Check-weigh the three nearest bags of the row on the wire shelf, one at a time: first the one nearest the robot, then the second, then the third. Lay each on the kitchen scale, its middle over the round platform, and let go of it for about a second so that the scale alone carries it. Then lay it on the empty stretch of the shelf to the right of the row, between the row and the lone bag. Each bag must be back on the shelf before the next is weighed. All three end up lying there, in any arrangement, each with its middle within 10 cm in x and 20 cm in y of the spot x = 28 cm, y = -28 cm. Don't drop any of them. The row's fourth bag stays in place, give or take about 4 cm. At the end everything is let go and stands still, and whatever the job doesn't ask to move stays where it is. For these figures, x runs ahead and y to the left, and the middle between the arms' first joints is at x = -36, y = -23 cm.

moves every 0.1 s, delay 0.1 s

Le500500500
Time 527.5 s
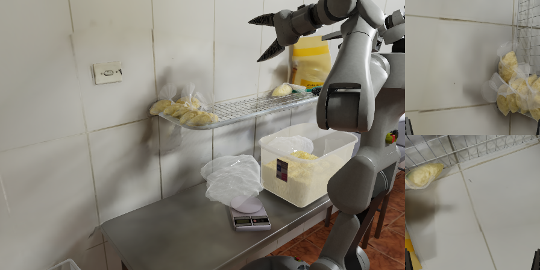C522 R645537625442538572419468451119e766552572 L545527530444537574524593472119e583547403

Le499501500
L500501501501500499500e499502501
L499502502501501498500e498504501
L500502502501501497500e498505501
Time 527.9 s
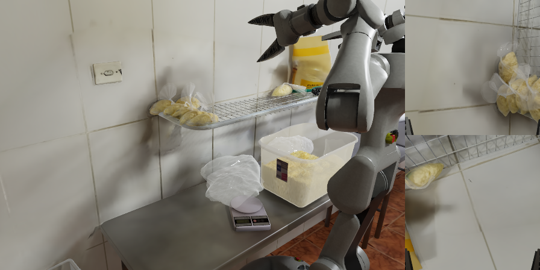C522 R645537625442538572419468451119e766552572 L545528531445537575525593472119e583547403

L500500502502501498500e497506502
L500502503502502497500e496508502
L500501503503502496500e496509503
L500500503503502496500e495509503
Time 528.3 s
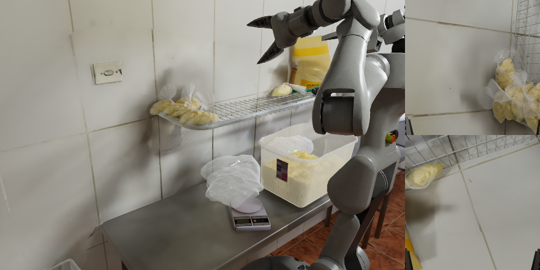C522 R645537625442538572419468451119e766552572 L545529532448538577529592473119e581549404

L500500505503503496500e494510504
L501500506503503496500e493511504
L501500506504503495500e493512505
L501500507504504495500e492513506
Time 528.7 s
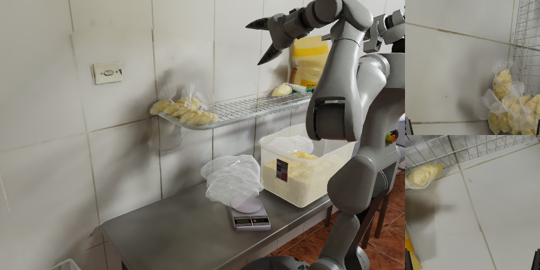C522 R645537625442538572419468451119e766552572 L545531534454539580534591475119e579553406

L501499508504504495500e491514507
L502499509504504494500e490514508
L502499510505505494500e489515509
L503499512505506494500e488516510
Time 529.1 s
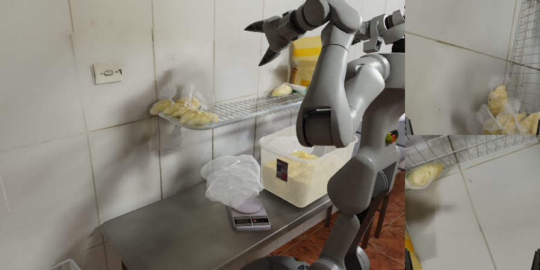C522 R645537625442538572419468451119e766552572 L546533538463540584541588476119e575558409

L505497513505506494500e487515511
L506496514505506494500e486514513
L507497515505507494500e485515514
L508496516505508494500e484515516
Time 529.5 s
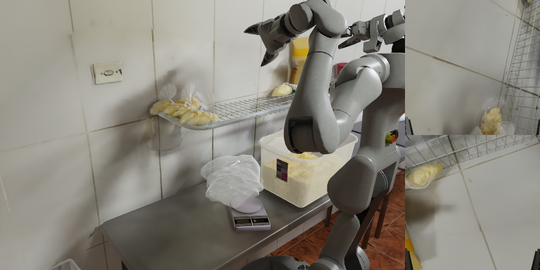C522 R645537625442538572419468451119e766552572 L548534544475538589548585477119e569564414

L509494518505508494500e483513517
L511494519505509494500e482512519
L513494520504509494500e481511520
L515492521504510495500e480510522
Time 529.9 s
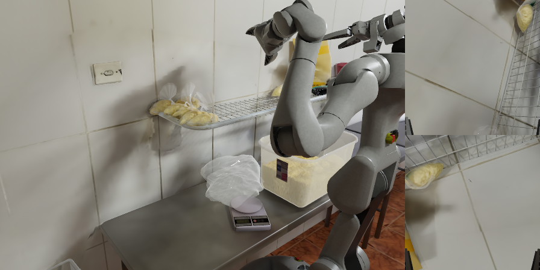C522 R645537625442538572419468451119e766552572 L552535552491536593554580474119e562569421

L516492522504510495500e480509523
L518491522504511495500e480508524
L520491522503511495500e479506526
L522490523503511496500e479503528
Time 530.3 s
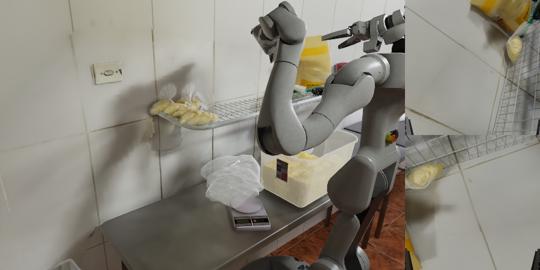C522 R645537625442538572419468451119e766552572 L558535561506534594556577469119e555572429

L524490523502512497500e479501528
L526490522502512497500e479498529
L527490522501512498500e480496530
L529491522500512498500e479493531
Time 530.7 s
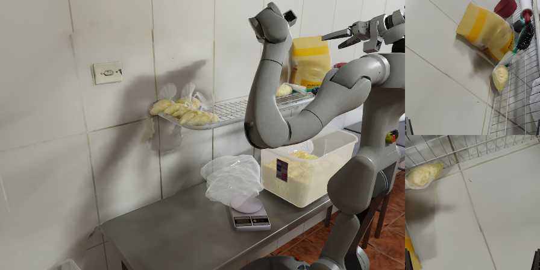C522 R645537625442538572419468451119e766552572 L567535571524533591555573460119e546572440

L530491521500512499500e481490531
L531492520500512500500e482488531
L532494519499512501500e483486532
L533496518498512501500e483482532
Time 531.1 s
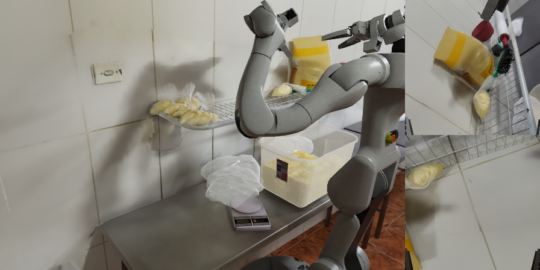C522 R645537625442538572419468451119e766552572 L582536582543535583548569446119e538567455

L532497517497511502500e485479531
L532500516497511503500e487476530
L531501515496510504500e489475529
L529505514495509504500e490472528
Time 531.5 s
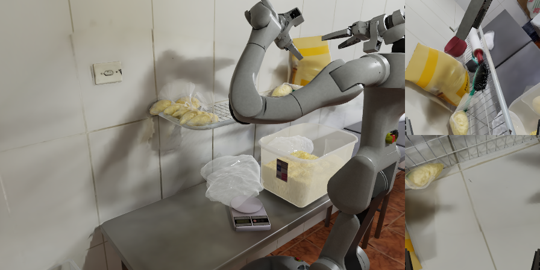C522 R645537625442538572419468451119e766552572 L595539589555542572537566434119e532559467

L526506512495508505500e492471525
L524510511495508505500e494470524
L522512510494507506500e496468522
L518514509493506507500e498466521
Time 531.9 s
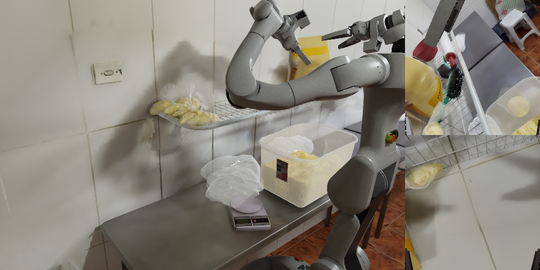C522 R645537625442538572419468451119e766552572 L606546594560553560524560424119e529548478

L514515508494505508500e500466519
L510518506494504508500e502466516
L504519506493502508500e503466513
L499520506493501508500e505465512
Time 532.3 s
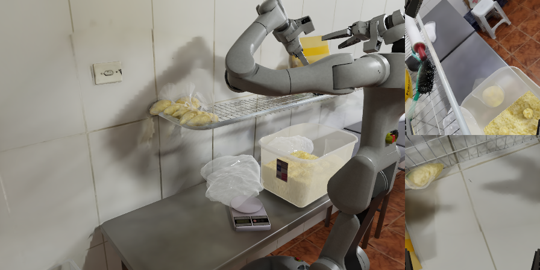C522 R645537625442538572419468451119e766552572 L611557597557566549513551415119e529535486

L495520505493500509500e506465510
L489520504493499509500e508465508
L484520503493498509500e509466505
L479519502494497509500e510468502
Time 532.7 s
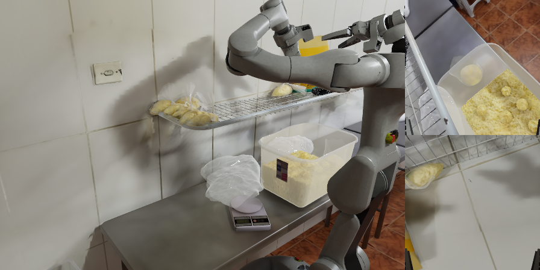C522 R645537625442538572419468451119e766552572 L608569599548578539508541409119e532522491

L475518501494496509500e511469501
L470516500494496509500e512469499
L467514499495495509500e512470497
L463512497495494508500e512472495
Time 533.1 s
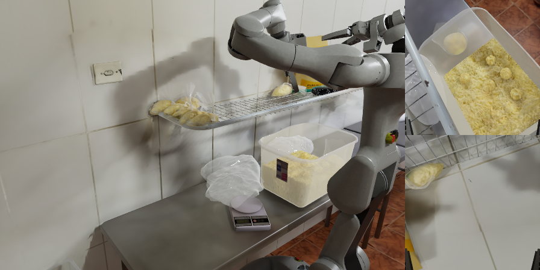C522 R645537625442538572419468451119e766552572 L599578598538587533509532406119e535511492

L460509496495493508500e513474494
L457506495496492508500e513475493
L456505492496492508500e513476492
L455503491496492507500e513478491
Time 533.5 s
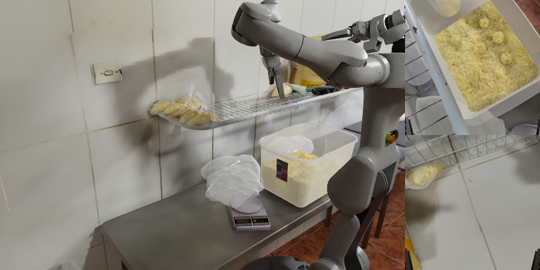C522 R645537625442538572419468451119e766552572 L582586595524593528516524404119e540501490

L454500490497491507500e513480490
L454498488498491507500e513481489
L454496487498491506500e513482488
L455494486498491506500e512484488
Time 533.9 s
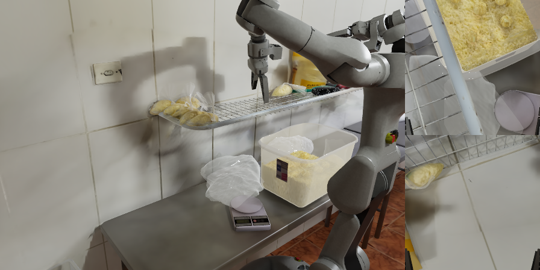C522 R645537625442538572419468451119e766552572 L561589589510597523527520406119e545493485

L456493485499491506500e512486488
L457493483499491505500e511487487
L459490483499491505500e511488487
L462490483500492504500e510489488
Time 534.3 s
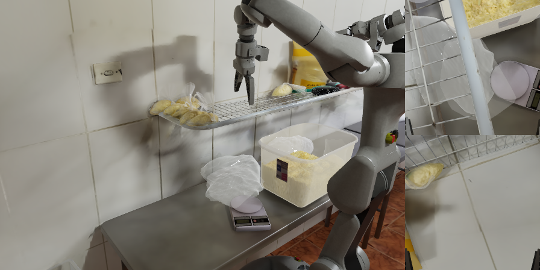C522 R645537625442538572419468451119e766552572 L543588581500598520539519410119e549487481

L464491481500492504500e510491487
L467489482500492504500e509492488
L469490483500493503500e508493489
L471492482500493503500e507494490
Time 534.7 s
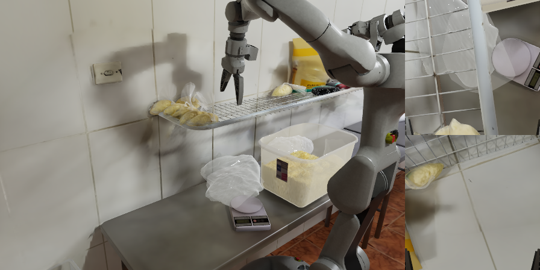C522 R645537625442538572419468451119e766552572 L528586572493598518548519414119e553484476

L475491484500494502500e507495490
L477491485500494502500e506495491
L480493486500495502500e506496491
L484494487501496502500e505497492
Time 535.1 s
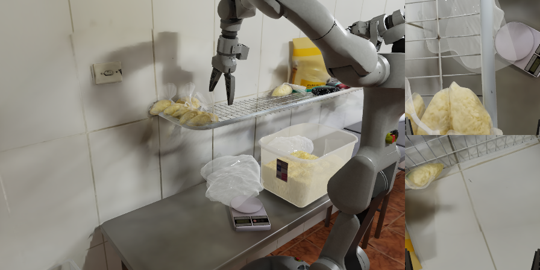C522 R645537625442538572419468451119e766552572 L518584565489598517555520419119e555482473

L487495490501497501500e505497493
L491495493501497501500e503498495
L493496496e502499497
L496498497e501499499
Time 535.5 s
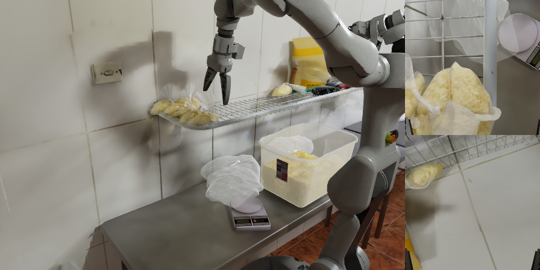C522 R645537625442538572419468451119e766552572 L513583561486598517558522422119e557481470

L498499499e500500500
hold
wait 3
L499510502499500499494
L498520503498500498494
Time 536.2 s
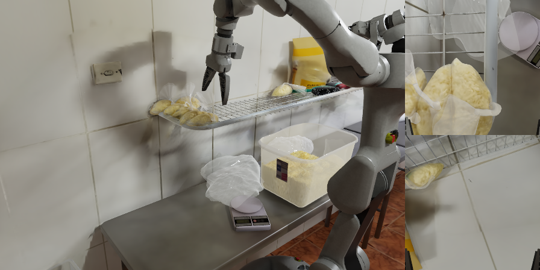C522 R645537625442538572419468451119e766552572 L513582561486598517559522422119e557481470

L498530505496500497488
L498535506496500497488
L499525503497500498488
L501520501498500499488
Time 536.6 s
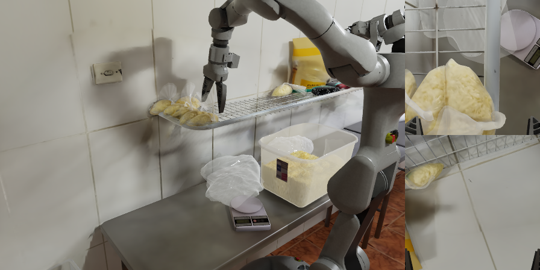C522 R645537625442538572419468451119e766552572 L511593562489599512560517422099e553484477

L500520502499501499488
L501522500499501499491
L501521500500500500495
L500514499
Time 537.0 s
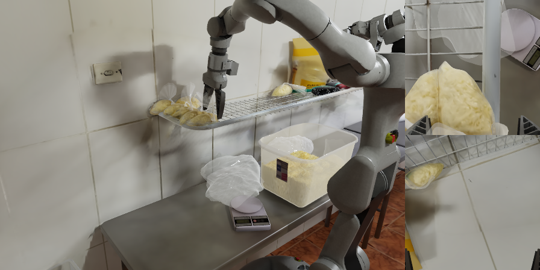C522 R645537625442538572419468451119e766552572 L511600563490599512559515421083e551486480

L500511497e492509499
L499512497e491510498
L501510497
L498505501499500500494
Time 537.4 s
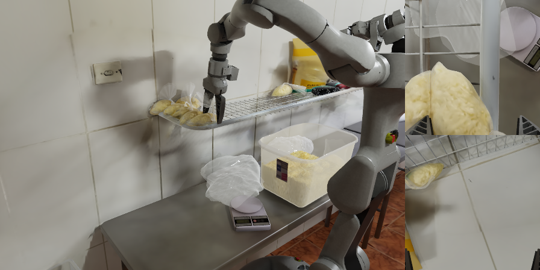C522 R645537625442538572419468451119e766552572 L511605563490599512559515421082e548489480

L495501505499500500494
L495501506499500500488
L497501505500500500488
L498501503500500500488
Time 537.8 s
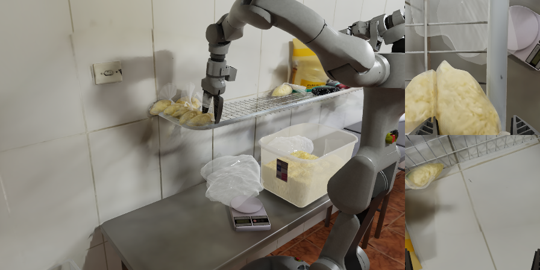C522 R645537625442538572419468451119e766552572 L509606565490599511560515421067e548489482

L498500504500500500488
L498500505500501500488
L498501505500501500488
L499501502500500500488
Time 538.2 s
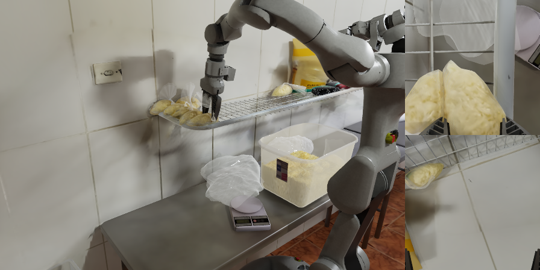C522 R645537625442538572419468451119e766552572 L508606566490599511560515421049e548490484

L500500501500500500488
L501500500500500500488
L501500500500500500488
L501500500500500500488
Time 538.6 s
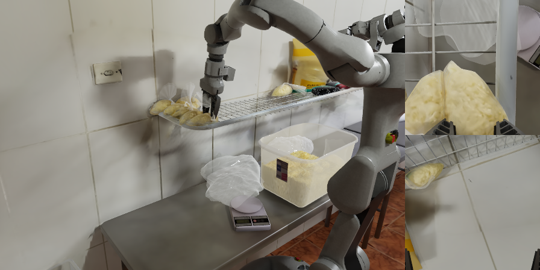C522 R645537625442538572419468451119e766552572 L508606567490599511559515421037e548490484

L500500500500500500494
L501493500500500500494
L501486499500500500494
L501476499500500500504
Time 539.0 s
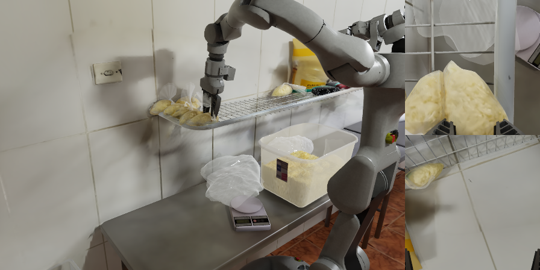C522 R645537625442538572419468451119e766552572 L508605566490599511559515421037e548490484

L501470500
L501472501
L500476500
L500485500
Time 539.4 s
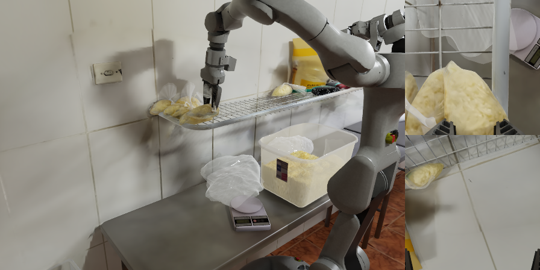C522 R645537625442538572419468451119e766552572 L509595565490599511560514421037e551486482

L500493502e505495502
L501498501e504496503
hold
hold
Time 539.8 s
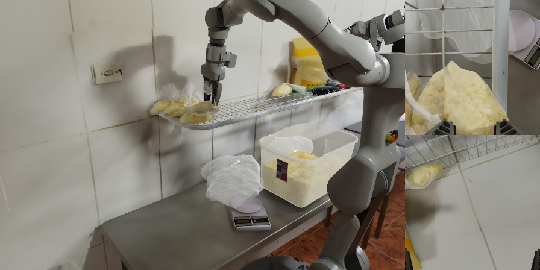C522 R645537625442538572419468451119e766552572 L509592566490599511559515421037e552485482

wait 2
L510500496499499500500
L522499492498498500500
L530499488497498500500
L532498487496498500500
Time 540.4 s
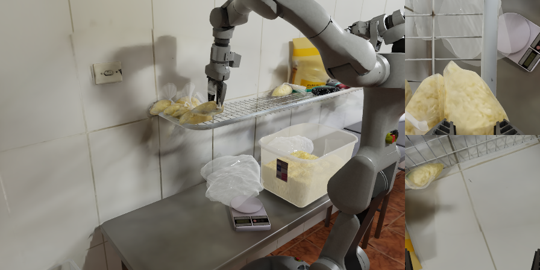C522 R645537625442538572419468451119e766552572 L514592564491599510560513421037e553483481

L533498488496498500500
L532502488497498501500
L532506488497498501500
L533507488496498500500e514489504
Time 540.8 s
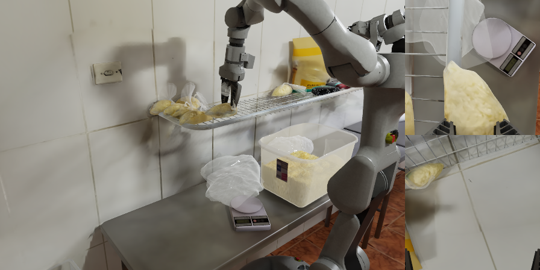C522 R645537625442538572419468451119e766552572 L529593558491599504563509423037e558479479

L521504492497498500500e511491505
L516511494
L521521495498499501500
L525527493497499500500
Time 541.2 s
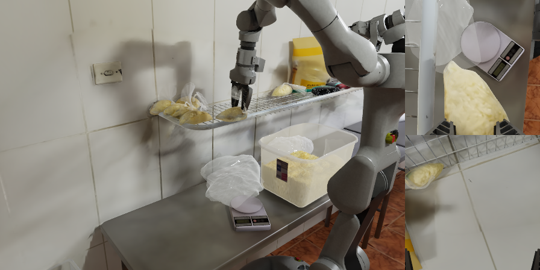C522 R645537625442538572419468451119e766552572 L539597556491600501565507424037e561477481

L515519494497499500500
L510522496
L510530500
L512537498498500499500
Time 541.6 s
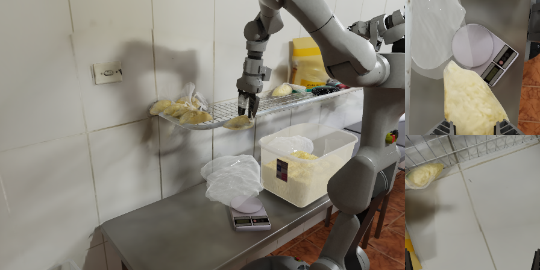C522 R645537625442538572419468451119e766552572 L545606555491600499566506425037e559479486

L508525497
L506526498
L506532502
L508537500
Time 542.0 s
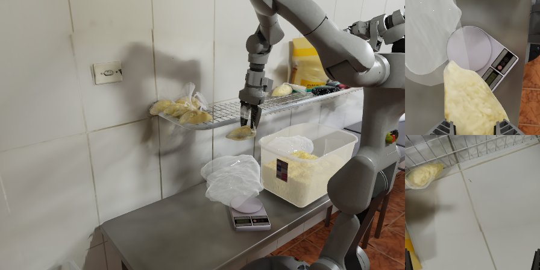C522 R645537625442538572419468451119e766552572 L548618556491600499566505425037e555483492

L506526498
L506526498
L506532502
L507537501
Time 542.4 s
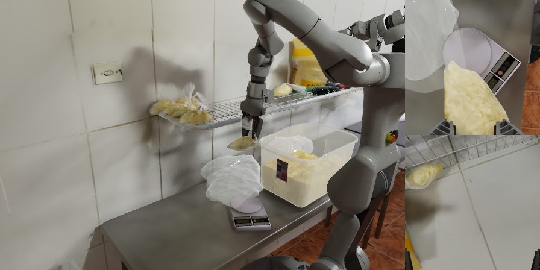C522 R645537625442538572419468451119e766552572 L550628557491600499566505425037e552487498

L505526499
L505526500
L505532505
L507537505
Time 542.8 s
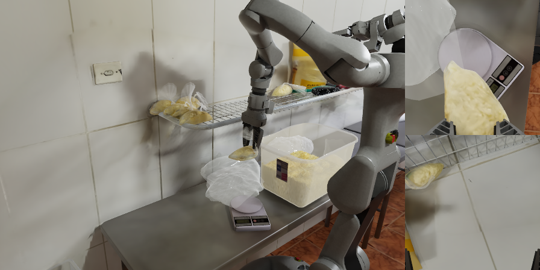C522 R645537625442538572419468451119e766552572 L551639558491600498566505425037e549494506

L507526503
L506525504500500499500
L506531509502500500500
L507536509
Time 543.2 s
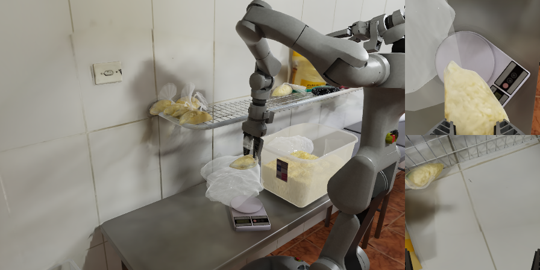C522 R645537625442538572419468451119e766552572 L552651561491600498566505425037e548501513

L507526504
L506525506501501499500
L505530512503501500500
L505535513503501500500
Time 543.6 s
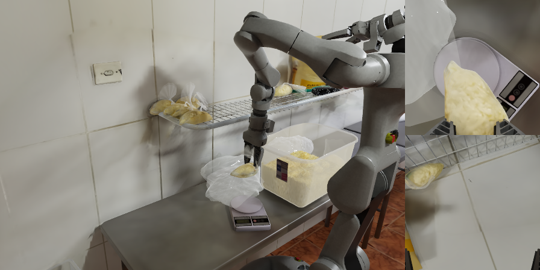C522 R645537625442538572419468451119e766552572 L554664564491600501566507425037e546511520

L505525508
L504524509502501500500
L503529515504501501500
L505535515503501501500
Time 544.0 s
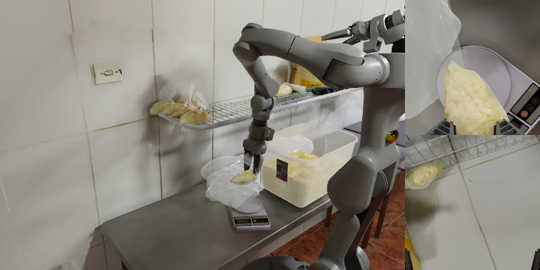C522 R645537625442538572419468451119e766552572 L555675569490599505565510425037e546520525

L505524509
L504525508502501500500
L502531512503501500500
L503532509
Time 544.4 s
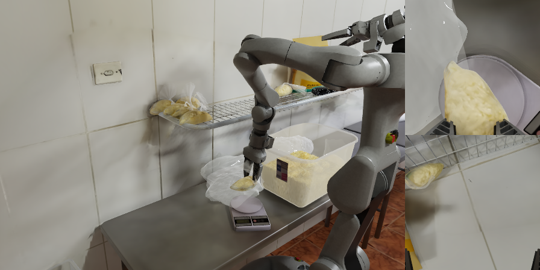C522 R645537625442538572419468451119e766552572 L556684573489599508565513425037e547528530

L502529506501501500500
L501526505
L502523503
L501517501
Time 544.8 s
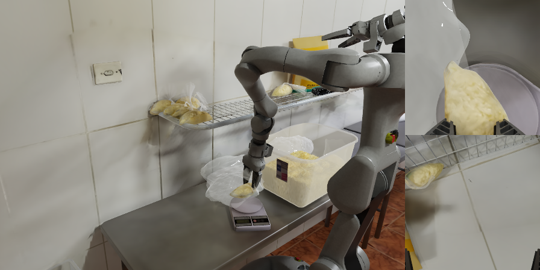C522 R645537625442538572419468451119e766552572 L556696576489599510564515425037e548538533

L501514500
L500513500
L500512499
L500510499
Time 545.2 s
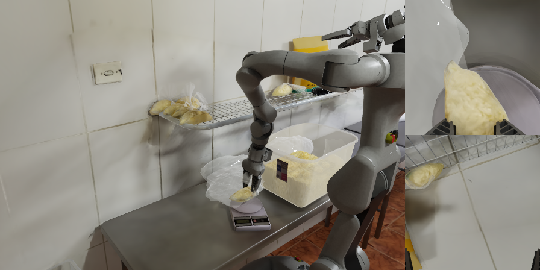C522 R645537625442538572419468451119e766552572 L556702577489599510564515425037e549543535

L501508499
L501507499
L500506500
L500506500
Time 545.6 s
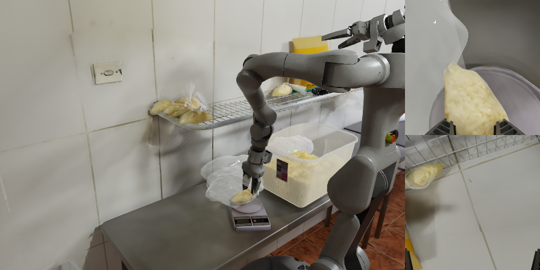C522 R645537625442538572419468451119e766552572 L556705578489599510564515425037e550545535

L500507499
L500505499
L501502499
L501501499
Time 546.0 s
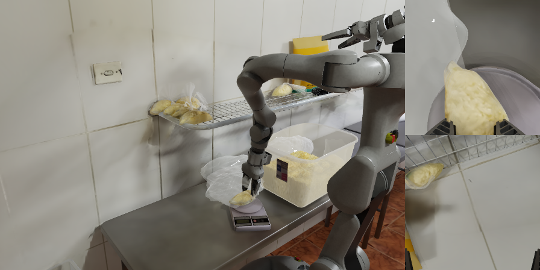C522 R645537625442538572419468451119e766552572 L555706578489599510564515425037e550547536

hold
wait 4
L500500499500500500537
L500500499500500500537
L499500500500500500523
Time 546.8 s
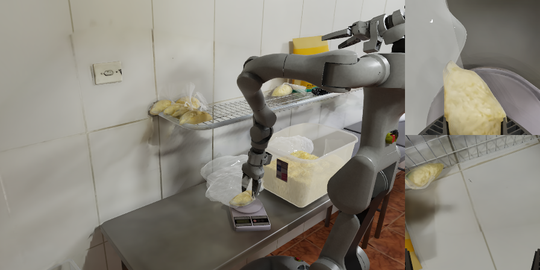C522 R645537625442538572419468451119e766552572 L556706577489599510564515425060e550547536

L499500500500500500505
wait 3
L500502500
L500505500
L500504500
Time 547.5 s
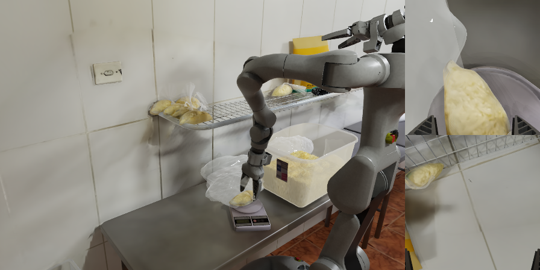C522 R645537625442538572419468451119e766552572 L556707578489599510564515425073e550547536

hold
hold
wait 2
L501501500500500500494
L500501500500500500494
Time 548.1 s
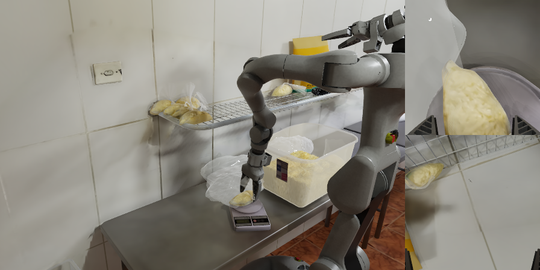C522 R645537625442538572419468451119e766552572 L556708577489599510564515425072e551548536

L500501500500500500488
L500500500500500500488
L500500500500500500488
L500500500500500500488
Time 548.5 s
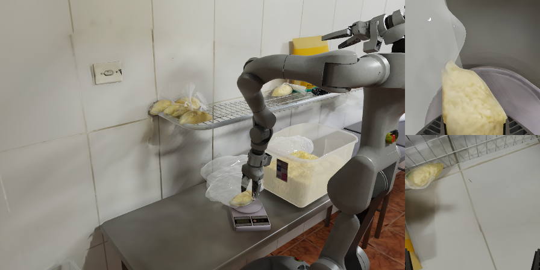C522 R645537625442538572419468451119e766552572 L556708577489599510564515425056e551548536

L500500500500500500488
L500500500500500500488
L500500500500500500488
L500500500500500500488
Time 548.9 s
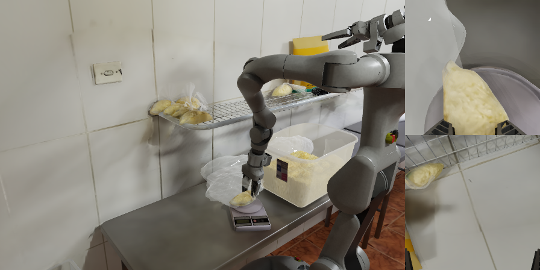C522 R645537625442538572419468451119e766552572 L555708577489599510564515425039e551548536

L500500500500500500488
L500500500500500500494
L502488499500500500494
L504477498500500500494
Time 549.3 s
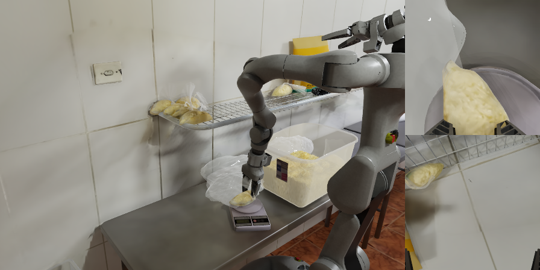C522 R645537625442538572419468451119e766552572 L556707577490599510564514424038e550547536

L502469498501500501504
L502465500
L501477501
L498490503
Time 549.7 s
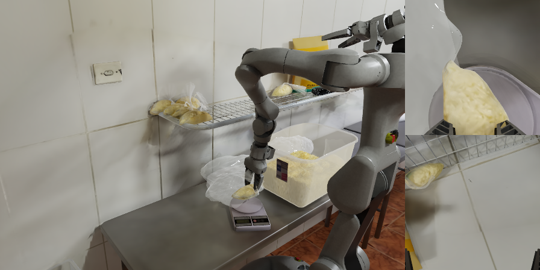C522 R645537625442538572419468451119e766552572 L558697576489599511563515424038e548539534

L499497501
hold
hold
hold
hold
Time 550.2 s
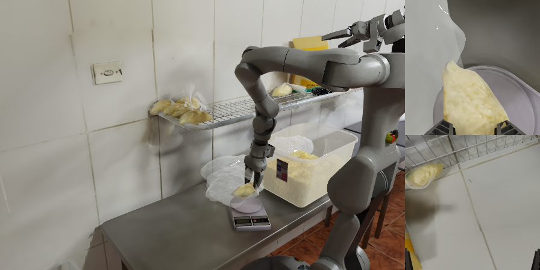C522 R645537625442538572419468451119e766552572 L557696576489599511563515424038e548537533

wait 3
L501489497498500499500
L502478493
L502462491497500500500
L502451487496499500500
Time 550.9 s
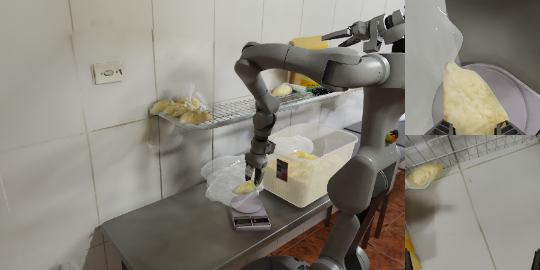C522 R645537625442538572419468451119e766552572 L558691575490599509564513424038e548534532

L502444489496500499500
L502443488496500499500
L502441492497500500500
L501441493497501500500
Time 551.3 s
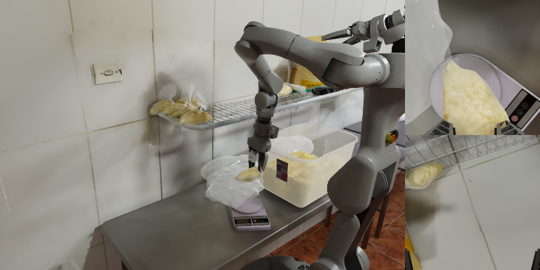C522 R645537625442538572419468451119e766552572 L561668568492600501564506424038e548515525

L502441496
L502440498499502500500
L503440501
L502440505501503501500
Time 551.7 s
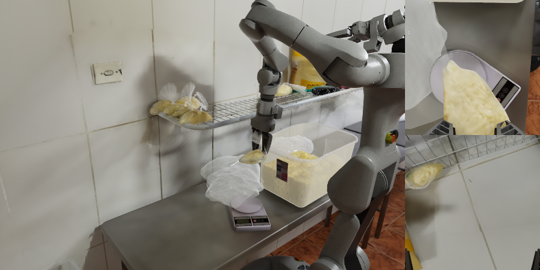C522 R645537625442538572419468451119e766552572 L563645565493600498563503422038e552498516

L503441506501503501500
L502441508502503501500
L502441509502503501500
L502440509502503501500
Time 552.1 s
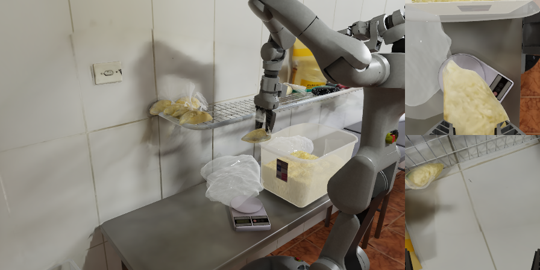C522 R645537625442538572419468451119e766552572 L565621567493600498560503420038e559485506

L500440513503506501500
L499441517504508501500
L496450524504513500500
L492458528504518500500
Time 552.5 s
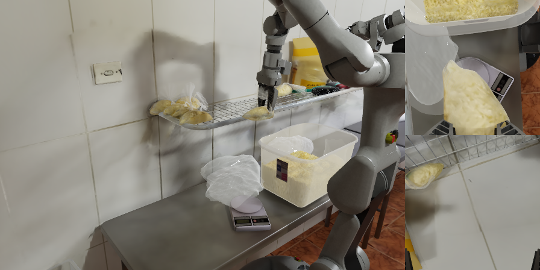C522 R645537625442538572419468451119e766552572 L566598571493600502551505414038e565477497

L488476528503519499500
L486488527502519499500
L486498526501519499500
L485503525501519499500
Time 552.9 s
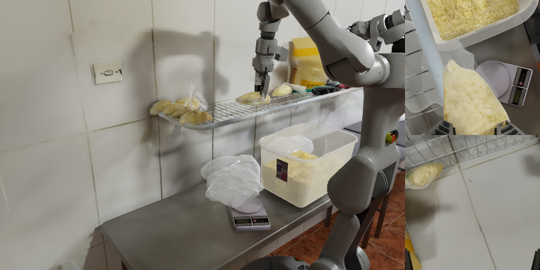C522 R645537625442538572419468451119e766552572 L561588583494600508526509404038e564477496

L484505524501519499500e495509517
L485505524501520499500e497509520
L485503526501521499500
L484505525501520499500
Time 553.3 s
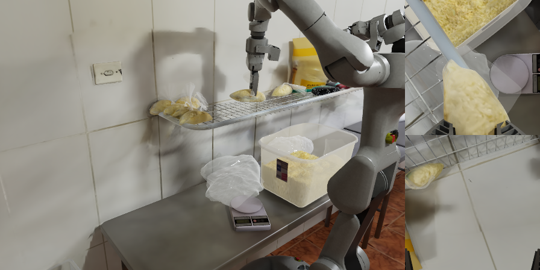C522 R645537625442538572419468451119e766552572 L556589593498599512502512401038e562480501

L484506525501519499500
L485506524501519499500e500517531
L485512523500519500500e503519535
L487516523501519500500
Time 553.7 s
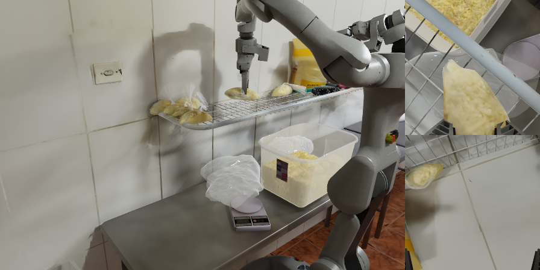C522 R645537625442538572419468451119e766552572 L548590606503599514472514405038e559488512

L491525513500512500500
L494529504499506500500e503513518
L497525502499504500500e506507515
L499515502
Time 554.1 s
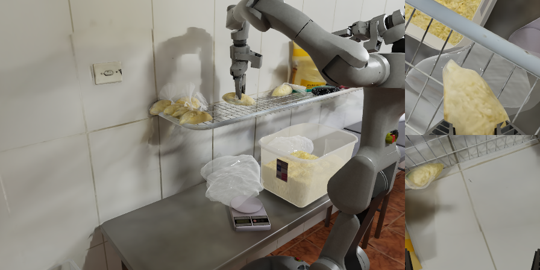C522 R645537625442538572419468451119e766552572 L545598611505599514458515410038e559495522

L500513500
L499514498
L498513497
L497511497e505500505
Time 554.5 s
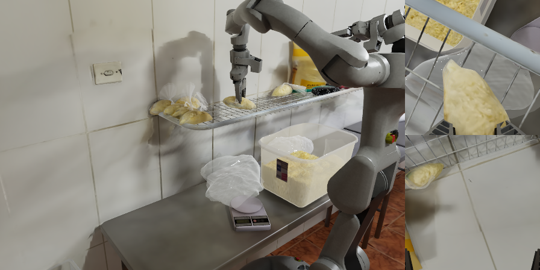C522 R645537625442538572419468451119e766552572 L546603612506599515457516411038e559497524

L497510497e506499505
L501505500
L501505499
L499507498
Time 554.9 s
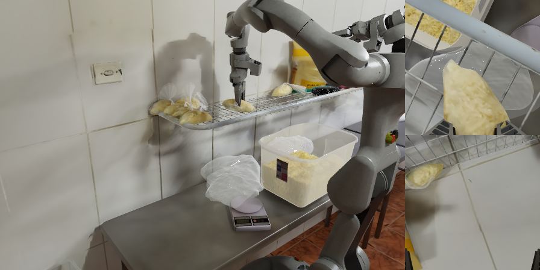C522 R645537625442538572419468451119e766552572 L545606612506599514457515411038e560497525

L498508497
L497507497
L497504497
L497503497
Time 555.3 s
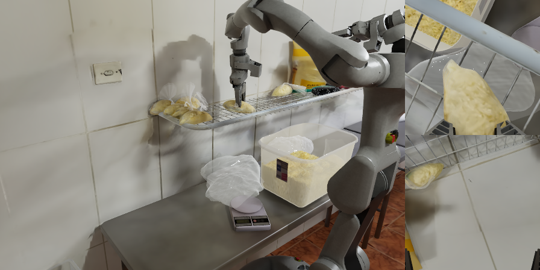C522 R645537625442538572419468451119e766552572 L546607612506599515457516411038e560497525

L497503498
L497503498
L497503498
L498502498
hold
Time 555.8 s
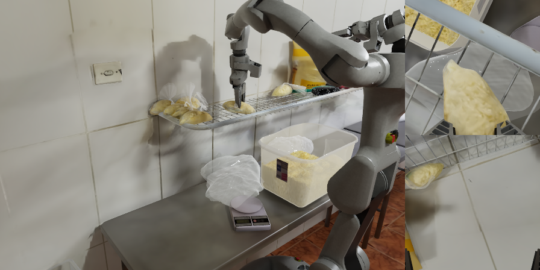C522 R645537625442538572419468451119e766552572 L545608612506599514457515411038e560498526

hold
hold
hold
L500499500500500500532
L499498500500500500532
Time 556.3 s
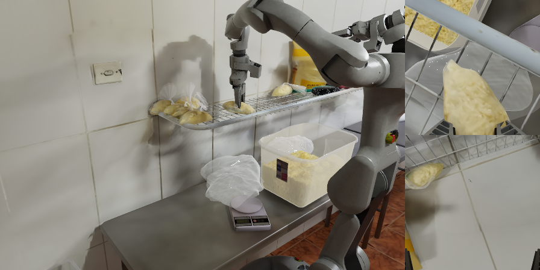C522 R645537625442538572419468451119e766552572 L545608611506599514457515411044e560497526

L499488499500500500519
L500477498
L500463496
L498454493
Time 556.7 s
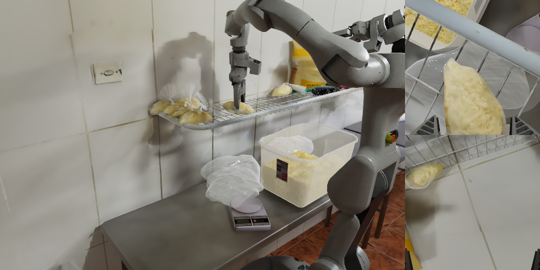C522 R645537625442538572419468451119e766552572 L544603610505599513457514411068e561496524

L496458492e509483490
L495465491e510485492
L497479495
L500491500
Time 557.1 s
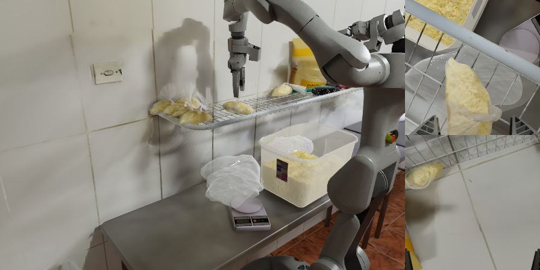C522 R645537625442538572419468451119e766552572 L542589607505599514457515411068e563491521

L501498500
L501498499
L501498499
L502498500
L501499500
hold
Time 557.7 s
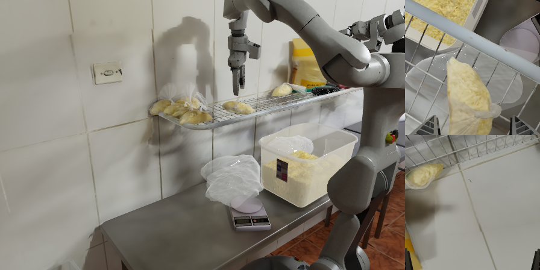C522 R645537625442538572419468451119e766552572 L542587607505599514457515411068e563490520

hold
L497499499500498500500e500498497
L487498496501492500500e498495492
L474497492502484501500e495492484
L463494488503478501500e493489476
L454493481503473501500e492488471
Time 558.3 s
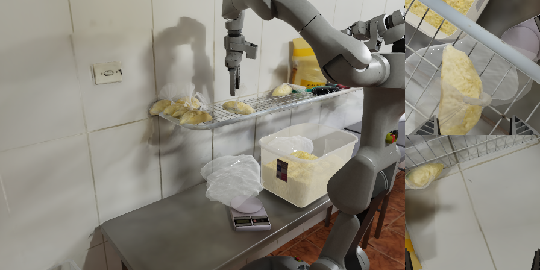C522 R645537625442538572419468451119e766552572 L535587604503599516471516406068e562488516

L450494474504470500500e492488466
L449496468504469500500e492488463
L452498462504469500500e493490462
L458501459503470500500e494492462
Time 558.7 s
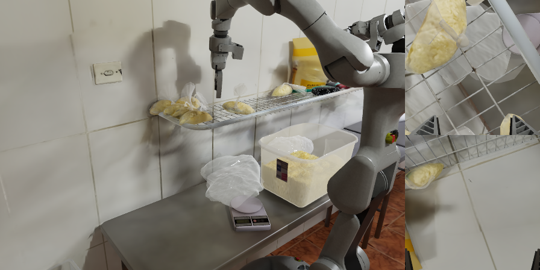C522 R645537625442538572419468451119e766552572 L515586591495598519512519403068e559484503

L465502459502473500500e494495465
L473504463502477499500e495497470
L481505471502483499500e497499477
L490503483501490500500e498499486
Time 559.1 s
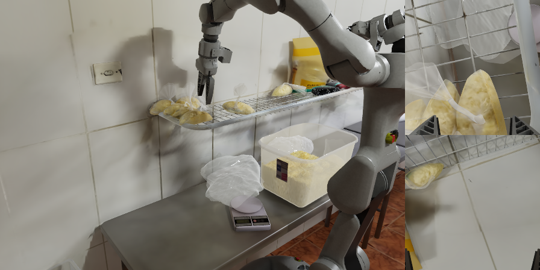C522 R645537625442538572419468451119e766552572 L503588576489598518543521412068e557482491

L497500494500496500500e500500494
hold
hold
hold
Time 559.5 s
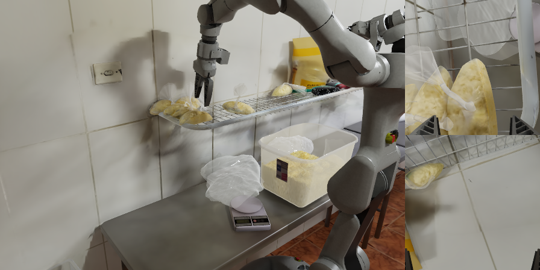C522 R645537625442538572419468451119e766552572 L500589571488598518550521416068e556482488

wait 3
L497510501499500500506
L496520503498499499506
L496527504497499499500
L497528504498500498500e484518509
L499519502e485515501
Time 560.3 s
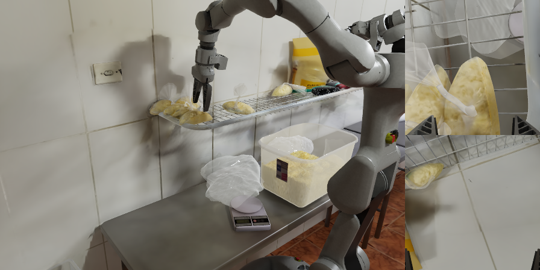C522 R645537625442538572419468451119e766552572 L499595572489598515551519416073e554484492

L499519497
L499517499
L500515500
L500513499
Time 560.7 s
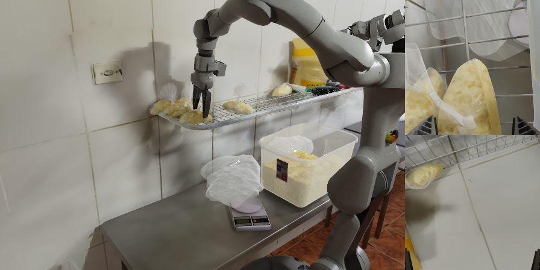C522 R645537625442538572419468451119e766552572 L499602573490598515552518416073e550489493

L500512498e492509495
L500510497e491509494
L500508498499499500494
L499505501499499500494
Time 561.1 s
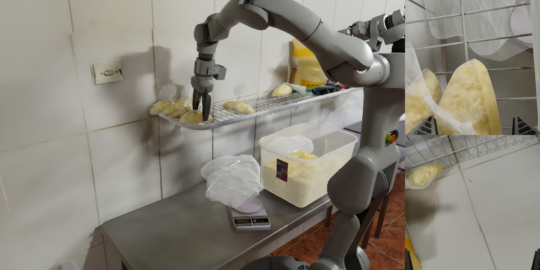C522 R645537625442538572419468451119e766552572 L499606574490598515552518416072e548491492

L498503502499500500488
L498502502499500500488
L499501504500500500488
L499501504500501499488e496505502
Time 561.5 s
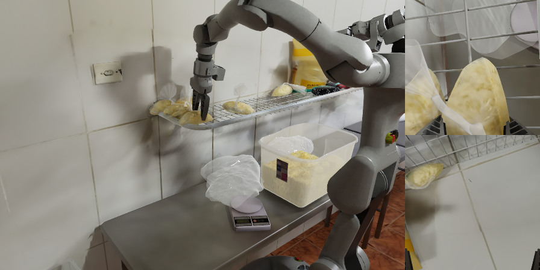C522 R645537625442538572419468451119e766552572 L497606574489598514552518417054e547492494

L500501503500501499488e496505501
L500502500500500500488
L500501500500500500488
L500501500500500500488
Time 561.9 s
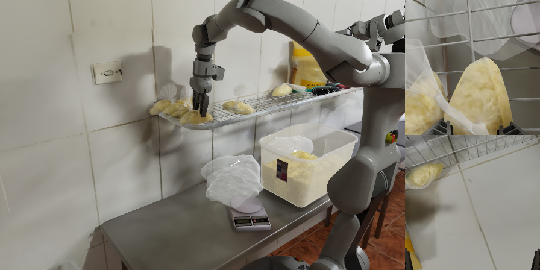C522 R645537625442538572419468451119e766552572 L497607575490598514552517416043e546493494

L500500500500500500494
L502493498500500500494
L503486497500500500494
L503477496500500500504
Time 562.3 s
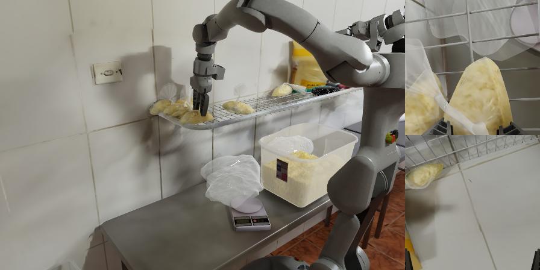C522 R645537625442538572419468451119e766552572 L498606575490598514552517416043e547493494

L503472494
L503472495
L504476496
L503487498
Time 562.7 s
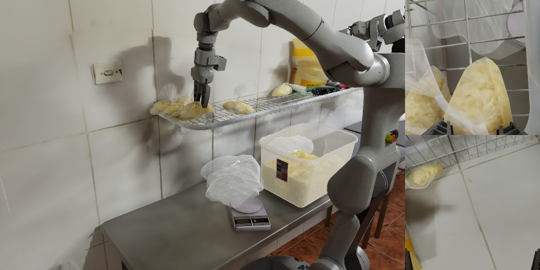C522 R645537625442538572419468451119e766552572 L499595573490599514552517416043e549489490

L501495499
hold
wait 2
L512500494499499500500
L522499489498498500500
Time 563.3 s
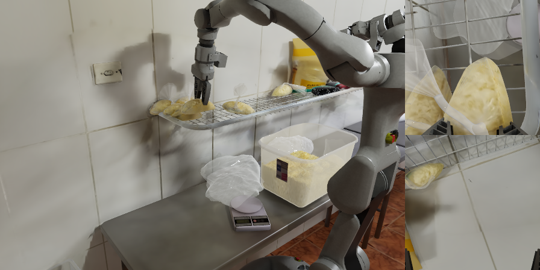C522 R645537625442538572419468451119e766552572 L500593572490599514552517416043e550487488

L528497487498496500500
L530497485497496500500
L530497485497496500500
L530498485497496500500
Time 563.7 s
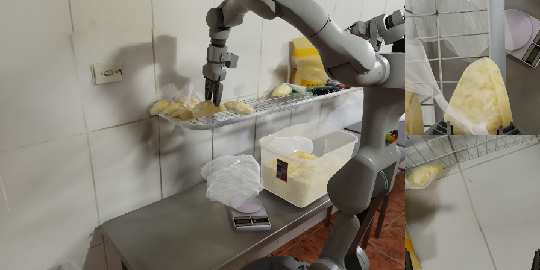C522 R645537625442538572419468451119e766552572 L512593566491599509556513418043e554483484

L530499484497496501500
L530499484497496501500
L519498490
L519501492499498500500
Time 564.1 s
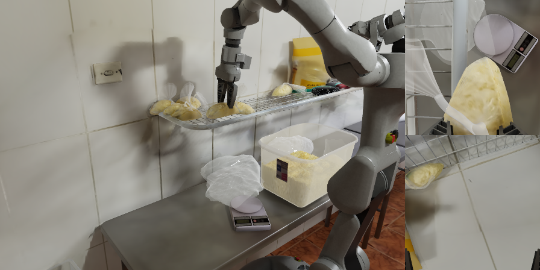C522 R645537625442538572419468451119e766552572 L524593559491599504560509421043e558479481

L527507489498497500500
L531509487497497500500e510492501
L518505491498498501500
L514512495498499501500
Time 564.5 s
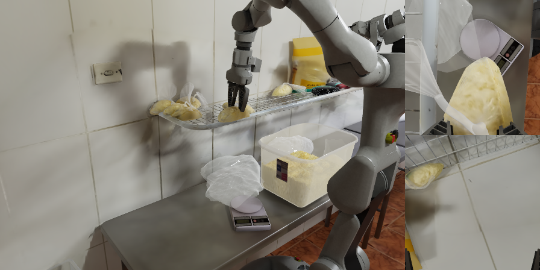C522 R645537625442538572419468451119e766552572 L535596555492600501564506423043e560477480

L519522496498498500500
L522529493498498500500
L513519494
L508521497
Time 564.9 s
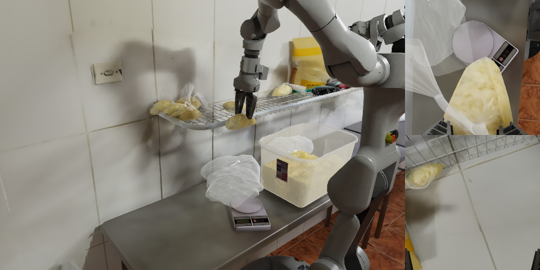C522 R645537625442538572419468451119e766552572 L542604553491600499565505424043e560478483

L508529502499499500500
L511537501
L507525499
L506525499
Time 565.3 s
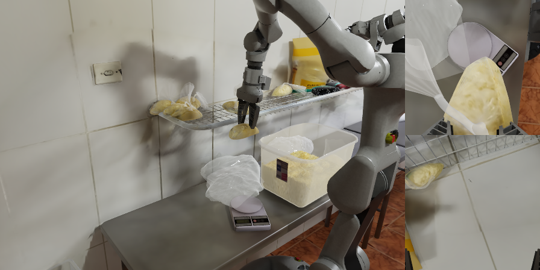C522 R645537625442538572419468451119e766552572 L545613554491600499566505425043e557481488

L505531503
L507538501
L505525499
L505525500
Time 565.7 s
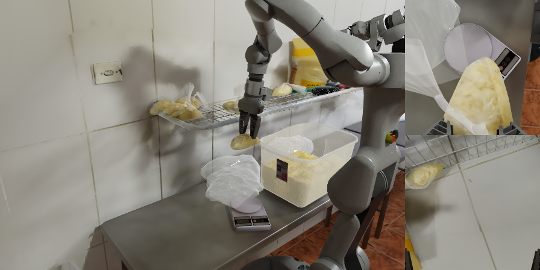C522 R645537625442538572419468451119e766552572 L547626555491600498566504425043e553486496

L506531503
L507537502
L504525501
L504525502
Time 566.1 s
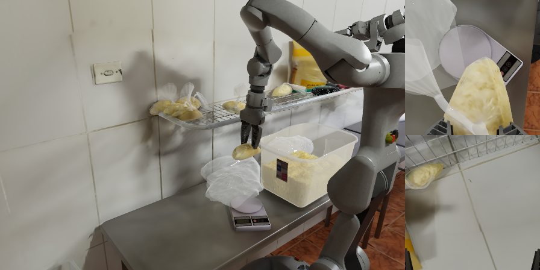C522 R645537625442538572419468451119e766552572 L549638556491600498566504425043e550492503

L505531507
L507537506
L506525504
L506525505501501499500
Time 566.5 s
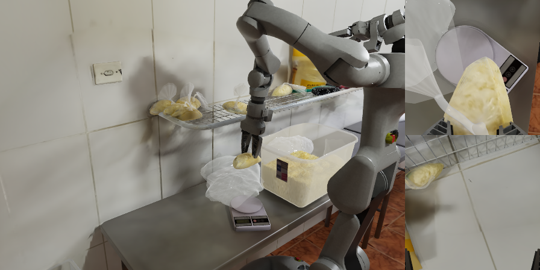C522 R645537625442538572419468451119e766552572 L551649558491600498566504425043e548500511

L505531510503501500500
L506536511
L506524507
L506524508502501500500
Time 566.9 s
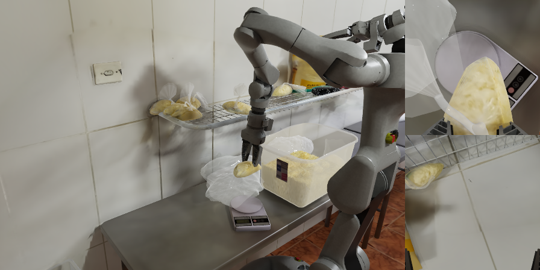C522 R645537625442538572419468451119e766552572 L552660561491600500566506425043e546508517

L505530513504501501500
L506535513504501501500
L506524507
L506524508502500500500
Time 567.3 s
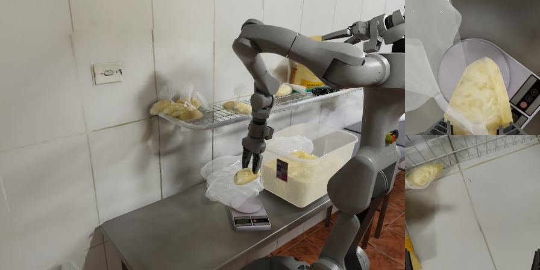C522 R645537625442538572419468451119e766552572 L553671565489599505565511424043e545517523

L504529515503500500500
L506534514503501500500
L504523510503501501500
L504524509502501500500
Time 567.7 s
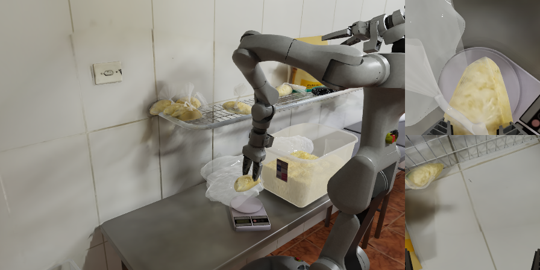C522 R645537625442538572419468451119e766552572 L554682570488599508564514425043e545526527

L503531512503501500500
L503530510
L503528506
L501525507501501501500
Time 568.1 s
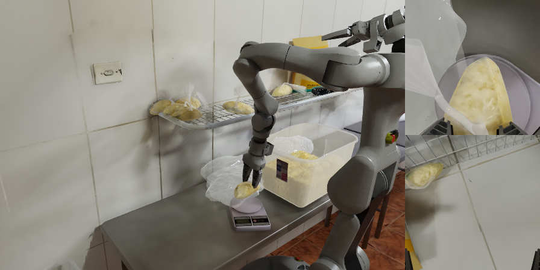C522 R645537625442538572419468451119e766552572 L555692573488599511564516425043e546534530

L502522506
L502516505
L501512504
L501511504
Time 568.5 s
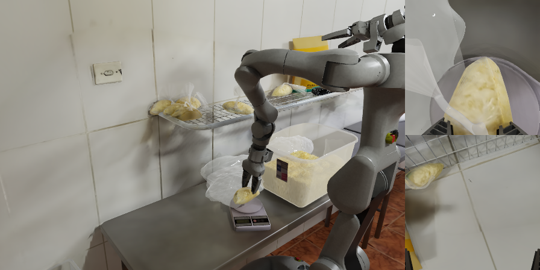C522 R645537625442538572419468451119e766552572 L555701574487599511564517425043e548541533

L501510503
L501509503
L501507502
L501506502
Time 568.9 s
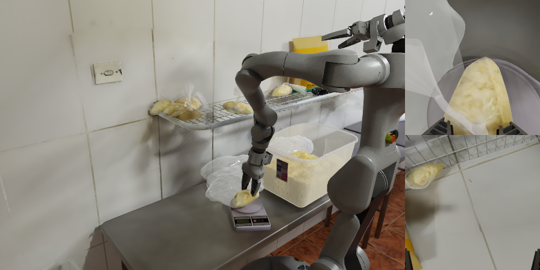C522 R645537625442538572419468451119e766552572 L554704575487599512564517425043e549545534

L500506502
L500506502
L501505502
L501503502
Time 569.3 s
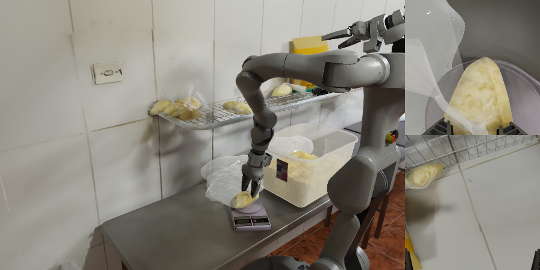C522 R645537625442538572419468451119e766552572 L554706575488599512564517425043e549546535

L501502502
L500501502
hold
hold
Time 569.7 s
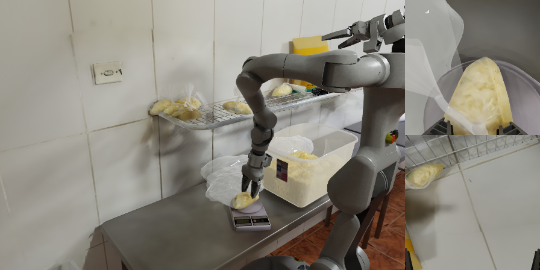C522 R645537625442538572419468451119e766552572 L554707575488599511564517425043e550547535

L501500501501500500538
L501500501501500500538
L501500500500500500522
hold
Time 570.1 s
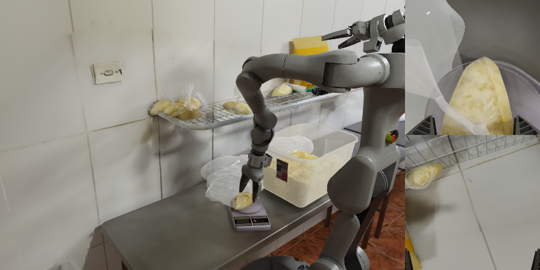C522 R645537625442538572419468451119e766552572 L554707575487598512564517425075e549547535

hold
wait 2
L499502500
L499504500
L500503500
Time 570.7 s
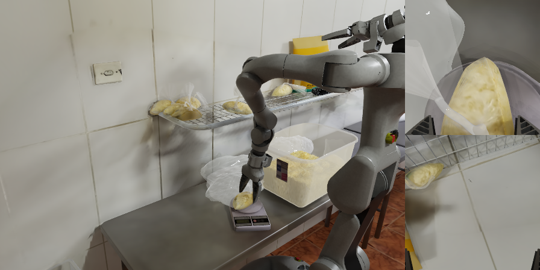C522 R645537625442538572419468451119e766552572 L554708576487598512564517425078e550547535

hold
hold
hold
L500501501501500500494
L500501500501500500494
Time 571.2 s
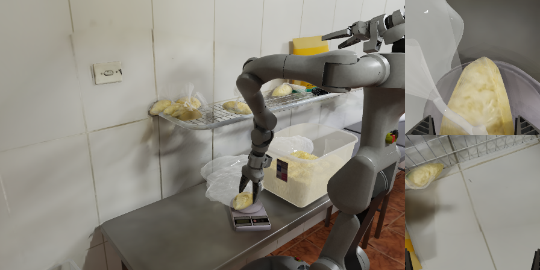C522 R645537625442538572419468451119e766552572 L554708575487598512564517425078e550548535

L500501499500500500488
L500501499500500500488
L500501499500500500488
L500500500500500500488
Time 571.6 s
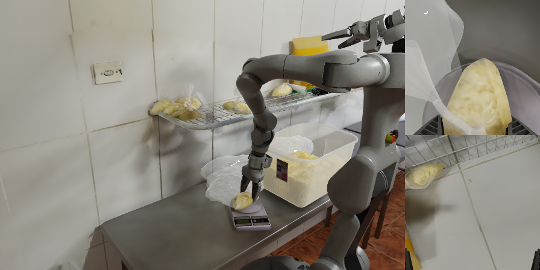C522 R645537625442538572419468451119e766552572 L555708576488598512564518425059e550548535

L499500500500500500488
L500500500500500500488
L500500500500500500488
L499500500500500500488
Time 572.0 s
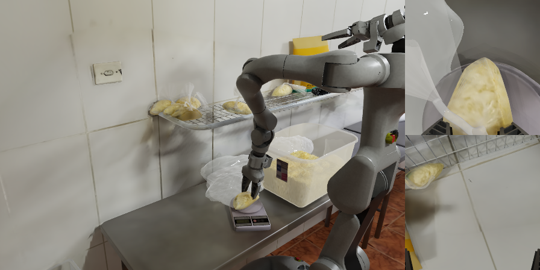C522 R645537625442538572419468451119e766552572 L555708576488598513564518425044e550548535

L499500500500500500488
L499500500500500500494
L501489498500500500494
L503477498500500500494
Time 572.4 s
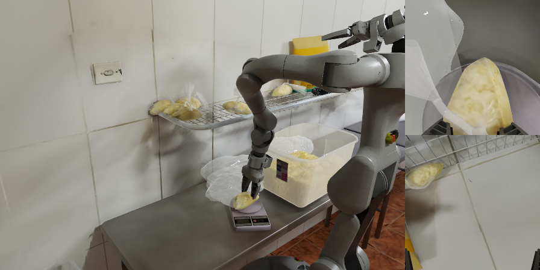C522 R645537625442538572419468451119e766552572 L555708576488598513563518425043e549547535

L503468497500500500504
L503465499
L501478501
L499491502
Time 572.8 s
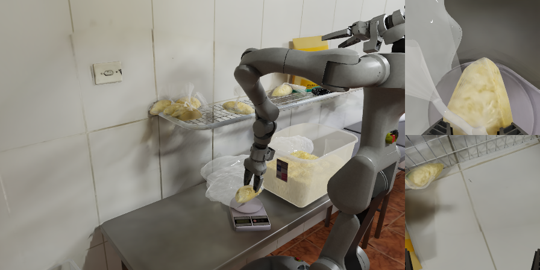C522 R645537625442538572419468451119e766552572 L557698574488599512563517424043e547539532

L499498500
L500498500
hold
L501488497498499500500
L503477495
L504461493497500499500
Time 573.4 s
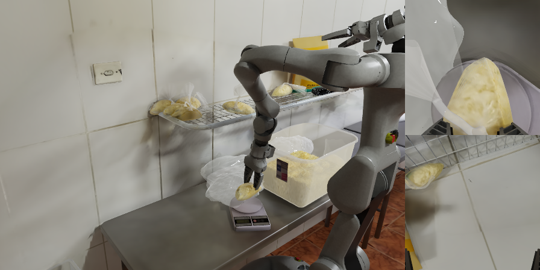C522 R645537625442538572419468451119e766552572 L557693573488599511564516425043e547535531

L504451490495500499500
L503444492495500499500
L503442492495500499500
L504441494496500499500
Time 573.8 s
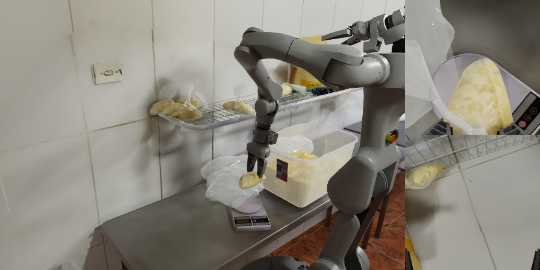C522 R645537625442538572419468451119e766552572 L559678569490599505564510424043e547522528

L504441496497501500500
L505440499498501500500
L506440501499501500500
L507441504500502500500
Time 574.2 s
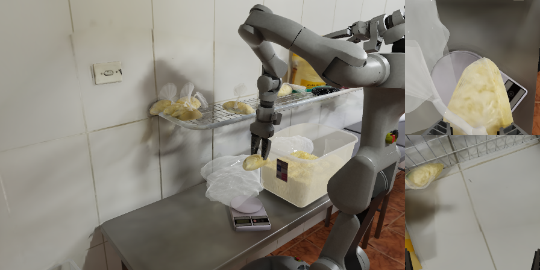C522 R645537625442538572419468451119e766552572 L562654566492600499564504423043e551505521

L508442505500503500500
L508442508
L507442511502503501500
L508442512502503501500
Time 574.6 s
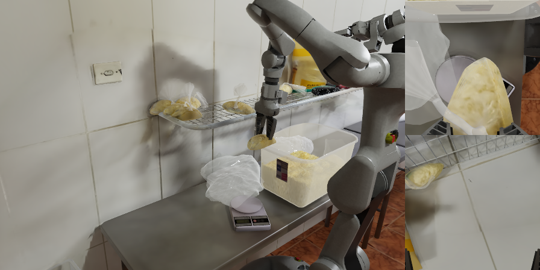C522 R645537625442538572419468451119e766552572 L567629568493600498561503421043e558489512

L508442512502503501500e526470480
L507443516502505501500
L507443521503507501500
L506449529504511501500
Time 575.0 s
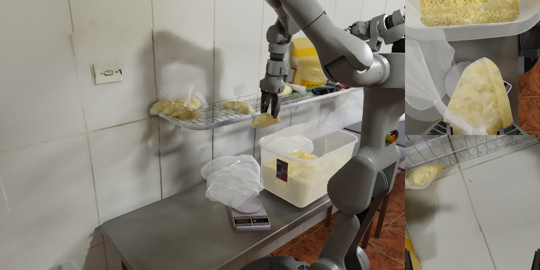C522 R645537625442538572419468451119e766552572 L570609571493600499557503418043e566479505

L504454535504514500500
L502469537503516499500
L499482538503517500500
L499493525502512500500
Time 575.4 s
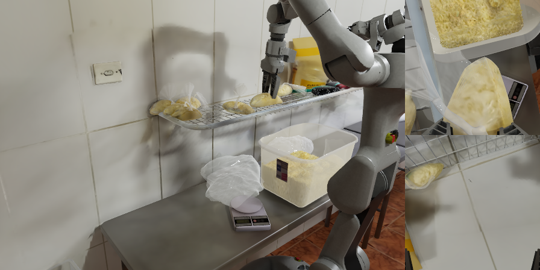C522 R645537625442538572419468451119e766552572 L571590586493600506538508408043e571475503

L498499524502513499500
L495501531502516499500
L497503522501511499500e501506514
L497505522500511499500e502507516
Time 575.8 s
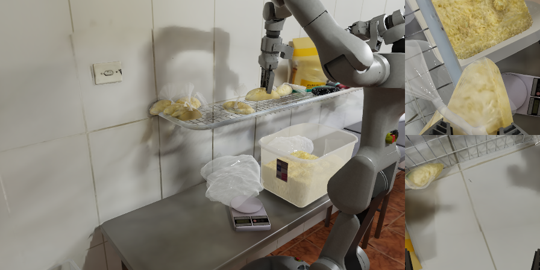C522 R645537625442538572419468451119e766552572 L570589597496599510520511403043e569478508

L496502531502516500500
L496503522501512500500
L498504522501512499500
L496502531502516499500
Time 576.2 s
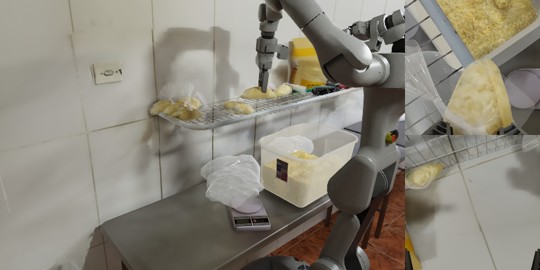C522 R645537625442538572419468451119e766552572 L568590607498599513503513401043e569482514

L497503522501512499500e505510520
L497504522500512500500e508511522
L496501532502516500500
L498503523501512500500
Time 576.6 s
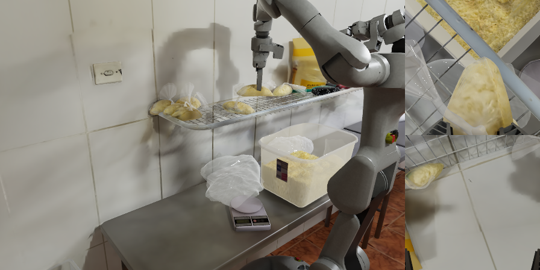C522 R645537625442538572419468451119e766552572 L566590619501599515484515403043e570487522

L498514519500511499500
L497519525501513500500
L497517516500509500500e509518522
L501520506500505499500e510510514
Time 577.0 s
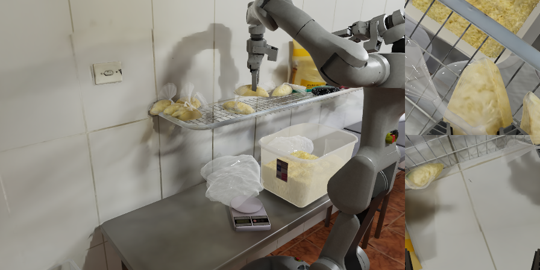C522 R645537625442538572419468451119e766552572 L564593628504598517470517406043e569495531

L502520505501503500500
L502519504
L500516501
L499514499
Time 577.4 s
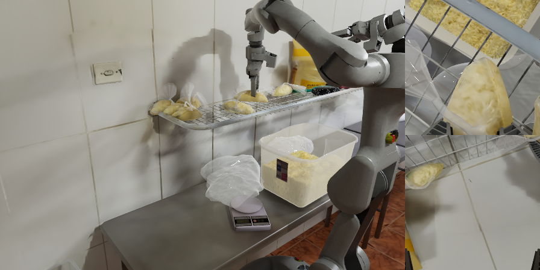C522 R645537625442538572419468451119e766552572 L565601630505598517466518408043e571499535

L499513499
L499512499
L498510499e506502505
L499509499e507502505
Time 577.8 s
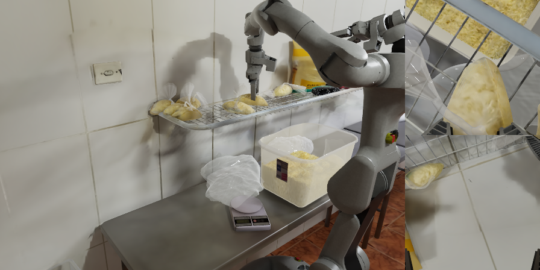C522 R645537625442538572419468451119e766552572 L564606630505598517466518408043e571500536

L502504501
L502504500
L501506499
L500507499
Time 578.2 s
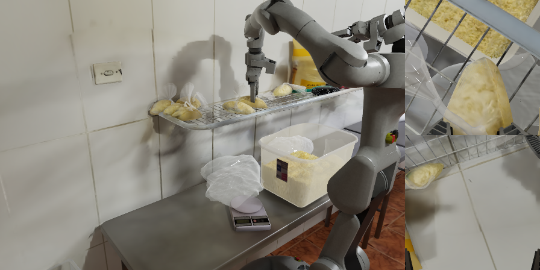C522 R645537625442538572419468451119e766552572 L564608630505598517466518408043e573501537

L499505499
L499503499
L499502499
L499502499
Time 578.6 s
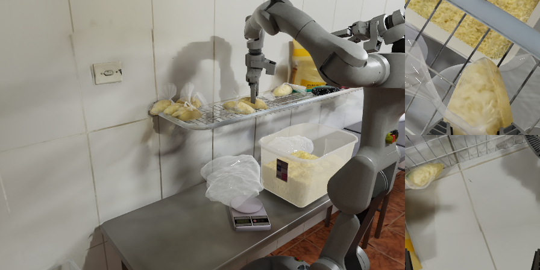C522 R645537625442538572419468451119e766552572 L565609630505598517465518408043e573501537

L499501499
hold
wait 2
L499500500500501500533
L499499500500501500533
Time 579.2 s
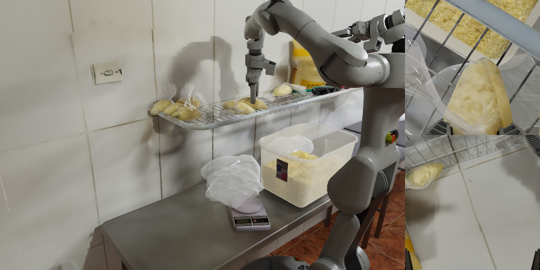C522 R645537625442538572419468451119e766552572 L564609630505598517465518408050e573501537

L500487499500500500520
L500476498
L500461496
L498452493
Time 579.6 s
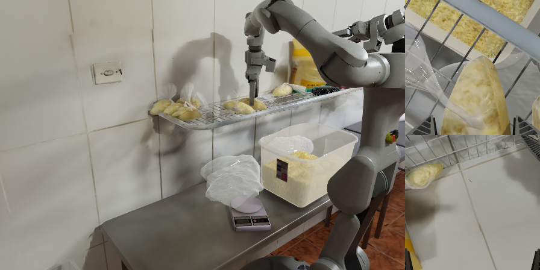C522 R645537625442538572419468451119e766552572 L564603629504599516465517408075e573499536

L496455492
L495462491e506485490
L497478495e507491496
L499490500
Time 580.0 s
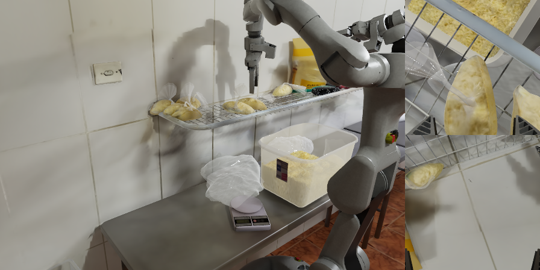C522 R645537625442538572419468451119e766552572 L562589625505599516466517408075e574493531

L502497500
L502498500
L502499500
L502499500
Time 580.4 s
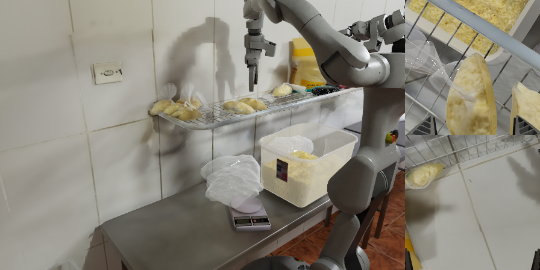C522 R645537625442538572419468451119e766552572 L561587625504598517465517408075e575492531

hold
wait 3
L480498496500496500500e494499496
L431493481502483502500e481495482
L379490457503468502500e466489463
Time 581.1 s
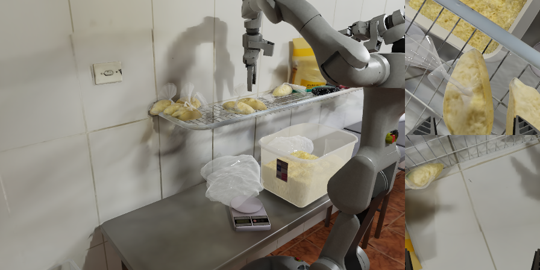C522 R645537625442538572419468451119e766552572 L555587623503598517470517406075e572492529

L353491430504458501500e458489449
L411495452503474500500e474493465
L425500446503476499500e477496464
L419510429503472498500e474499458
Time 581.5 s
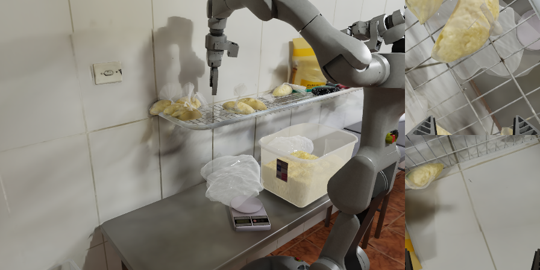C522 R645537625442538572419468451119e766552572 L510585601494598520513520403075e560489515

L435511437502476498500e479500463
L477503476501490499500e491500483
L495500495
hold
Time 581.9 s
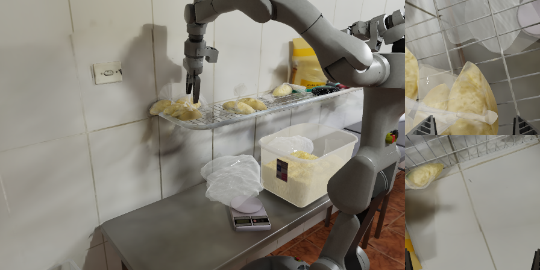C522 R645537625442538572419468451119e766552572 L490588583491598519537521410075e553489504

hold
hold
hold
hold
hold
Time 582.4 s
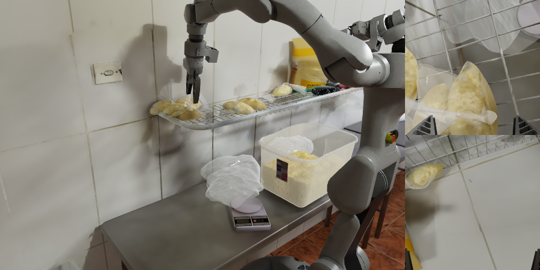C522 R645537625442538572419468451119e766552572 L490588582491598519537521410075e553489505

L498511502499500500507
L496521505498499499507
L496529505497499499500
L497530505498499499500e488519509
L499520504e489514502
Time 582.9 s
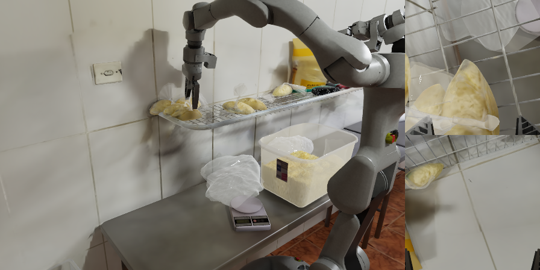C522 R645537625442538572419468451119e766552572 L489596584491598517538519409080e552493508

L498519498
L499518499
L500516500499499499500
L500514498
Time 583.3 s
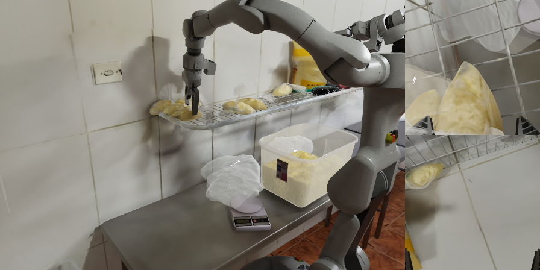C522 R645537625442538572419468451119e766552572 L489602585492598516538518409080e549496509

L500511499e494505496
L501509500e494505494
L501509497
L499506500500500500494
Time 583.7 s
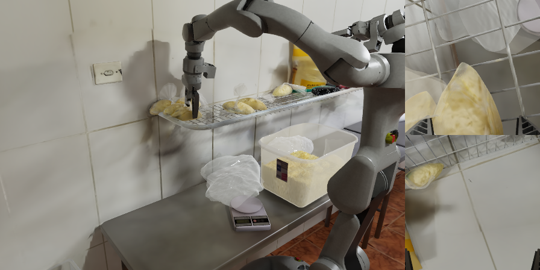C522 R645537625442538572419468451119e766552572 L489606585492598516539518410081e547498508

L498502504500500500494
L498501504500500500490
L499501504500501500488
L500501505500501500488
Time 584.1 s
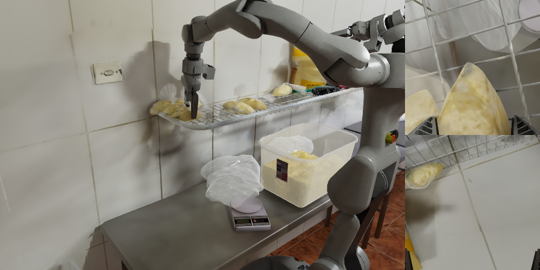C522 R645537625442538572419468451119e766552572 L488607585492598515540517410071e547499509

L500502504500500500488
L501501503500500499488
L501501502500500499488
L501501502500500500488
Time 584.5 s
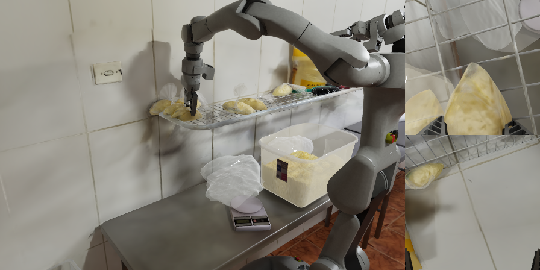C522 R645537625442538572419468451119e766552572 L487607586491599515539517410054e547500511

L502501502501501500494
L502501501501500499494
L500501499500500499494
L500501499500500500504
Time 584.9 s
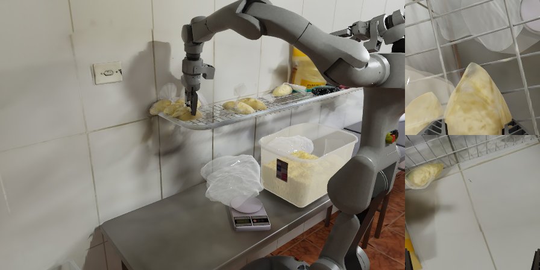C522 R645537625442538572419468451119e766552572 L488607586492598516539518410053e547500510

L502494498
L502486497
L502476495
L503471494
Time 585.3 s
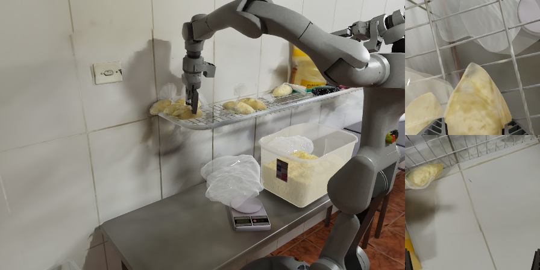C522 R645537625442538572419468451119e766552572 L489604586492598515539517409053e548498509

L503472495
L502475495
L501485497
L499494499
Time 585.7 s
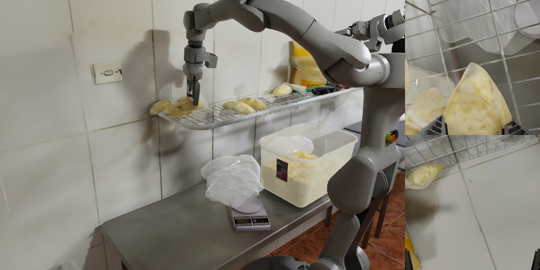C522 R645537625442538572419468451119e766552572 L490594584492598516539517409053e549494506

hold
hold
L509499493499498500500
L519499486498496500500
L527496484498495500500
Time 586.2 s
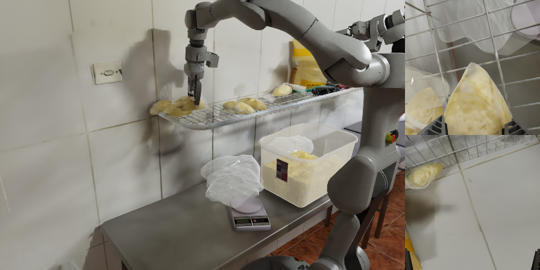C522 R645537625442538572419468451119e766552572 L493594581492599514540516410053e550492504

L529495483499495500500
L529495483499495500500
L529495482498494500500
L529496482498494500500
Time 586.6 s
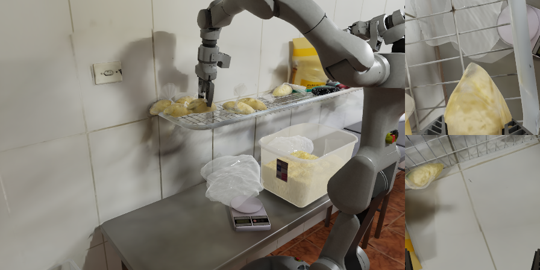C522 R645537625442538572419468451119e766552572 L505594573492599510547513413053e555484495

L529496482498495501500
L518496488499497501500e504494484
L518497488499496501500e503495484
L525499484498495500500
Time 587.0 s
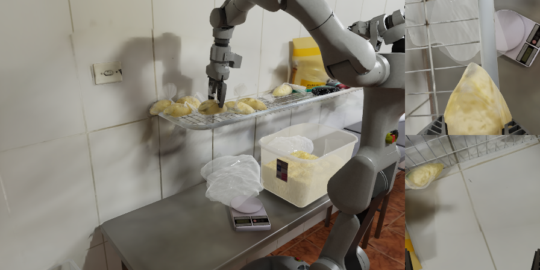C522 R645537625442538572419468451119e766552572 L515594567491599506553510416053e559480489

L530497482498495500500
L519496489499497501500
L519500490499497501500
L526505487499495500500
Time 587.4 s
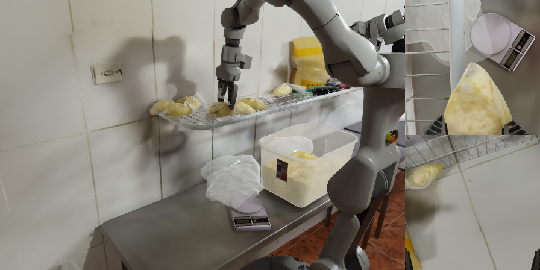C522 R645537625442538572419468451119e766552572 L525594560491600503558507419053e562477484

L529507484498495500500e504497490
L518503490499497501500e500499493
L516512493499498500500
L519521494499497500500
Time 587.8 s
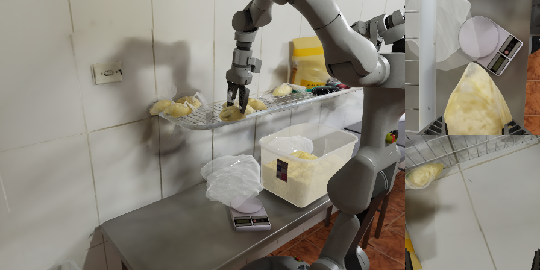C522 R645537625442538572419468451119e766552572 L535597555491600500563506422053e563476482

L523527491498497500500
L514518494
L509521498
L509529502
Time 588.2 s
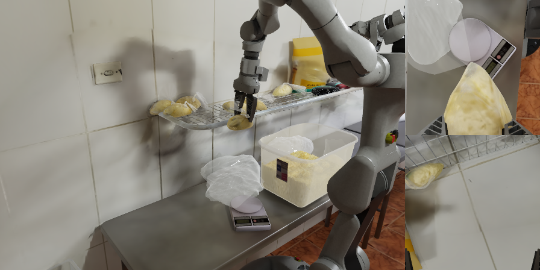C522 R645537625442538572419468451119e766552572 L541605552491600498565504424053e562477485

L511536500499499500500
L508524499
L506524499
L506531504
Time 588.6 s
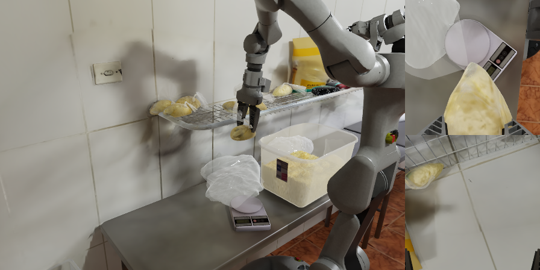C522 R645537625442538572419468451119e766552572 L545615553491600498566504425053e559480490

L507537503
L505525500
L506525500
L506531504499500499500
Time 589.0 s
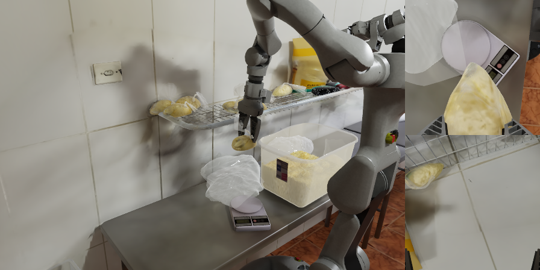C522 R645537625442538572419468451119e766552572 L547628554491600498566505425053e554485498

L507537503
L505525504
L507525505
L507531508502501500500
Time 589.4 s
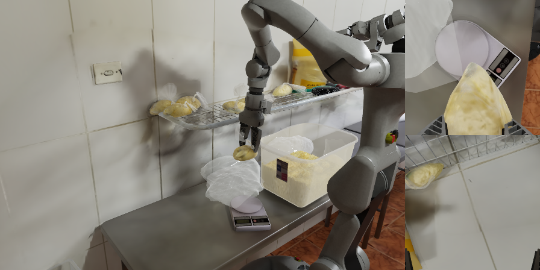C522 R645537625442538572419468451119e766552572 L548639555491600497566503425053e551492505

L508537507
L507525504
L506524507501500500500
L506530511
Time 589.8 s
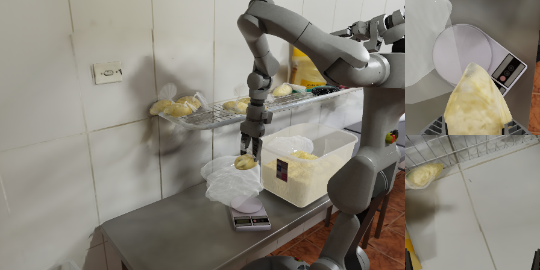C522 R645537625442538572419468451119e766552572 L550651558491600498566505425053e549499512

L507536510502501500500
L506525507
L506524508502500499500
L505529514504500500500
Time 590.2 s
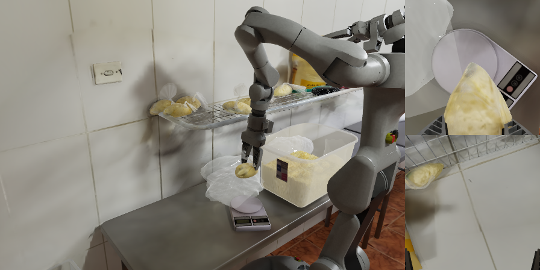C522 R645537625442538572419468451119e766552572 L552662561490600500565507424053e547508519

L506535514504501500500
L506524509
L505524511502501501500
L504529517504501501500
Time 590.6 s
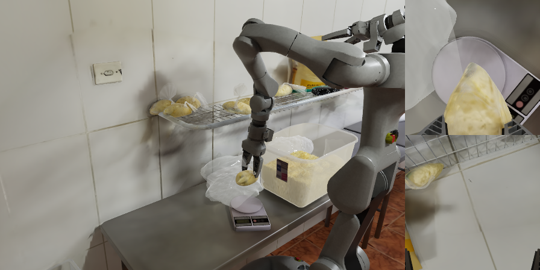C522 R645537625442538572419468451119e766552572 L553673565490599504565510425053e546517524

L507535515504501500500
L505524510503501500500
L504524509503501500500
L502530513503501501500
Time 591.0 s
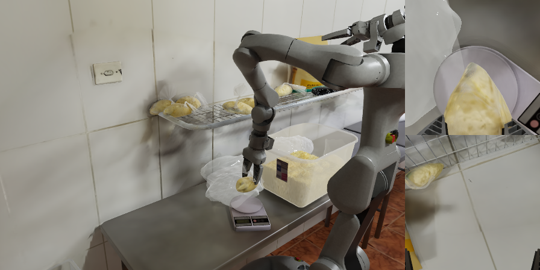C522 R645537625442538572419468451119e766552572 L554684569489599509564514425053e546526529

L503530511502500501500
L504528509
L502526507502501500500
L501522507
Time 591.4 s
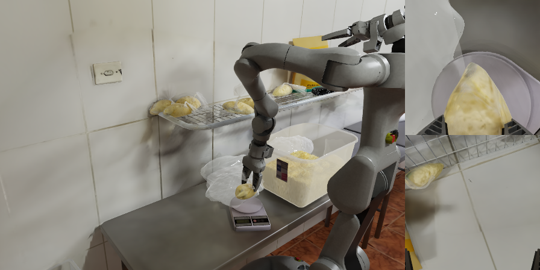C522 R645537625442538572419468451119e766552572 L554694572487599510564516425053e548535532

L501516504
L500513503
L500512503
L500511502
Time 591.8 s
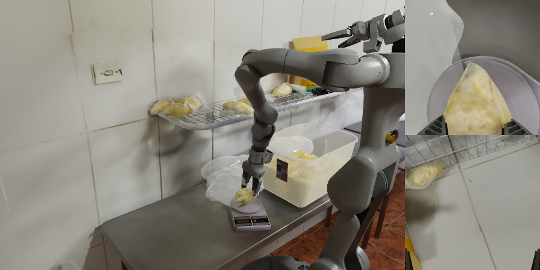C522 R645537625442538572419468451119e766552572 L555701573488598512564517425053e549541534

L500509502
L500507502
L499506502
L499506502
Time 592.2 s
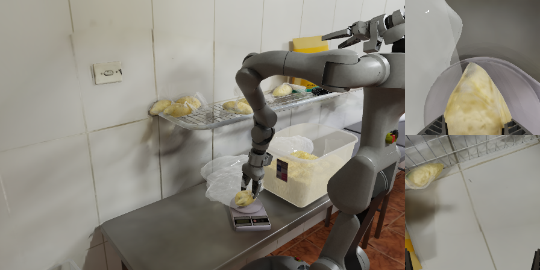C522 R645537625442538572419468451119e766552572 L555705574488598512564517425053e549544535

L500506502
L500506501
L500503501
L500501501
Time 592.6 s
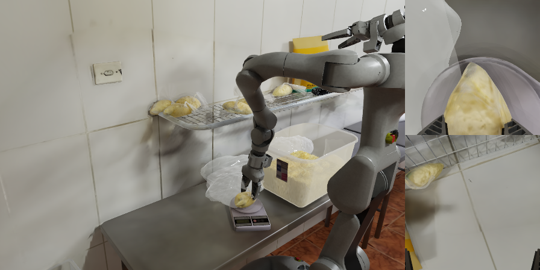C522 R645537625442538572419468451119e766552572 L554707574488598512564517425053e550546535

L500501502
L500501502
L499500502
hold
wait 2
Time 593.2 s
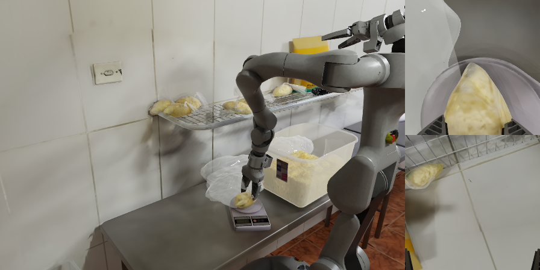C522 R645537625442538572419468451119e766552572 L554707574488598512563517425053e550546535

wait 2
L500500500500500500534
L500500500500500500534
L500500500500500500520
hold
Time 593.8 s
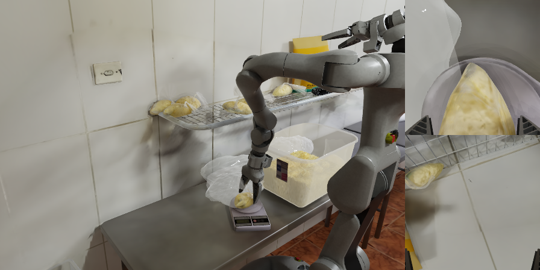C522 R645537625442538572419468451119e766552572 L554707574488598512563517425083e550546535

hold
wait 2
L500502500
L500504500
L501504499
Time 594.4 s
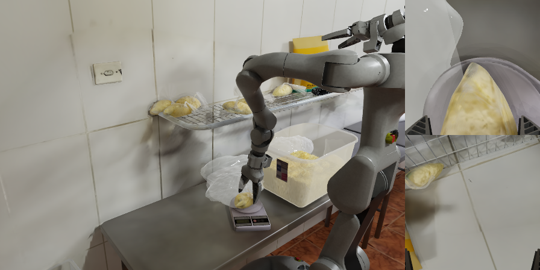C522 R645537625442538572419468451119e766552572 L554708575488598513563518425084e550546535

L502502499
L502501499
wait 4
L500501500500500500494
L500501500500500500494
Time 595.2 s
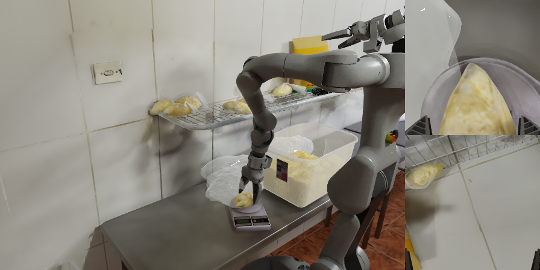C522 R645537625442538572419468451119e766552572 L554708574488598512563517425083e550547535

L500501500500500500488
L500500500500500500488
L500500501500500500488
L500500501500500500488
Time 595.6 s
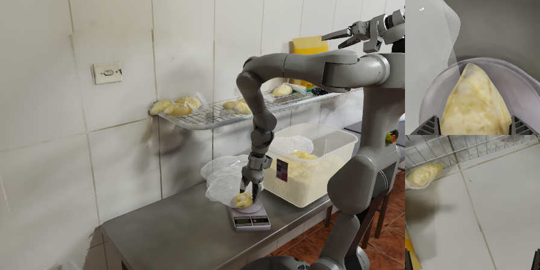C522 R645537625442538572419468451119e766552572 L554709574488598512563517425065e550547536

L500500500500500500488
L500500500500500500488
L500500500500500500488
L500500500500500500488
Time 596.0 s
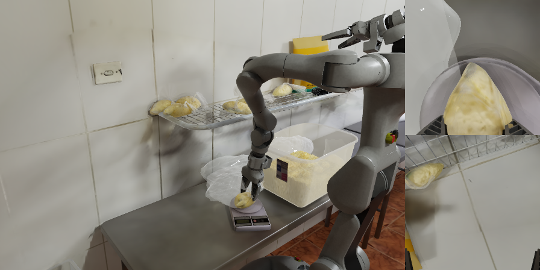C522 R645537625442538572419468451119e766552572 L554709574488598512563517425054e550547536

L500500500500500500494
L502489499500500500494
L503477498500500500494
L502468498500499500504
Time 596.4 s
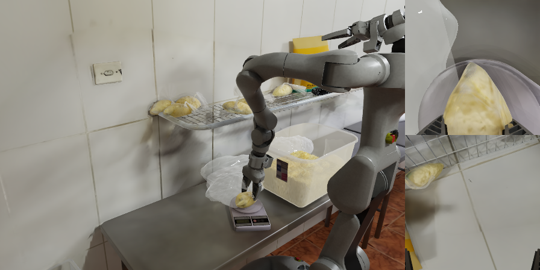C522 R645537625442538572419468451119e766552572 L555706574488599512563517424054e550545535

L502465500
L500477501
L497491502
L498498501
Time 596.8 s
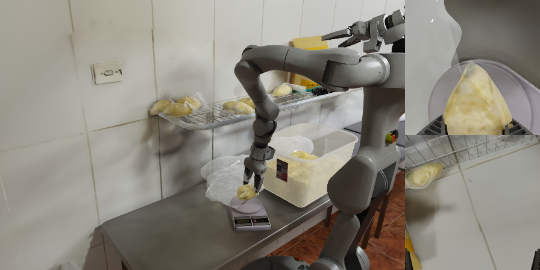C522 R645537625442538572419468451119e766552572 L557697573488599512563517425054e548537533

hold
L499498500
L499498500
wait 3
L501489498
L502478495498500500500
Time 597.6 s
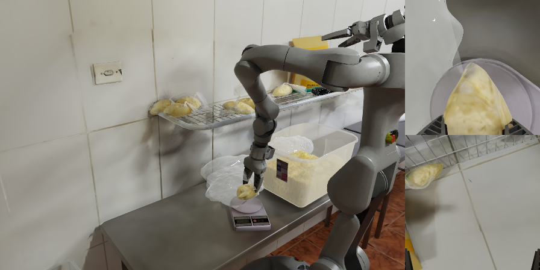C522 R645537625442538572419468451119e766552572 L556696573488599512564517425054e548535533

L503463493496500499500
L504453492495500499500
L503445493496500499500
L503443493496500499500
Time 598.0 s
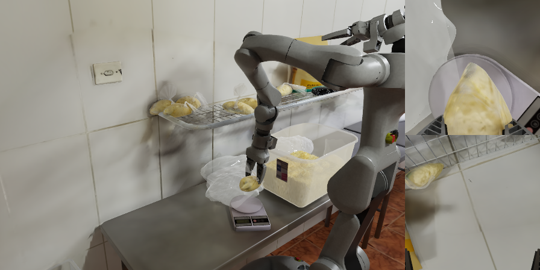C522 R645537625442538572419468451119e766552572 L559681569490599506564511424054e548523530

L503442495496500499500
L504442497497501500500
L505442499498501500500
L506442500498502500500
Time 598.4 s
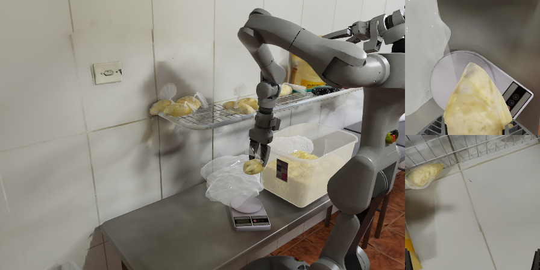C522 R645537625442538572419468451119e766552572 L561658566492600500564505423054e551506523

L506443504
L507443506500502500500
L508444507500503500500
L507443511501503501500e524466479
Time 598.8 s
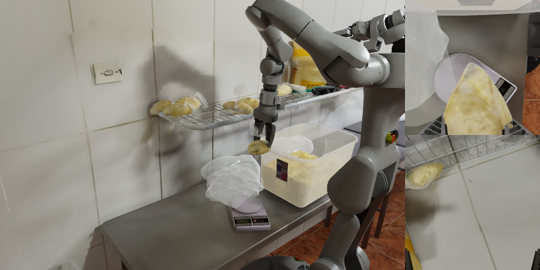C522 R645537625442538572419468451119e766552572 L565638566493600498562503422054e557492516

L507444512502503501500e525468479
L508443513503503501500
L509444517503505501500
L508445519503505501500
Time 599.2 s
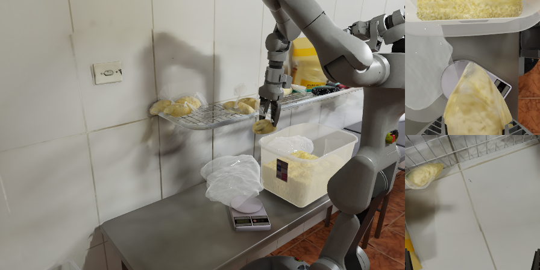C522 R645537625442538572419468451119e766552572 L570616569493600499559503419054e565480507

L510450526503508500500
L511454533503512500500
L510468535503514500500
L509480535503514500500
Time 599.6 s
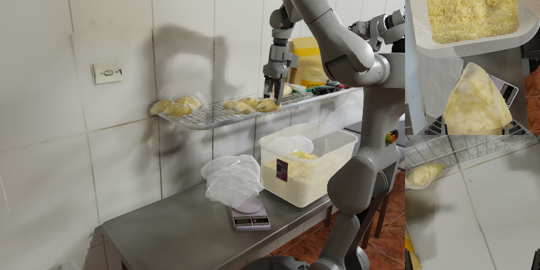C522 R645537625442538572419468451119e766552572 L574594581493600504547506412054e573474503

L509488531502512500500
L508495532501513500500
L507500535501515500500
L507502529501513499500
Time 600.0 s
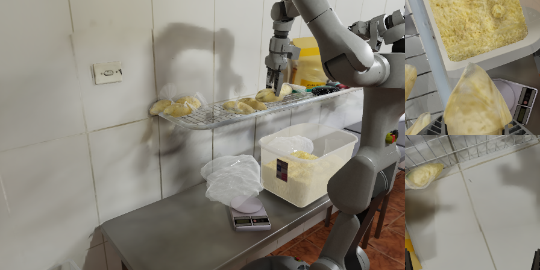C522 R645537625442538572419468451119e766552572 L577589592494600508533509406054e576475507

L507503528501513499500
L507503533501514499500e507510522
L506503528501512499500e508508520
L504503528501513501500
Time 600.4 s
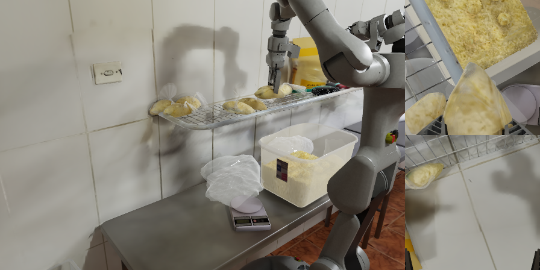C522 R645537625442538572419468451119e766552572 L580589607498599511512511401054e577479517

L505503532501515501500
L506504528501513500500
L506505528501512499500
L507504532501514499500
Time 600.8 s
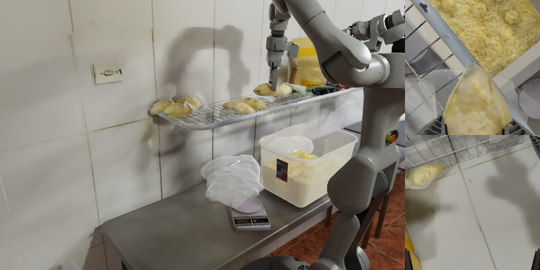C522 R645537625442538572419468451119e766552572 L582589619499599514494514401054e579484525

L506505528501513500500e512518525
L506506528501513500500e516521527
L507504533501515500500
L506505527500513500500
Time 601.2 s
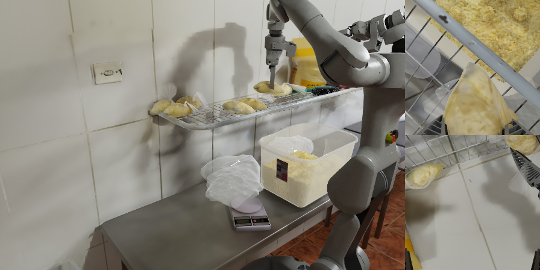C522 R645537625442538572419468451119e766552572 L584589632503599516476516404054e582492535

L506516524500511500500
L505524525501511500500
L505521516500508500500
L503524506499504500500e509521512
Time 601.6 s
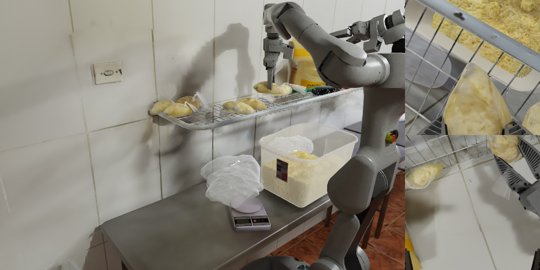C522 R645537625442538572419468451119e766552572 L586594643505598517462518409054e586505545

L501525502
L501523501500502500500
L501517500
L497514499
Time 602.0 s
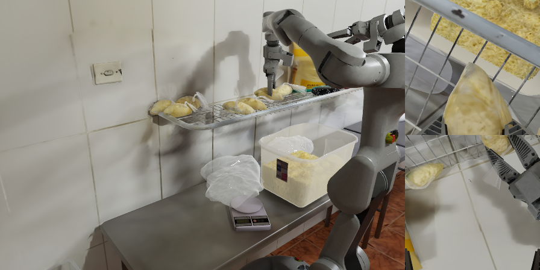C522 R645537625442538572419468451119e766552572 L588601645507598517460518410054e588511548

L497513499
L498513498
L498511498
L496509499e504504502
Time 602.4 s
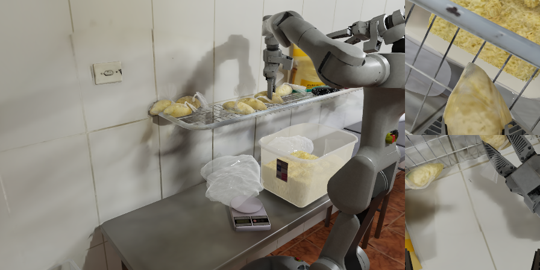C522 R645537625442538572419468451119e766552572 L588606645507598517459518411054e588512548

L496508499e504504502
L500504500
L500505500
L499506499
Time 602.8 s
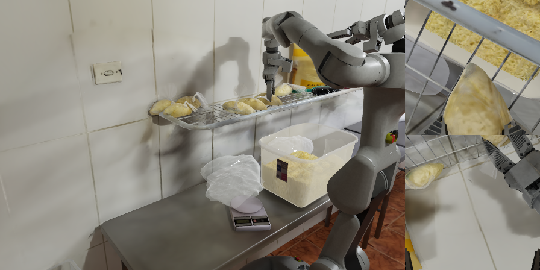C522 R645537625442538572419468451119e766552572 L587609645507598517459518410054e588513549

L498505499
L498503498
L498503498
L497502499
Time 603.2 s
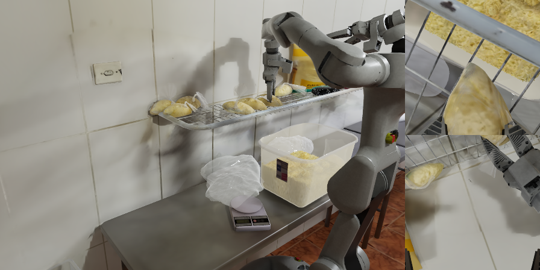C522 R645537625442538572419468451119e766552572 L588610645507598517459518411054e588513549

L496501500
L497501499
L499502498
hold
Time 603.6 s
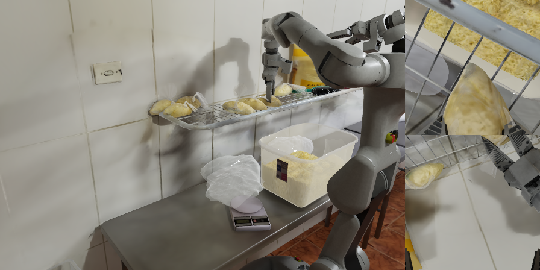C522 R645537625442538572419468451119e766552572 L587610645506598517459518410054e588513549

hold
hold
L500499500500500500529
L500499500500500500529
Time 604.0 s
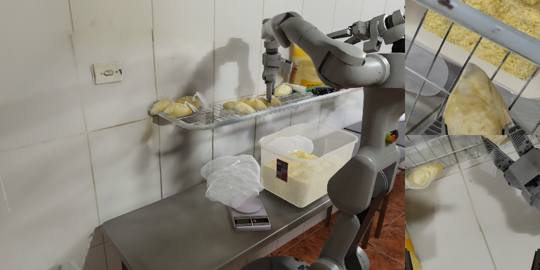C522 R645537625442538572419468451119e766552572 L587610645506598517459518410059e588513549

L500490499500500500517
L501481499
L504468499
L505460498
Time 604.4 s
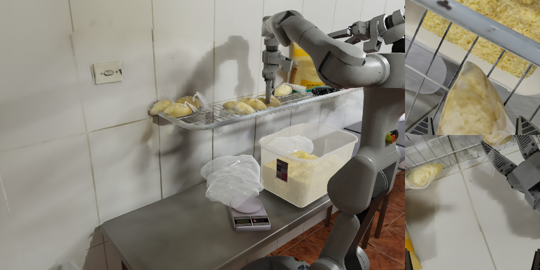C522 R645537625442538572419468451119e766552572 L587606644505599516459517410080e588511548

L506454492501500499540
L507453487501500499540
L508456480501500500522
L509460476
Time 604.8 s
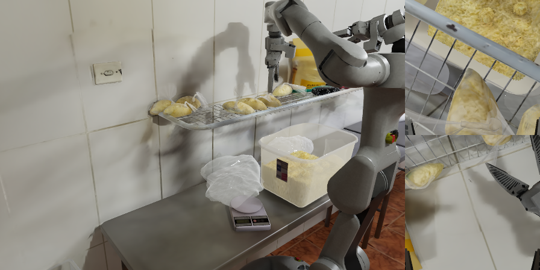C522 R645537625442538572419468451119e766552572 L589590639506599516458517411117e588501543

L508466480e506468477
L507472484e509476482
L504483492
L503492499
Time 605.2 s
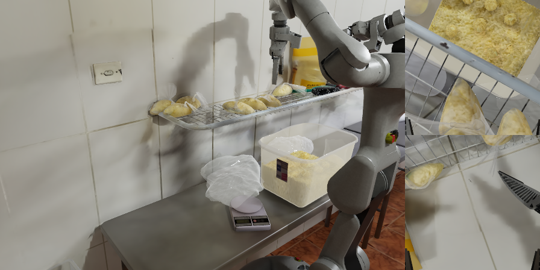C522 R645537625442538572419468451119e766552572 L591580631506599516459517410119e589490535

L502498501
L503498500
L502498500
L502499501
L502499501
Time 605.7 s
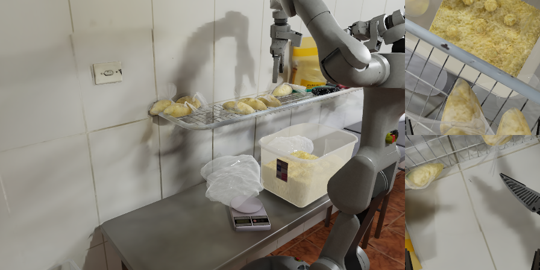C522 R645537625442538572419468451119e766552572 L591578631506598516458517411119e589488533

hold
hold
hold
hold
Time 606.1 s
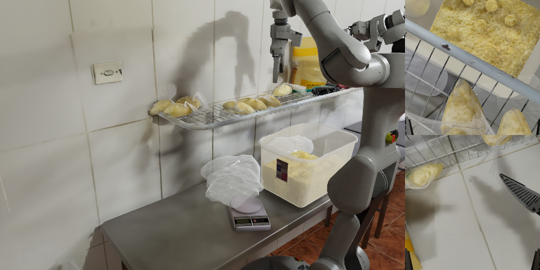C522 R645537625442538572419468451119e766552572 L591577631506598517459517411119e589488533

hold
hold
hold
hold
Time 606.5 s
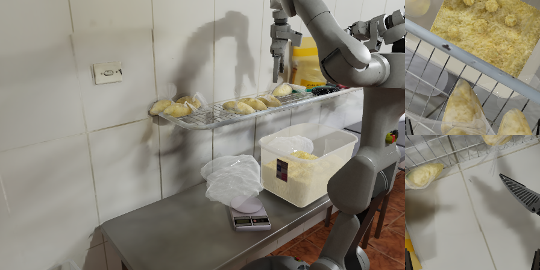C522 R645537625442538572419468451119e766552572 L591577631506598517459518411119e589488533

hold
hold
hold
hold
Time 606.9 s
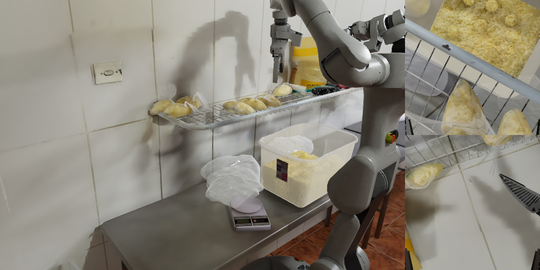C522 R645537625442538572419468451119e766552572 L591577631506598517459518411119e589488533

done
